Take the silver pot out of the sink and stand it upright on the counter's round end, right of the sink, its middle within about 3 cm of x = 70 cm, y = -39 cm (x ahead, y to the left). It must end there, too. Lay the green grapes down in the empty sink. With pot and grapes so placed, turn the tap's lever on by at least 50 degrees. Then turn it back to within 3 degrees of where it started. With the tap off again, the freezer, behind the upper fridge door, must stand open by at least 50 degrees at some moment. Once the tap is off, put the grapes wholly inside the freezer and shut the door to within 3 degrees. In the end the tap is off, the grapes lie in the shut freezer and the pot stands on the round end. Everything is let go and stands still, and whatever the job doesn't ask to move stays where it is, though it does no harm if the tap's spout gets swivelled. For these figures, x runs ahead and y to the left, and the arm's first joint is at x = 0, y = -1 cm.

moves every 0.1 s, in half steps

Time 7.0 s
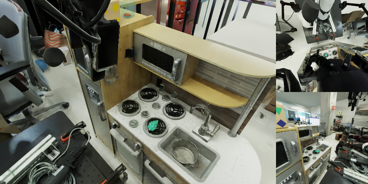C541 R474538318481598509446482582083e379476261

R513524508500494498460
R524550517499490496460
R537572523499486494460
R542586527499482492460
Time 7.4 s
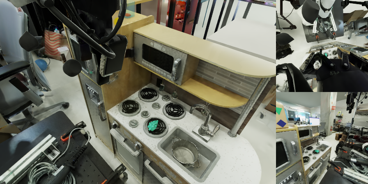C541 R476544321482598508443483580059e381476263

R546590526499480492463
R546588524499480492472
R547586522499480490480
R547584520499480490489
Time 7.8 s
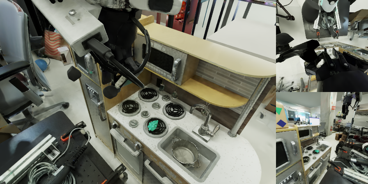C541 R482557326484599507436485575027e387474267

R547584520499480490500
R547582520499480490500
R549584520499480490500
R549584520499480490500
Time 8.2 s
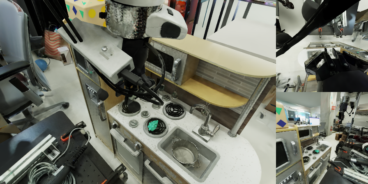C541 R489569330487599506429487569026e394473272

R549584520499478490500
R547584522499478490500
R547584522499480490500
R548582524501480490500
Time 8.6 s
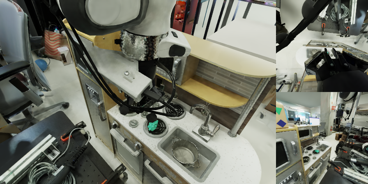C541 R495581333491600504423491563026e401472278

R548582524501480492500
R548582526501480492500
R548584528501480492500
R549584532503482494500
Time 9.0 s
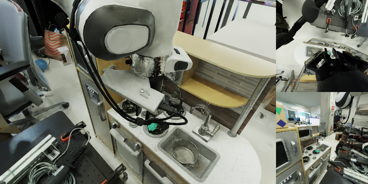C541 R501594336495600502417495555026e410473286

R549582534503482494500
R553580533503482494500
R555580533503482492500
R557580535503482492500
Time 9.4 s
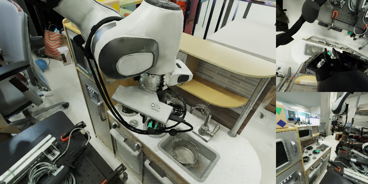C541 R506606340498600502412497547026e418476295

R557580535503482492500
R555580537503482494500
R556582539501480494500
R558582539501480492500
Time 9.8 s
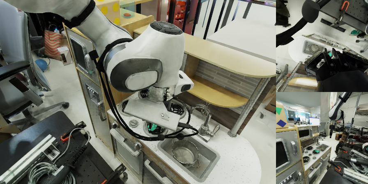C541 R512618344501600502408500539026e427481304

R560584538503482492500
R559584536503482492500
R559584534503482492500
R561584534503482492500
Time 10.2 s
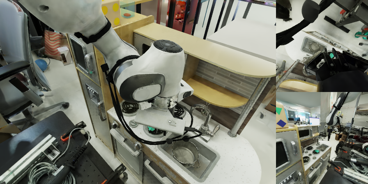C541 R518631348505600502405504531026e436489312

R561584534503482492500
R561584536505482493500
R559584536505482493500
R561584536505482491500
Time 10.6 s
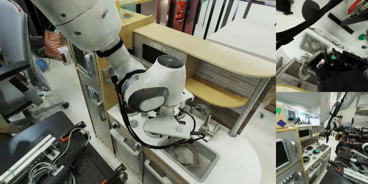C541 R524643352508600503403507522026e444498317

R561584536505482491500
R559584536505482491500
R557586537505484493500
R555586535503486494500
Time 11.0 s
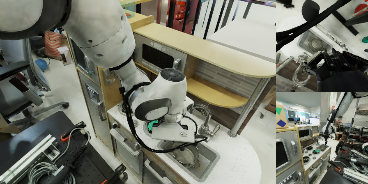C541 R530655356510599504401510514026e451508321

R551584532503490494500
R544576526503492494500
R537566523503494496500
R531542518503496496500
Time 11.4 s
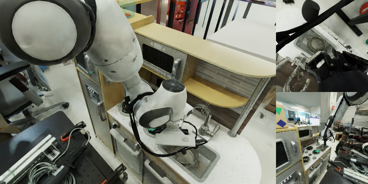C541 R534667359512599504401511511026e456518324

R528532514504496497500
R526526513504496497500
R524522513
R522522511
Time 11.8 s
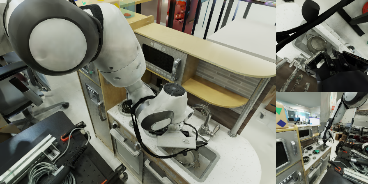C541 R536671360512599504401511511026e458523325

R519522510
R517520510
R517520510
R517518510
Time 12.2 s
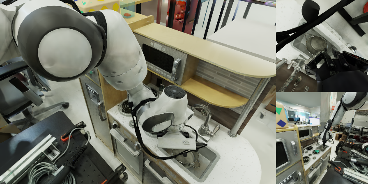C541 R536674361512599504401511511026e459526326

R515512508
R515506506
R513502506
R513498504
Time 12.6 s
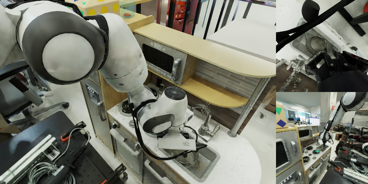C541 R537676361512599504401511510026e460527326

R513498504
R510498503
R506500501
hold
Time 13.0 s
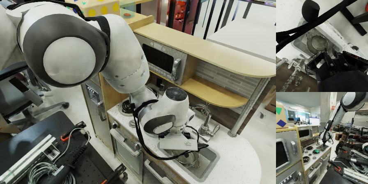C541 R538675362512599505401512510026e460528325

hold
hold
hold
hold
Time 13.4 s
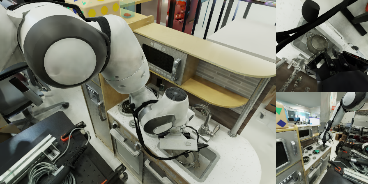C541 R538676362513599506401512510026e461529325

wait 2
R503518506
R504538512
R504560512
R503578510
R505576507
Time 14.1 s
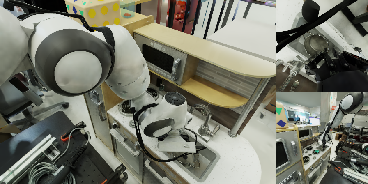C541 R538683363512599505401512509026e462534326

R507568505
R509554505
R509542507
R509526507
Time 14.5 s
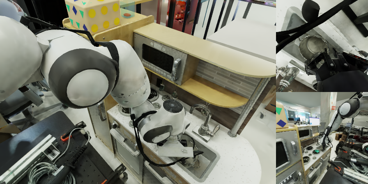C541 R538691363512599505401512508026e463541327

R507512505
R507504505502504500474
R504500503502504500474
R503500504502504500476
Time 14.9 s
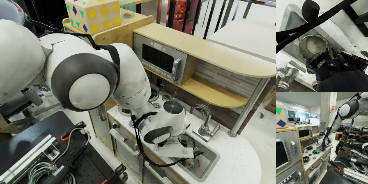C541 R539692363513599505401512508010e463543327

R500500502502504500485
R500500500500504500494
R500502500500502500494
R500502500500502500494
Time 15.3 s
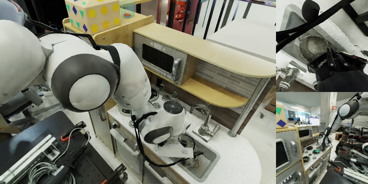C541 R539692363513599506401512510006e464543327

hold
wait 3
R498480500
R498458500
R498424500
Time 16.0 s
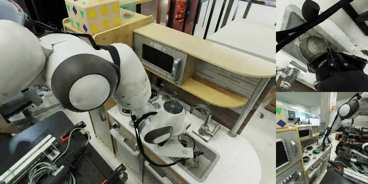C541 R539691364513599506401513510006e463542326

R498390498
R491362495
R482346488
R474378483497500506494
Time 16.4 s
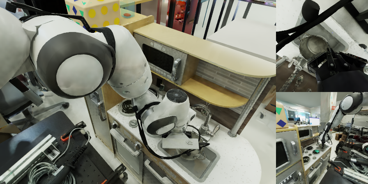C541 R543677366516598508402515510006e462533325

R469418478495500507494
R466454474495500507494
R468478474495500507494
R473486477495500505494
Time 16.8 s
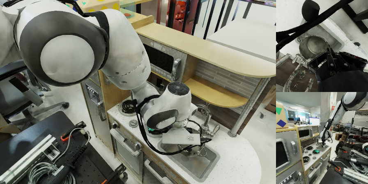C541 R541671365514599508401513510006e460526324

R479484481495500505494
R484480486
R491480493
R494486499
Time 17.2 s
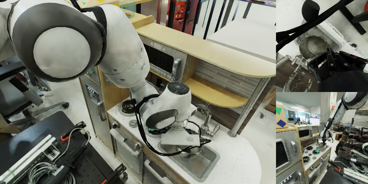C541 R539669363512599506401512510006e459524324

R496494503
hold
R500506502
R502506500
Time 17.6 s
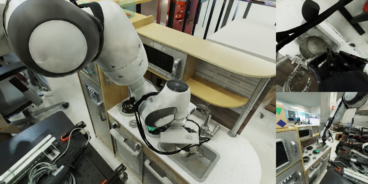C541 R538668363512599505401512510006e459522324

R506506499
R506506501
R504506501
R504506503
R504506503
R504504503
R504504503
R504504503
R507502505
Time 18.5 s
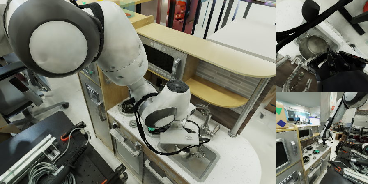C541 R538668363512599505401511510006e459523324

R507502505
R504500503
R502500502
hold
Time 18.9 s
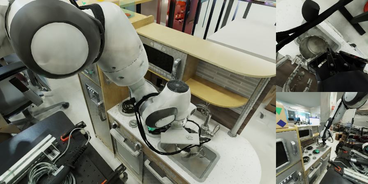C541 R539669363512599505401512510006e459523324

hold
R522500481
R543500462
R561500443
R570500432
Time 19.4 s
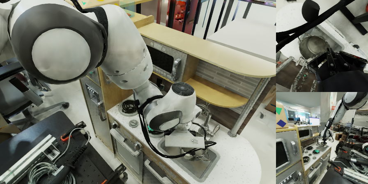C541 R544668358514599505402513512006e461524322

R569502430
R568502434500494502494
R565502441501494504494
R563504445501494504494
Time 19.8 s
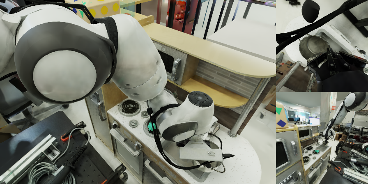C541 R555668347514599505402514513006e466527316

R563504445501494504494
R565504445501492504494
R565504445501492504494
R565504445503494504494
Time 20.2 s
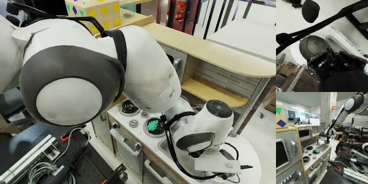C541 R565668337514599505402513512006e469531310

R548504463503494504494
R542510470503494504494
R537512475500494502494
R535514477500494502494
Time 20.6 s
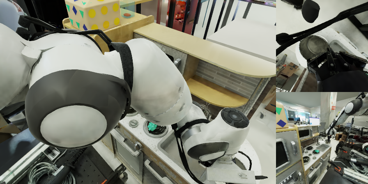C541 R572669331514599505402514513006e472535306

R524510485500494502494
R518516487501494504494
R513520492501492504494
R511522494501492504494
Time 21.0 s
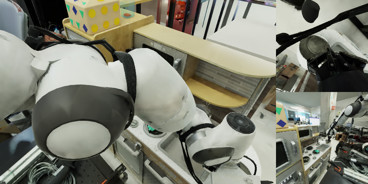C541 R575671328514599505402514512006e473539305

R508518497501494504494
R506516499503494504494
R502516502503494504494
R500516502503494504494
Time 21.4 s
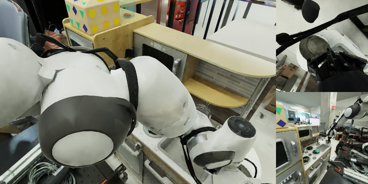C541 R576674328514599505402513512006e474542304

R498518502501494504494
R499516504500494502494
R499512504500494502494
R499506504500494502494
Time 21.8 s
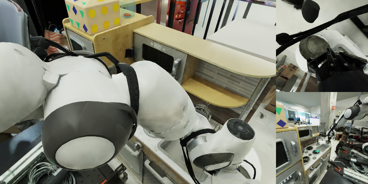C541 R576676328514599505402513512006e474544304

R499504504500494502522
R496504503500494502522
R496504503500494502522
R496504503501494504513
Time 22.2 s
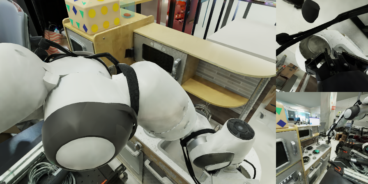C541 R577676328514599505402513511025e474545304

R496502503501496504505
hold
hold
hold
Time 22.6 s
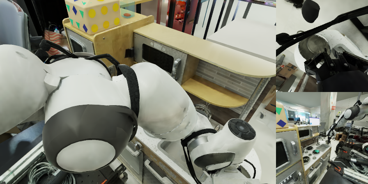C541 R576676328513599505401512510027e474545304

hold
hold
hold
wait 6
R498452500
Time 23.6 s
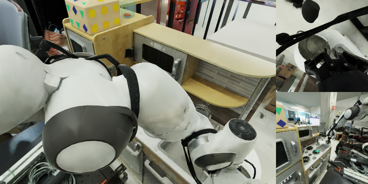C541 R576676328512599506401512510027e474544303

R498406500
R480388517500504500540
R454384532500508502540
R424418549501514506540
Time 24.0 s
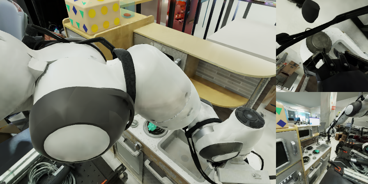C541 R578663331514599507402514511042e473537304

R403452561501518508536
R396480564501520508528
R397492562503520506519
R405492559503522504511
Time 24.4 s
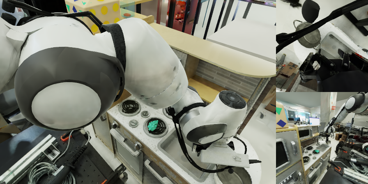C541 R566661343510599507402509517073e469529309

R411490556504524501500
R413486556504524501500
R415484556504524501500
R417484556504526501500
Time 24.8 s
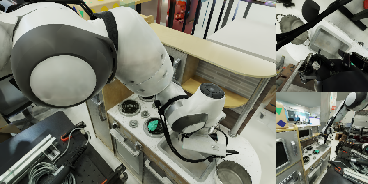C541 R555662354509599508403507525074e465525315

R416484554504526499500
R418484553504526499500
R418484551502526500500
R420484549502526500500
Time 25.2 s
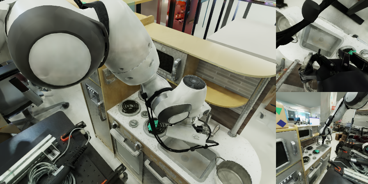C541 R546663364508599509405505532074e462523320

R424484549502526500500
R424484549504524499500
R426484548504524499500
R426484548504526499500
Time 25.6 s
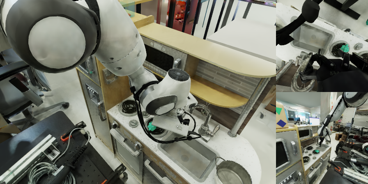C541 R534663376507599510409502541074e457521326

R426484548502526500500
R447484527502520498500
R453484522502520498500
R458484518502520498500
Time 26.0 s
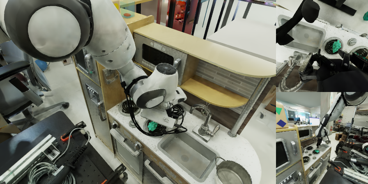C541 R525664385506599510411501547074e452520331

R460484515502520498500
R469482508502516498500
R471482506502516498500
R476482503502514498500
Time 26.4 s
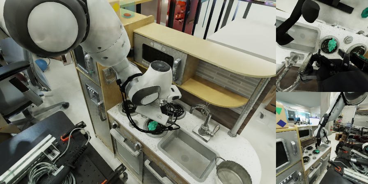C541 R521664389506599510413500550074e450520333

R478482501502514498500
R478484499501514496500
R480484499501514496500
R479484497501512496500
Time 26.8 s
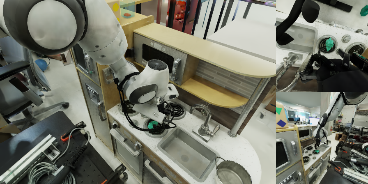C541 R519664391506599511415499552074e449520334

R479484497502512498500
R481482496500512498500
R487482494500512498500
R488482489500512498500
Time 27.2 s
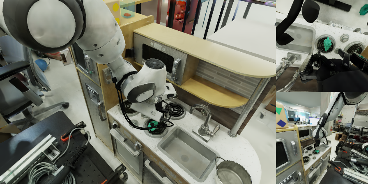C541 R517664393506599511415499553074e448520335

R492482487500510498500
R494482485500510498500
R494482483500508498500
R494482483500508498500
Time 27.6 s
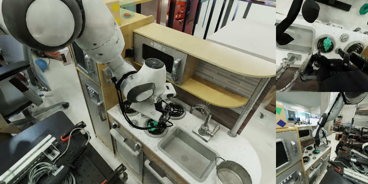C541 R517664393506599511416499554074e448519335

R494484487502506498500
R495488491
R495494495
R497500496
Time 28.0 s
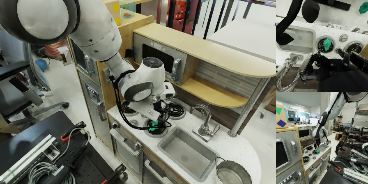C541 R516661391507599511418500557074e446517335

hold
R502504502
R503504504
R503502504
R503502504
R503502504
R503502504
R503502504
R503502504
R503502504
R503502504
R503502504
R503502504
R503504504
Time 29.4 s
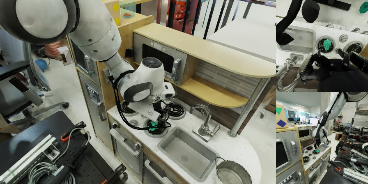C541 R516661391508599511418500557074e446516335

R502504502
R500504502
R500504502
hold
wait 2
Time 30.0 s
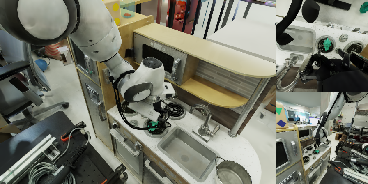C541 R516662392508599511418500557074e446517335

hold
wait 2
R502524500498500500495
R502548502498500500495
R504568503
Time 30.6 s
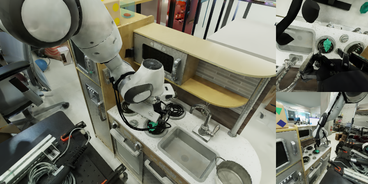C541 R515665392507599511417500556069e447519336

R507580505
R511576507
R513568508
R513554506
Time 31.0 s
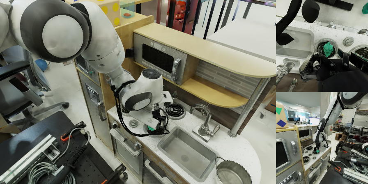C541 R515676392507599509417500556069e449527339

R513542506
R511524507
R511512505
R509502505504500499460
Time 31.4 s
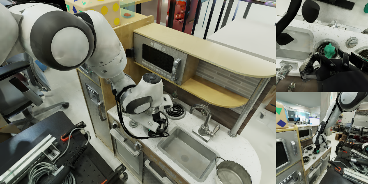C541 R516680392507599510417500556068e450532339

R506498503504500499460
R506498501502500500460
R504498499502500498460
R502500500502500498460
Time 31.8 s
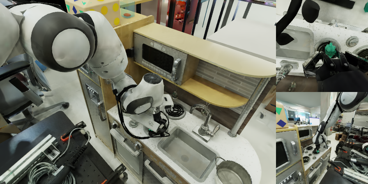C541 R517680392507599511417500556039e451532339

R500500500500500500460
R498502498500500500462
R497502496500500500462
R497502496500500500462
R497502496
R497502496
R497502496
hold
R497478496
R497456496
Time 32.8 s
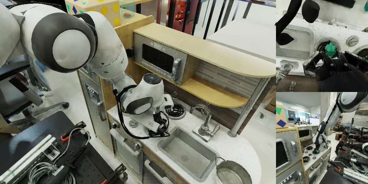C541 R517679393508599511417500556038e451531338

R497434496
R497414496
R495424495
R491442491
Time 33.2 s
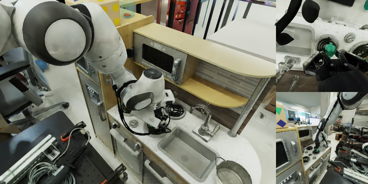C541 R518672394509599513418500557038e450527337

R488462487494498503490
R488476485494498503490
R492482489494498503490
R495488495
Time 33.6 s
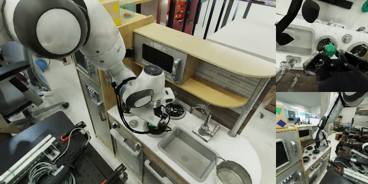C541 R517669392507599512417500556038e449523336

R500492498
hold
hold
R502504502
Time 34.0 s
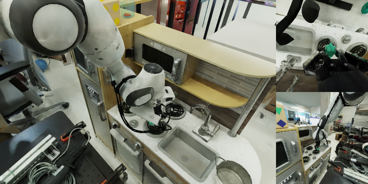C541 R516668392507599511417500555038e448522337

R502504502
R502504502
R502504502
R503504504
R503504504
R503504504
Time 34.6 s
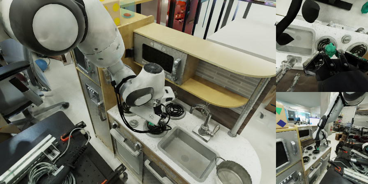C541 R516668392507599511417500556038e448522337

R503504504
R503504504
R503504504
R503504504
R503502504
R503502504
R503502504
R503500504
hold
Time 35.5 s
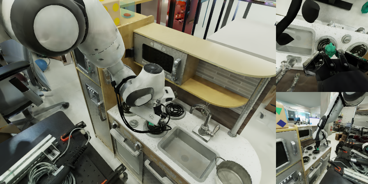C541 R517668392507599511417500556038e448523337

hold
hold
R522504483502508500490
R544506464502516498490
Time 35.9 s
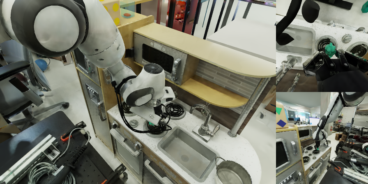C541 R518668392508599510418500557038e449523337

R562510449502524498490
R575510442504528497490
R577512441504528499490
R575512446506528499490
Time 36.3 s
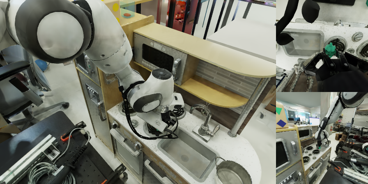C541 R528670383510599509426502567038e452525334

R574512448506530499490
R572512450506530499490
R570512452506530499490
R570514452506530499490
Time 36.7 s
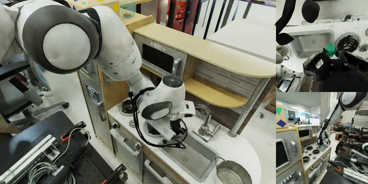C541 R539671374514599508436503576038e456528331

R568520453506528501490
R568526453506526501490
R565540455506522501490
R561554460506516501490
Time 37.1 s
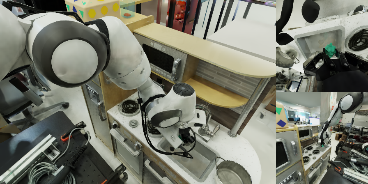C541 R548674366515599507445503583038e460534329

R552568467506512501490
R547578472506508501490
R536584483506504503490
R526580495506502503490
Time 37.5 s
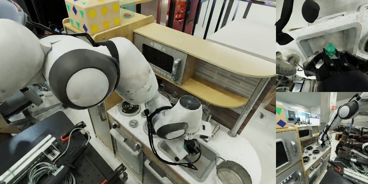C541 R554685360515599506448503585038e464544327

R520568501506502503490
R515556508508502501490
R512544511508502501490
R509536509508502501490
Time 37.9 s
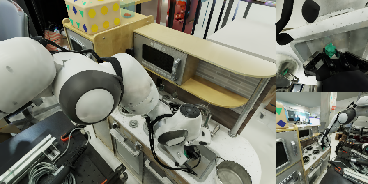C541 R555693360515599506447503585038e465553326

R509528507508502501490
R507520507506502501490
R507518505506502501490
R505518505506502503490
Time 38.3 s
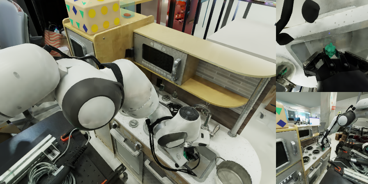C541 R556697360516599506447503585038e465557326

R504520503506504503490
R504520501506504503490
R504514501506504503490
R504510501506504503490
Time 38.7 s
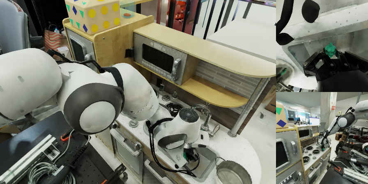C541 R556699360515599506447503585038e465560325

R502504502506502503526
R502502502506502503526
R500500502506502503526
R500500502506502503520
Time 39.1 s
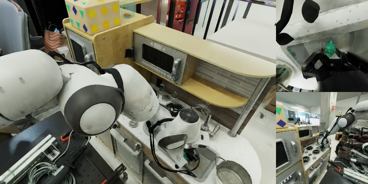C541 R556699361515599507447502585056e465560325

R500500500506502501512
hold
hold
hold
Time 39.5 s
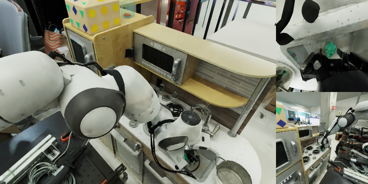C541 R556699360514599509449500586064e466560324

hold
hold
hold
hold
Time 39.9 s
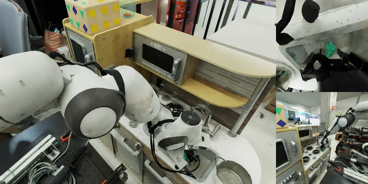C541 R556699361514599509448499585064e466560324

hold
hold
hold
hold
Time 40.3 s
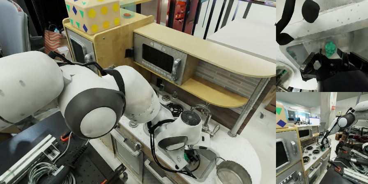C541 R556699361515598509448500585064e466560324

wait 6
R503456504501492492500
R507412507504482483500
R511386509505474477500
R511374509507470477500
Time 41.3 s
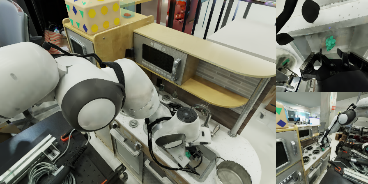C541 R560690363525596513441505581064e466554324

R521396503505466475460
R530422498501464476460
R542448496499462474460
R552466497496462472460
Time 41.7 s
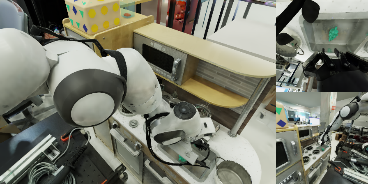C541 R565678364536591519429513570039e468545320

R559474502498462470460
R565476505498460468465
R570482509498462468474
R576488510499462466483
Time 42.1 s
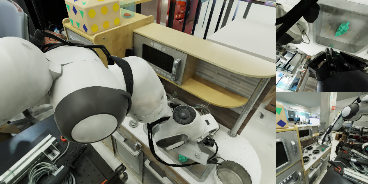C541 R572673365545586525420526554004e471546314

R564496508501474476491
R562508512501480480500
R559514516500482482500
R555516521502484482500
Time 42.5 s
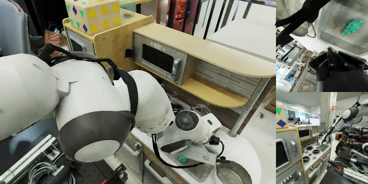C541 R578673366549582530417534545000e473552310

R549520520502488484500
R544522514502492486500
R542520511500494488500
R540518509501496490500
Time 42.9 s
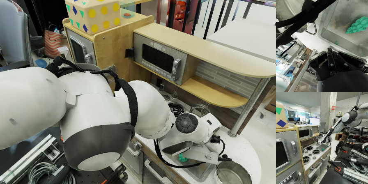C541 R581675369552579532417537542000e473558310

R538516509501496490500
R536516511501494492500
R532516512501494492500
R527514506499496494500
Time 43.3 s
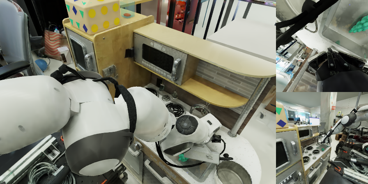C541 R583676371554577533418540540000e472563310

R522512501
R520508497
R518506498
R518506498
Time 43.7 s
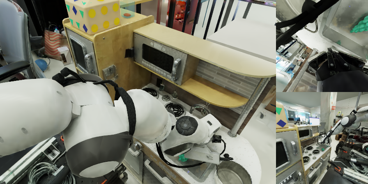C541 R584677371554577533418541540000e472565310

R516506498
R516506498
R514502496
R512500496
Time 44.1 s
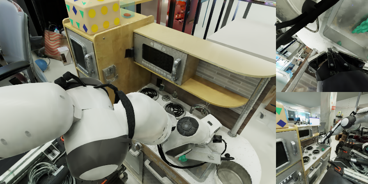C541 R585678371555577533418542538000e471567310

R507498495
R503498496
hold
hold
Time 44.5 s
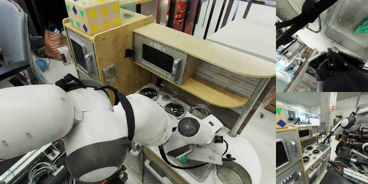C541 R586678371555577533418542539000e471568310

hold
hold
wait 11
R500496500
R501486510
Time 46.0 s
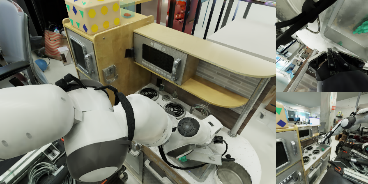C541 R586678371555577533418541539000e471568310

R501478520
R502472530
R501470536
R500474532
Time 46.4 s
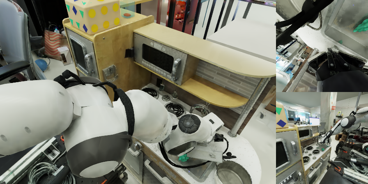C541 R586676371554578532418542539000e471567311

R500476532
R503480534
R507486537
R509492539
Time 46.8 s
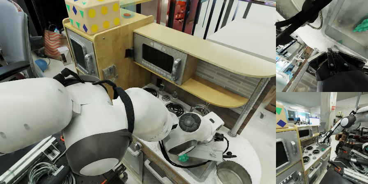C541 R586676371554578532417541538000e471566311

R512496541
R516498542506500497500
R518502544508500497500
R522504545507500495500
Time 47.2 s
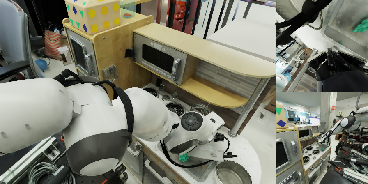C541 R587677372552580531416540538000e471567312

R524504547507502493500
R522498545509502491500
R520494544509502491500
R518488542509500491500
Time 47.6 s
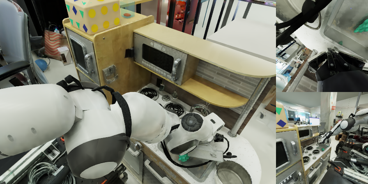C541 R587680372552580531417540538000e470571312

R517484540507500493500
R515482538507500493500
R515482538507500493500
R515482538507500493500
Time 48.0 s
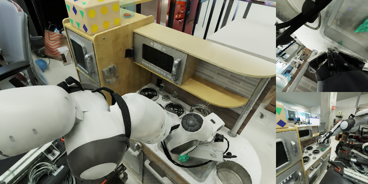C541 R588680373552580531417540538000e470572312

R515482538507500493500
R515480538507500493500
R515480538509500493500
R515480538509500491500
R511474535509500491500
R506470533509500491500
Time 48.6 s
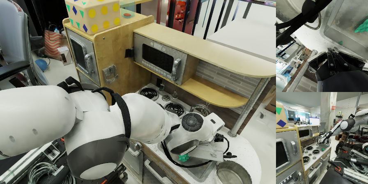C541 R588680373552580531416540538000e469572312

R502464530509500491500
R498458529509500493500
R495454525507500493500
R491450523507500495500
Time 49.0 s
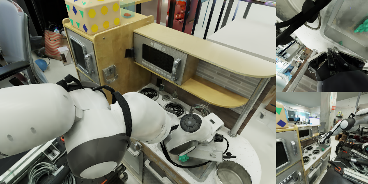C541 R587679372553579531417541538000e470570312

R489448522507500495500
R487448520507500495500
R481450509507500495500
R473454498506500497500
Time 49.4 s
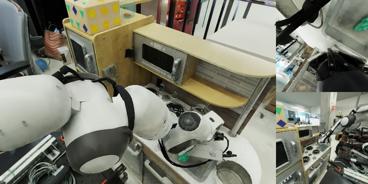C541 R586674372555577532418542539000e471563312

R459452483506502501500
R449450468507506505500
R439444470510520513540
R432440477513530518540
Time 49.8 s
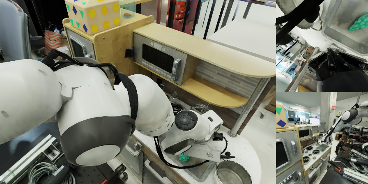C541 R581668368554578531419539544006e472552311

R428436487513538524540
R426436492513542524540
R427438494512544527540
R424442492512546527533
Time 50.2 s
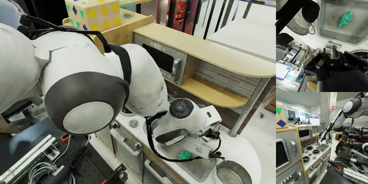C541 R573660366551582526427526563040e469537315

R426444492512546529525
R427444494512544529516
R427444496512544529508
R427444498514544528500
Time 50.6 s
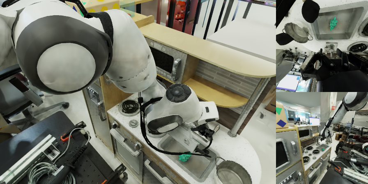C541 R565652364545587519441513580061e462524320

R427444500514544528500
R428446502514544528500
R444462507511530521500
R461476513508516511500
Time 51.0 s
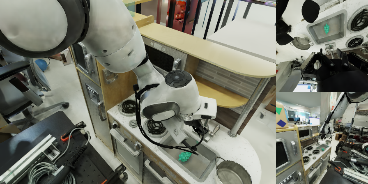C541 R557645361538591515458503590061e455514323

R476492517505506505500
R484502518
R491506521
R493502525
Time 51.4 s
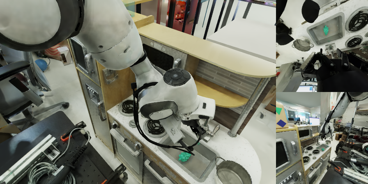C541 R555644361537592515460501592061e453512323

R495500525
R501500520
R506500511
R508500503
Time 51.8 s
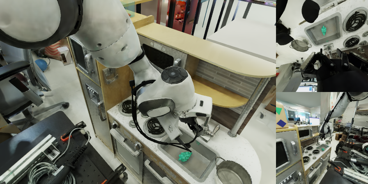C541 R554644364537592516460500592061e452512324

R510500499
R508502499
R506504499
R504504499
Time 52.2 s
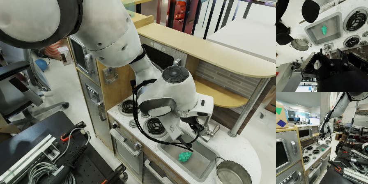C541 R555644363537591516459500591061e452512324

R504506499
R504506499
R502506500
R502504502
hold
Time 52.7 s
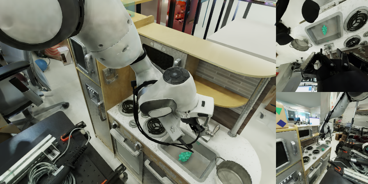C541 R555644363537592516459500591061e453513324

hold
hold
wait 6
R458472506498496502500
R417448515495490507500
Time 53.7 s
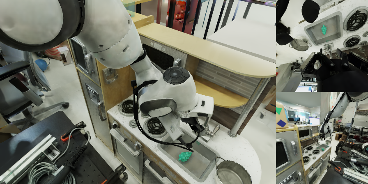C541 R554644364537592517458500591061e452512324

R376422521493486511500
R347404518492484513500
R374418505491488511500
R368418493491490511500
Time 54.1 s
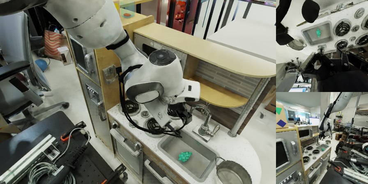C541 R539634371532593518451500587061e441501325

R363420488489490512500
R349414490488490514500
R338406495488490514500
R372428493493494511500
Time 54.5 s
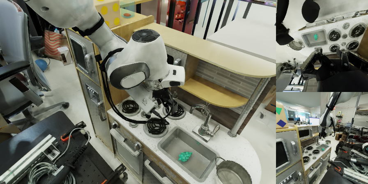C541 R522623374526595515445502583061e429490322

R370428491493494511500
R367428488492494513500
R356418491492492513500
R343408501492490515500
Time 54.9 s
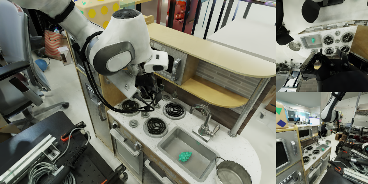C541 R506613376521597512439503579061e418482314

R376430494497494510500
R386436493497496510500
R390442489497496510500
R390446495495496509500
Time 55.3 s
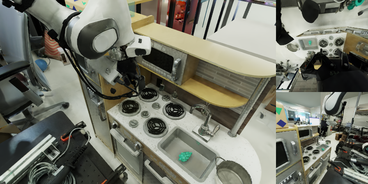C541 R491603378515598511435502576061e412476302

R391446502497494508500
R392452510499494506500
R395458516499496506500
R398466522499496504500
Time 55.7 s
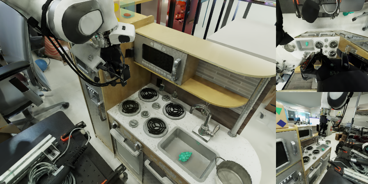C541 R477596382512599511431500573061e409474293

R400470525498496502500
R405476531500496500494
R410482534500496498494
R412488538502498498495
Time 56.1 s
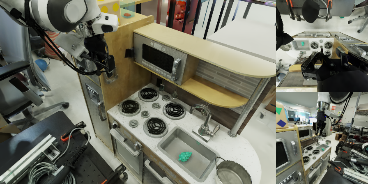C541 R464591390511599512428499570054e406473290

R417492541501498496500
R421496545503498496500
R426500552505498493500
R433502559507500491500
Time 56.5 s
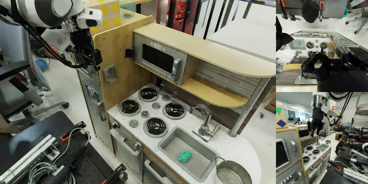C541 R451590398511598514426499567054e404473291

R438508567507500491500
R441512572507500489500
R444516576507500489500
R446518580509500489500
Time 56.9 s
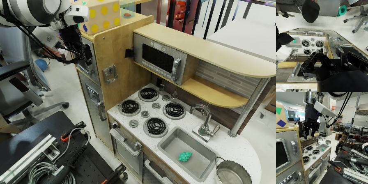C541 R441591408514597518424499565054e403473296

R449520584509500489500
R459526584509500489500
R469532583507500491500
R482528565505502493500
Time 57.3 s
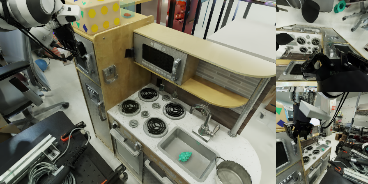C541 R434593419517596522422499563054e402475303

R501532554503502494500
R512534547503504494500
R518534542503504496500
R519532538501504496500
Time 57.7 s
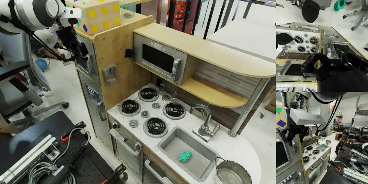C541 R434597425518596523422500563054e401477311

R520528532
R522524525
R519520522
R517520518
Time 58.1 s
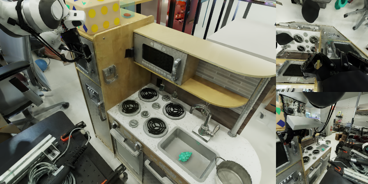C541 R436600428519595523422501563054e402479315

R515518518
R514518516
R512514515
R508512511
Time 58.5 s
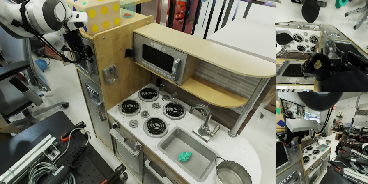C541 R438602429520595522423501563054e402480318

R503508508
R501506506
R501504506
R501504506
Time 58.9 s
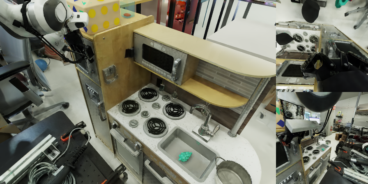C541 R438602430520595523423501563054e402481318

R501504504
R502504502
hold
hold
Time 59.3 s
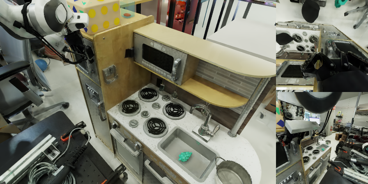C541 R438603430520595523423500564054e402481319

hold
hold
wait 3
R498500500500500500460
R498500500500500500460
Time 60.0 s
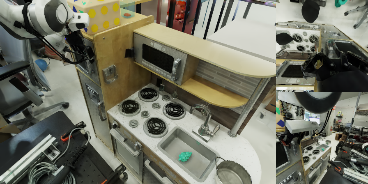C541 R439603430520595523423500564048e402481319

R498500500500500500460
R498500500500500500460
R498500500500500500466
R500500498500500500474
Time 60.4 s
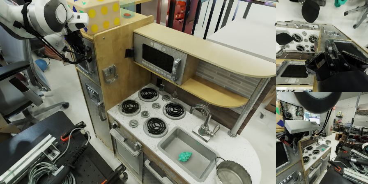C541 R438603431520595524423500564021e402481319

R501500496500500500479
R501500496500500500479
R501500496500500500479
R501500496
R501500496
R501500496
R501500496
R484500484498506502490
R466500472496514503490
R449500462495520505490
R431500455491520507490
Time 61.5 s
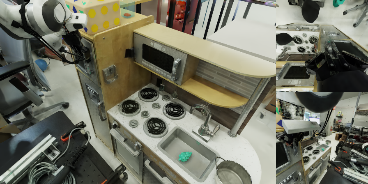C541 R436603430520595522427499569021e401480318

R423500454489520508490
R424500458489516508490
R426500461489512508490
R439500470491506505490
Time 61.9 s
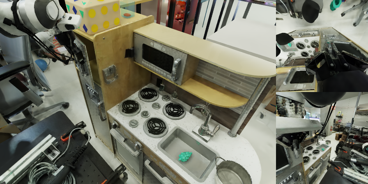C541 R430603426519597517436499576021e400479316

R442500471491502505490
R442500473491502507490
R440500474491502507490
R440500474491500507490
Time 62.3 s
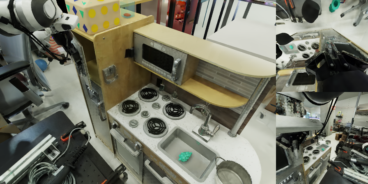C541 R428603425518597515439499579022e399479316

R440500474491500507490
R438500474491500507490
R440500476491500507490
R446500477493498507490
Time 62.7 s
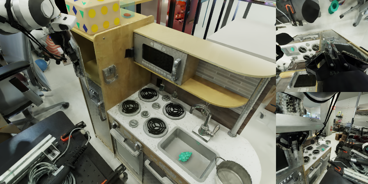C541 R425603424516598513441499581022e399479315

R451500480493496505490
R455500482493494505490
R455500482495494505490
R457500482494494503490
R457500482494494503490
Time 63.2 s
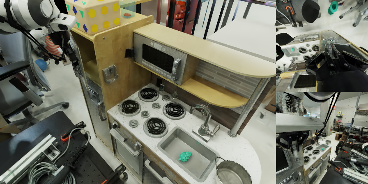C541 R425603423516598512442499581022e399479315

R457500482494494503490
R461500483494492503490
R464500485494492503490
R466500486494492503490
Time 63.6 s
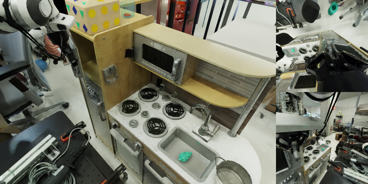C541 R424603423515598512442499582022e399479315

R466500486496492503490
R468500486496492503514
R468500486496492503507
R468500486496492503507
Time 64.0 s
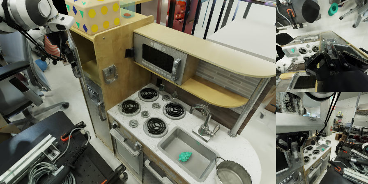C541 R421603422515598511441500581028e398479315

R474498489496494503500
R493494495
R508492501
R512494502
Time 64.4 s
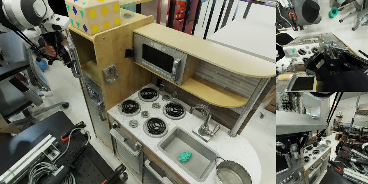C541 R418603421513599510439500579029e398478314

R512496502
R512500502
R510500503
R506502503
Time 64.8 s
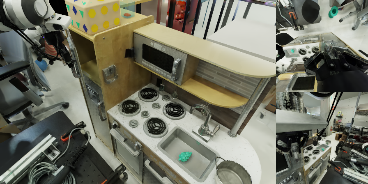C541 R419603421514599510439500579029e398478313

R499464496502488498500
R496428488503474496500
R508412469503468496471
R521408449502468498471
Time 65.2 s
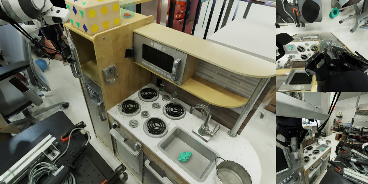C541 R420595420513598512431500572022e399476308

R539430430498474500473
R552452422496478503482
R563468431495482505491
R569478442495484505500
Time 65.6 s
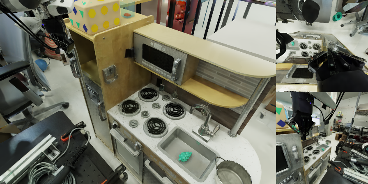C541 R428586410510599512423501564000e401473296

R573486470497486504500
R574492496497488504500
R564498524496492503500
R554500545496494501500
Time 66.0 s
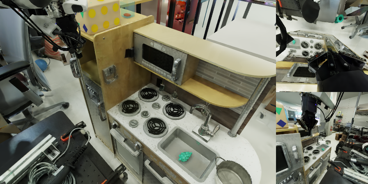C541 R439584407507599511420499560000e403473295

R529504569
R511508583
R487512586496496499500
R469512587496492499500
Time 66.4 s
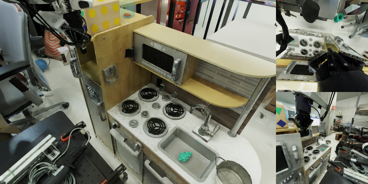C541 R440584415506599511419499558000e403475302

R447510574494484501500
R435508559492476501500
R422506539488466504500
R415506526488458504500
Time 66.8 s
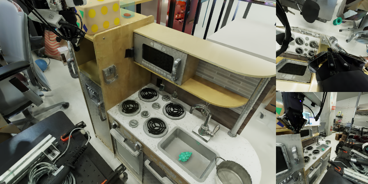C541 R430584421503600507412500547000e401476307

R410506522488452504500
R406506525488450502500
R408506533490450501500
R409506542492450501500
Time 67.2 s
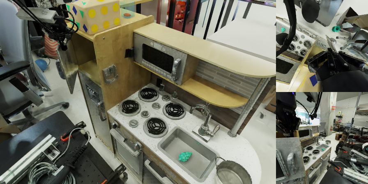C541 R417584422500600503403500522000e399476309

R418508547494458501500
R427510546496468499500
R439510544496476499500
R460510536498484498500
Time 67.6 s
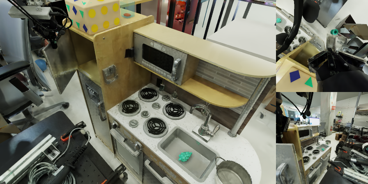C541 R406584426500600501400500505000e397478312

R466508533498490498500
R472508530498494498500
R472508530500494498500
R471508528
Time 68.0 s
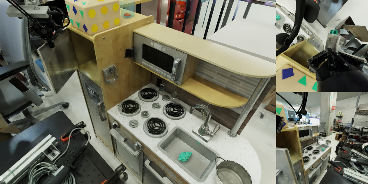C541 R402584428500600500400500501000e397478314

R471508528500496498500
R473508528
R473508528500496498500
R475508526
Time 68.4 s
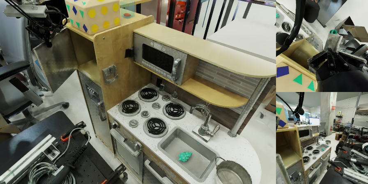C541 R399584429500600500400500499000e396479315

R481508523
R487508522
R490508519
R492508519
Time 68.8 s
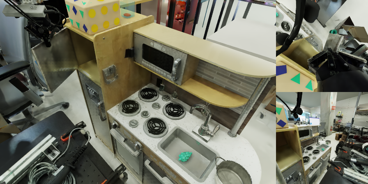C541 R398584430500600500400500498000e396479316

R492508517
R492508517
R492508515
R496506513
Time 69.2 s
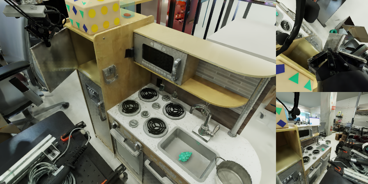C541 R397585431500600500400500497000e395480317

R499504506
R500500502
hold
R502496498
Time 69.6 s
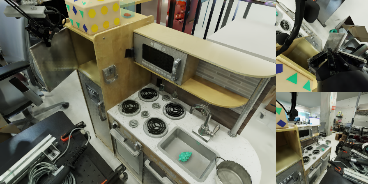C541 R397585432500600500400500498000e395480318

R502496498
R502498498
R501498496
R501498496
R501498496
R501498496
R501498496
R501498496
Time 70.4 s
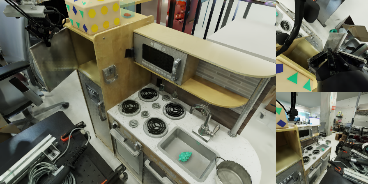C541 R397585432500600500400500498000e395480318

R501498496
R501498496
R501498496
R501500496
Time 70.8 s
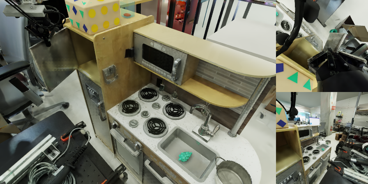C541 R397585432500600500400500498000e395480318

R501502496
R502502498
R502502498
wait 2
R528506486500506500500
R555508474500514500500
R578512465500520500500
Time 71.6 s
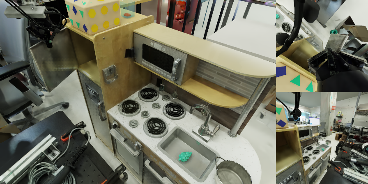C541 R400586430501600499400501502000e396480317

R592512463502522502500
R594512463504524501500
R590514464504524501500
R586514464504524501500
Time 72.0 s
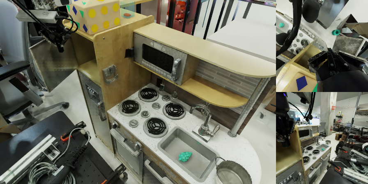C541 R413587424501600498401501512000e399478314

R584516467506524501500
R584518467506524499500
R584520467506524499500
R584522467506522499500
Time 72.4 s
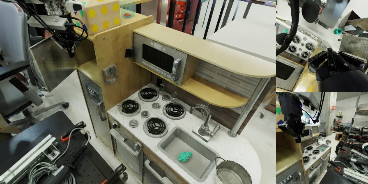C541 R427591417500600498403501526000e401477311

R585524468506522499500
R587528470506520499540
R585530470506520499540
R585534470508520499540
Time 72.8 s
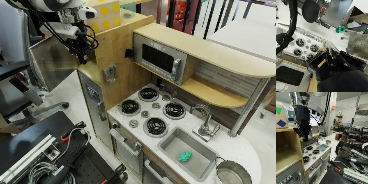C541 R440595411501600498407501536014e404477310

R583538473508518499540
R583540473508518499540
R581544475506518499540
R584546477506518499538
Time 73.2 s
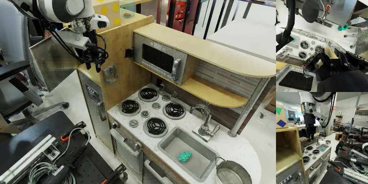C541 R452600404502600500410502544048e406477309

R584550479506516499530
R586552480508516499521
R586552482508516501513
R586552482508514501505
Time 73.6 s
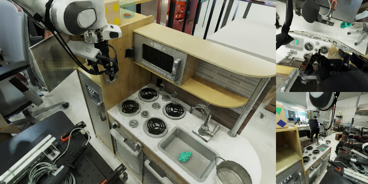C541 R463606398503600500415502552073e409478311

R588552482508514501500
R588554482508514499500
R590556482508512499500
R590556482508512497500
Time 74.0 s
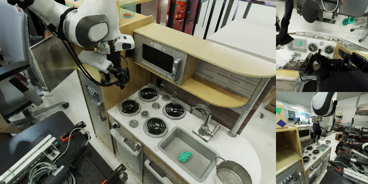C541 R474613393504600502419502559074e413481315

R590558482508512497500
R592558482508512497500
R592558482508512497500
R597556483508512497500
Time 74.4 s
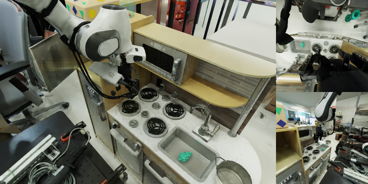C541 R485620387505600503424501565074e417484318

R599556485507510495500
R601558486507510495500
R599560489507510495500
R599562489509510495500
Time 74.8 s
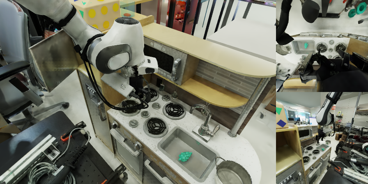C541 R496627382507600505429502570074e423488322

R599564489509508493500
R599566489509508493500
R599566487507508493500
R599566489507510493500
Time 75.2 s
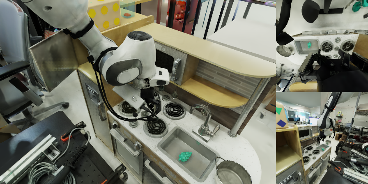C541 R508635377510599506433502574074e430493325

R599566489509510493500
R599566487509510493500
R601568484509508493500
R601568482509508493500
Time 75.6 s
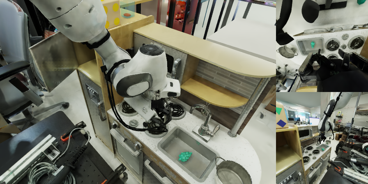C541 R519642372513599508437502578074e438500327

R601568482509508493500
R601568482509510493500
R601568482507510493500
R601570482507510493500
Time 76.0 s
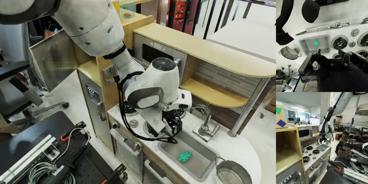C541 R530650367515598509442502581074e446507327

R601570482509510493500
R603572482509510493500
R602572480509510493500
R600576481509508493500
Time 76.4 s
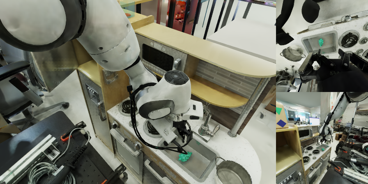C541 R542657363518598510447501585074e453516326

R598578481509508491500
R575564490507506493500
R560570496507504493500
R547570504507502495500
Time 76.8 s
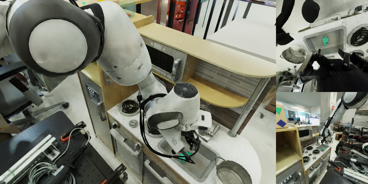C541 R549664359520597510450501586074e459523325

R539570505507502495500
R535558503505500495500
R531554502505500495500
R527548502505500495500
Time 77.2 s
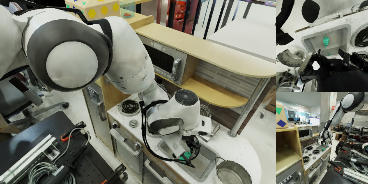C541 R552671360520597511451501587074e462530325

R523546505505500495500
R521542503503498496500
R520540501
R520538501
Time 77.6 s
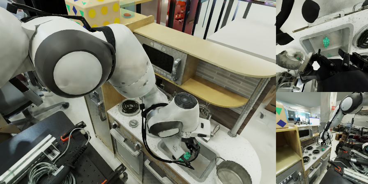C541 R552675360520597511451501587074e463534325

R520538501503500496500
R518538500503500496500
R518534500505500495500
R518528500505500495500
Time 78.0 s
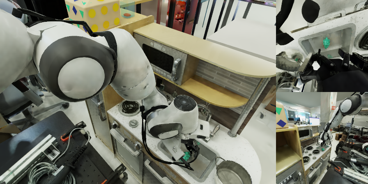C541 R552678360521597511450501587074e463536325

R518522500
R518518500
R516516500
R516516498
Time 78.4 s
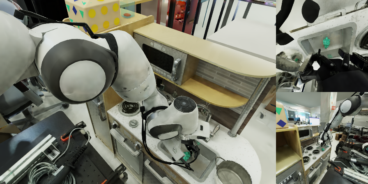C541 R553678360522597512451500587074e463537325

R514516498
R510514497
R506508499
hold
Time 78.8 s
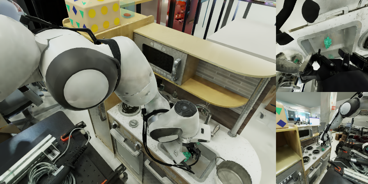C541 R555681360523597513451500587074e464540324

R499498504
R499496504
R498496500
R496496499
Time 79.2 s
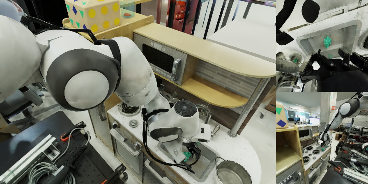C541 R555681360523596513450500587074e464540324

R496498499
R496498499
R496498499
R496498499
R496498499
R496498499
R496498499
R496498499
R496498497
R496498497
R497498496
R497496496
R498496498
R500496498
hold
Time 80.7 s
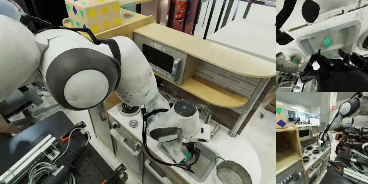C541 R554681360523596513450500587074e464540324

hold
hold
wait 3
R500526502500500502495
R502552502500498502495
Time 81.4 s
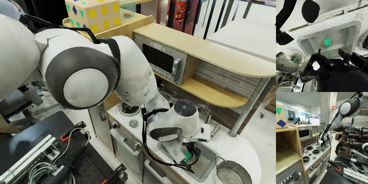C541 R554681360522597513450500587071e464540325

R504576503
R511594507
R518594512502496498500
R522590513
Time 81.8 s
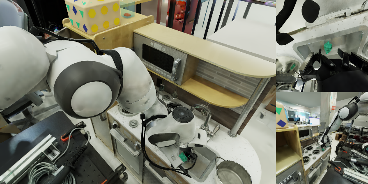C541 R552690359521597512450500586069e465547325

R524574515
R526562515
R526544513
R526530511
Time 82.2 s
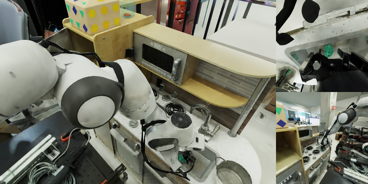C541 R553697360521597512449501586069e465554325

R523522509504500497460
R521516507504500497460
R519516506502500498460
R517516504502500498460
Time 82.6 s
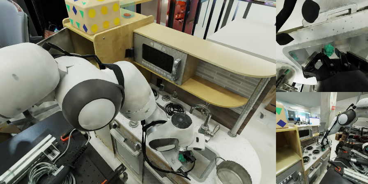C541 R554698360522597512449501586045e465556325

R514516502502500500460
R510514503502500500460
R506514501502500500462
R500514500500500502462
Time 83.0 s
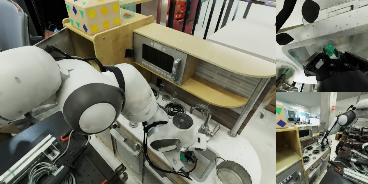C541 R556698361523597513449501586038e466557324

R498514500500500502462
R496514501
R494514499
R494514499
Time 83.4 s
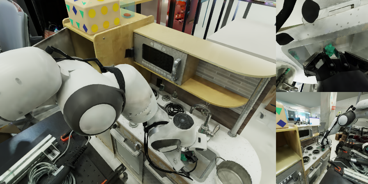C541 R556698361523597513449500586038e466557324

R494514499
R494482499
R492450499
R492420499
R492390499
R487370496
R479362493
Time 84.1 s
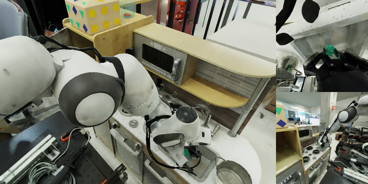C541 R559687362524596514449500586038e466550324

R472394488
R468428484497498504490
R465458482497498504490
R468478484495498505490
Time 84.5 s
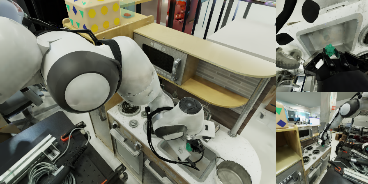C541 R558678362523596515449499586038e465540324

R472482488
R479480491
R483478494
R485484494
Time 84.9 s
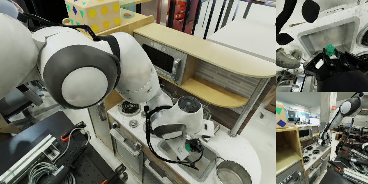C541 R557676361522596514449500586038e464538324

R487494494
R491502493
R496506497
R500506498
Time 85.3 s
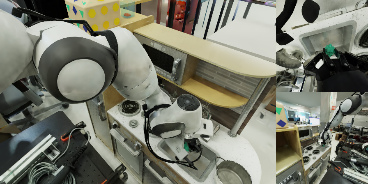C541 R555676360521597513448500586038e464536324

R504504501
R506502503
R506502503
R506502503
R506502503
R506502503
R506502503
R506502503
R504504503
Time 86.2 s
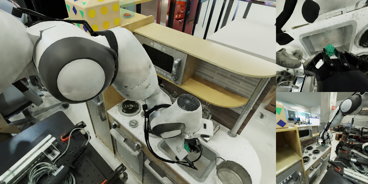C541 R555675360521597513448500586038e464536324

R502504502
R502506502
R502506502
R502506502
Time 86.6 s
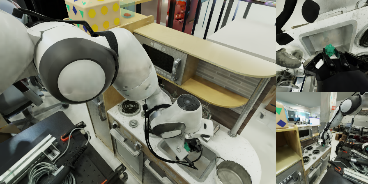C541 R555676361522597513448500586038e464536324

R500504500
hold
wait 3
R461472513500498500490
R423448526500494500490
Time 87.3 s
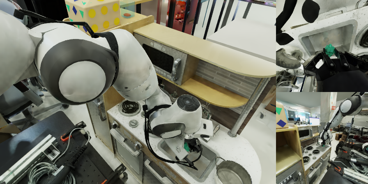C541 R555676361521597513448500586038e463535325

R384424538500492500490
R358402543500490500490
R380416526500494502490
R375412519500494502490
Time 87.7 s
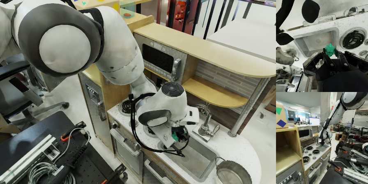C541 R541667370521597514444500583038e456524328

R373410513498494502490
R359404515498492502490
R348398522498492500490
R382418510
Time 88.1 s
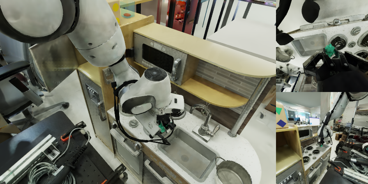C541 R524657376519597514440500580038e447512330

R382416506500494500490
R381414504500494500490
R370406507498494500490
R359398515498492498490
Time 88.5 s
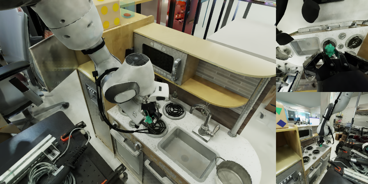C541 R510647380518597514438500578038e436501330

R348396522498490500490
R382420508498492502490
R383422504498492502490
R385420501498492502490
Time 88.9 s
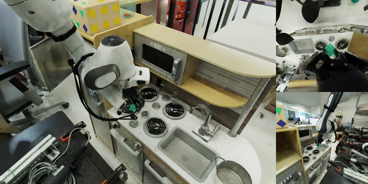C541 R493635387518597514435501576038e422491328

R372414507498492502490
R355406517499490504490
R347402520501490506490
R361414517503490506490
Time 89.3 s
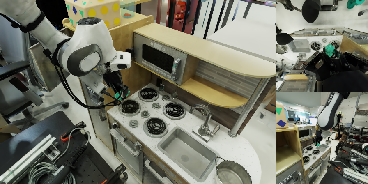C541 R475623393518597514431502572038e410483321

R378426510503490506490
R417450495503494504490
R425458498504492503490
R426462506504490501490
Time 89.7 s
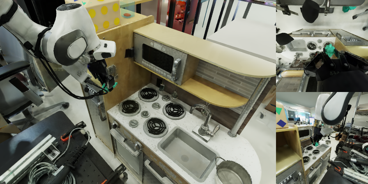C541 R463616397517597515429501570038e405479313

R416464519508486499490
R407464531510484497490
R406470537515482494490
R411474542519480493490
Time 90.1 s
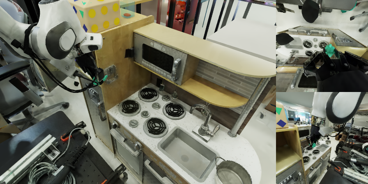C541 R452611403519596520424501565038e403477310

R416482548523478491490
R418488551525476491490
R421492557525476489490
R423498559525474489490
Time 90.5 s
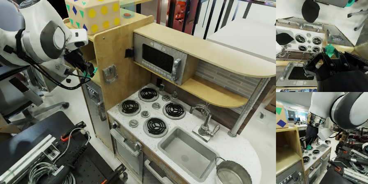C541 R441609412522592533417499556038e401477311

R428504564524476487490
R433510570526476486490
R442516578524478487490
R451520587524478485490
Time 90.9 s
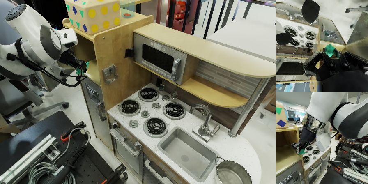C541 R431609422522585547411498546038e393481318

R468528595522480483490
R481534599522484483490
R499542601520490485490
R509546600518494487490
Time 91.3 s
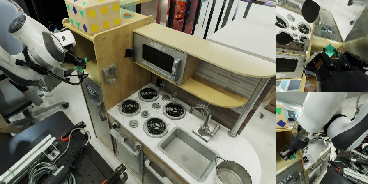C541 R428613434524579556408500539038e382490331

R515550599517496492490
R517554599517496494490
R523554598518496496490
R525554598518496496490
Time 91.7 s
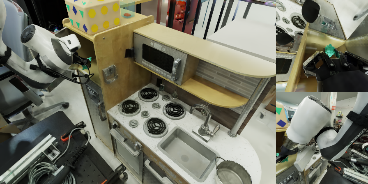C541 R430620447527574561408502538038e378503343

R523554598518498496490
R520550592518498496490
R512540573514498498490
R508534563512496498490e517562540
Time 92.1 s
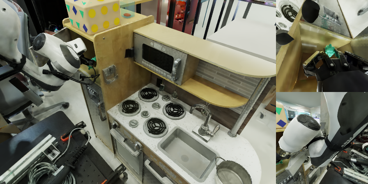C541 R433626457529570565408502538038e377514351

R509528555512496500490
R511520549510496501490
R512516541510496499490
R508512533508496499490
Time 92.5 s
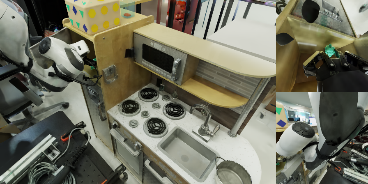C541 R435630464529568567408501539038e379521355

R506512527508496499490
R503512524506496499490
R505512522506496499490
R505512522
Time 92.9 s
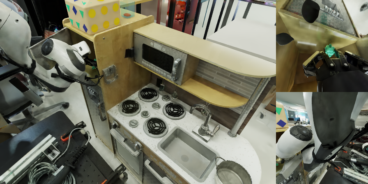C541 R435632467529567568408501538038e379524356

R505512522e526514511
R504508516e525508509
R504504512
R503500506502498500516
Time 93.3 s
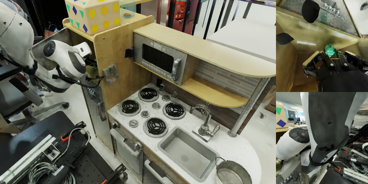C541 R436633468529567569408501538038e381526357

R503498504502498500516
R503498504502498500516
R502500502502498500512
hold
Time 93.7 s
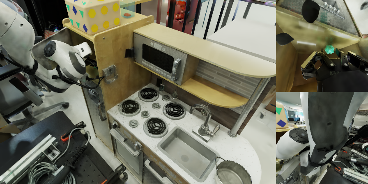C541 R436633469529566569408500538054e382526357

hold
R498494500
R498494500
R498494498
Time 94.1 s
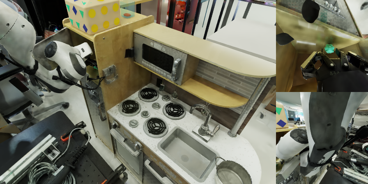C541 R436633469528566570407500537054e383526358

R498496498
R498498498
R499498496
R499500496
R501500496
R501500496
R499502496
R499502496
R499502496
R499500496
hold
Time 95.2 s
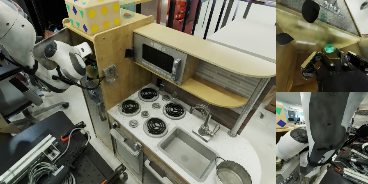C541 R436633469528566570407500537054e383526358

hold
hold
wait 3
R487492476494498501500
R475480451488494504500
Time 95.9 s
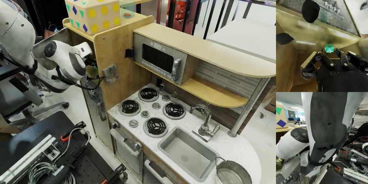C541 R436633468528566569407500537054e383524357

R464470428484492504500
R458462415483492506500
R457456407481492507500
R457456403479494507500
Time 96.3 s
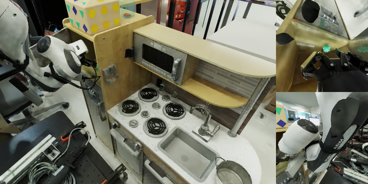C541 R431629460524570567406500533054e384514353

R458442395475494507500
R459428388473496508500
R469402387473500510460
R479382390473502510460
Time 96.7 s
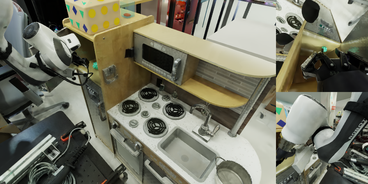C541 R424619445519580557405500531047e389496338

R492364396473506510460
R507350404475508509460
R512344412475508507466
R511350418475508507475
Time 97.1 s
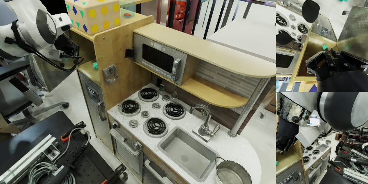C541 R422598434516587546405500533011e400479314

R487374433471504510484
R465394448467502510493
R444420473465498513500
R433434499465496513500
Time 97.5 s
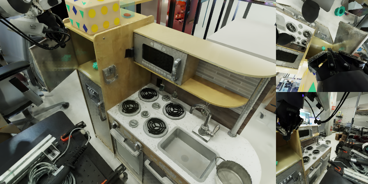C541 R415580424512594531405502530000e399473297

R428452522467494512500
R426466536469492510500
R427478546469492510500
R428484552469492510500
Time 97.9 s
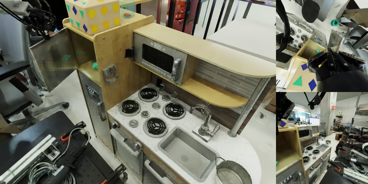C541 R402572424505598517402501521000e397473298

R428492562471490508500
R428496568473488508500
R429506576478484505500
R430516580482482502500
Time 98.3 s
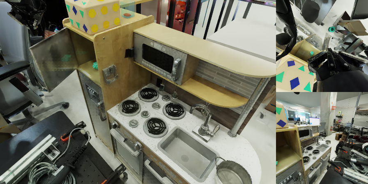C541 R389569428501600505400501510000e395476307

R444536578488480502500
R454552575490482501500
R478572563492488501500
R499586551494492501500
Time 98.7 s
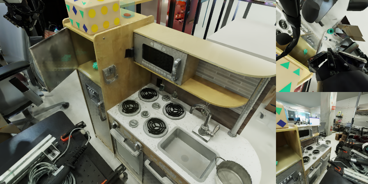C541 R380575434501600501400501496000e393480317

R527580537498504500500
R548568528502512500500
R575548516504524501500
R593532502506532501500
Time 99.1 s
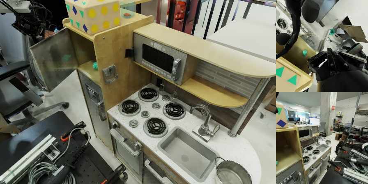C541 R385583435501600500400501497000e393481320

R604522494508540501500
R605514486508544501500
R605508484510550499500
R603506486514554498500
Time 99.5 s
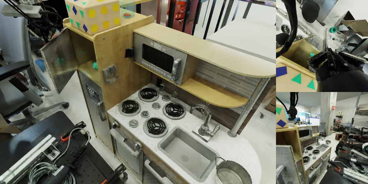C541 R397585433501600502400501510000e395480318

R602506492516560496500
R602506496518562496500
R605506504519564491500
R608506510521564489500
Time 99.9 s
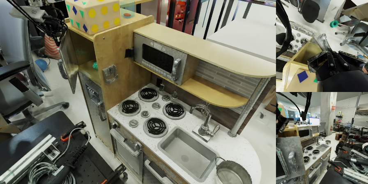C541 R411584432503599510407499537000e398478314

R611506517520564485500
R608506522520560485500
R586506521517546488500
R576506522515540488500
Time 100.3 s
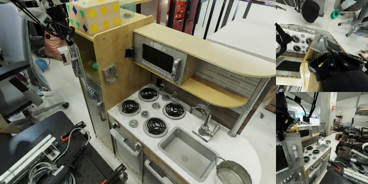C541 R422584434511598516417500556000e399478313

R570506525511538490500
R566508525511536490500
R563510530509530493500
R559510532507526493500
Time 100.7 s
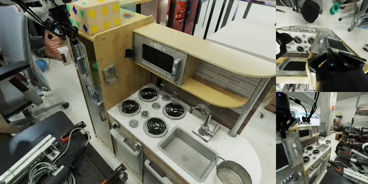C541 R427583434514597518424499565000e399478313

R553512533505522493500
R551512536503518494500
R552512539503516494500
R552512541503514494500
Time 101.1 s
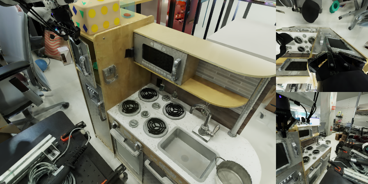C541 R429583435515597518426499568000e400478314

R552512541503514494500
R545512538501512494500
R541512533501512494500
R536510529501512494500
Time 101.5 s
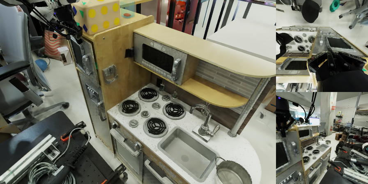C541 R431584437516597518427499568000e400479315

R536510527501512496500
R536510525501512496500
R536510525501512496500
R529510522501510496500
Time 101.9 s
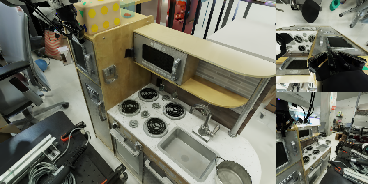C541 R433584439517597518429499570000e400480317

R520508517501508496500
R510506511
R509500509
R511496509
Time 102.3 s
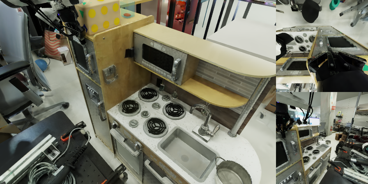C541 R434585439517597517430500572000e400481319

R511496509
R500472484502500498540
R490446459502498498540
R479422436502498498540
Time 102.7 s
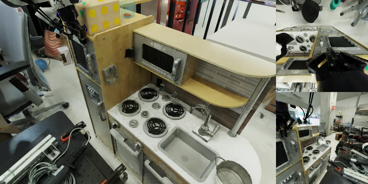C541 R434583439519597517431501572014e400480317

R467402416502498500540
R463422418502500502540
R466454428500498502540
R472484441498498502540
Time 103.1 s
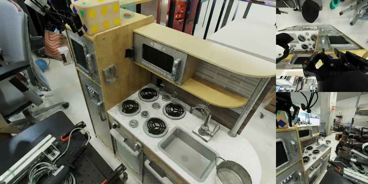C541 R433572433520596519431500572048e400476308

R478504455496498503540
R479508462496498503531
R479506466496498503523
R482500472498498502515
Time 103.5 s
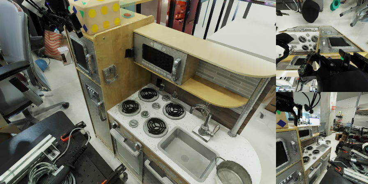C541 R431573430519596518430500572081e400475305

R489496477498500502506
R494494485
R499496494
hold
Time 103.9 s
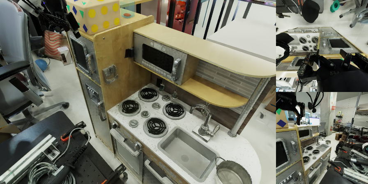C541 R430572428518597518430500572084e400475303

R503502504
R501504506
R501504506
R501504506
R501504506
R501504506
R501502506
R501500506
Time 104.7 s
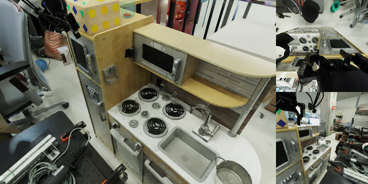C541 R430573427518597517430500572084e400475303

R501498506
R501496506
R501496506
R501498506
hold
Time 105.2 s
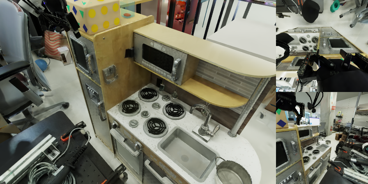C541 R430572428518597518430500572084e400475303

hold
hold
hold
hold
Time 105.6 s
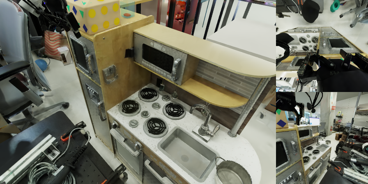C541 R430572428519597517430500572084e400475304

hold
hold
hold
hold
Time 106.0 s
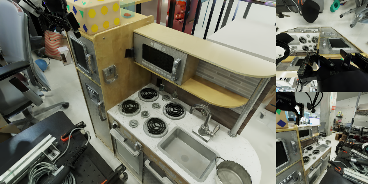C541 R430572428519597517430500572084e400475304

hold
hold
hold
hold
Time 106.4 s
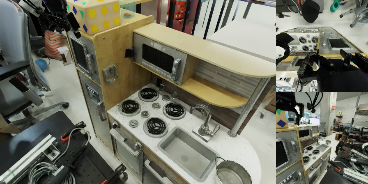C541 R430572428519597517430500572084e400475304

hold
hold
hold
hold
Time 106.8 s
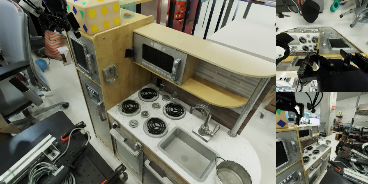C541 R430572428519597517430500572084e400475304

done
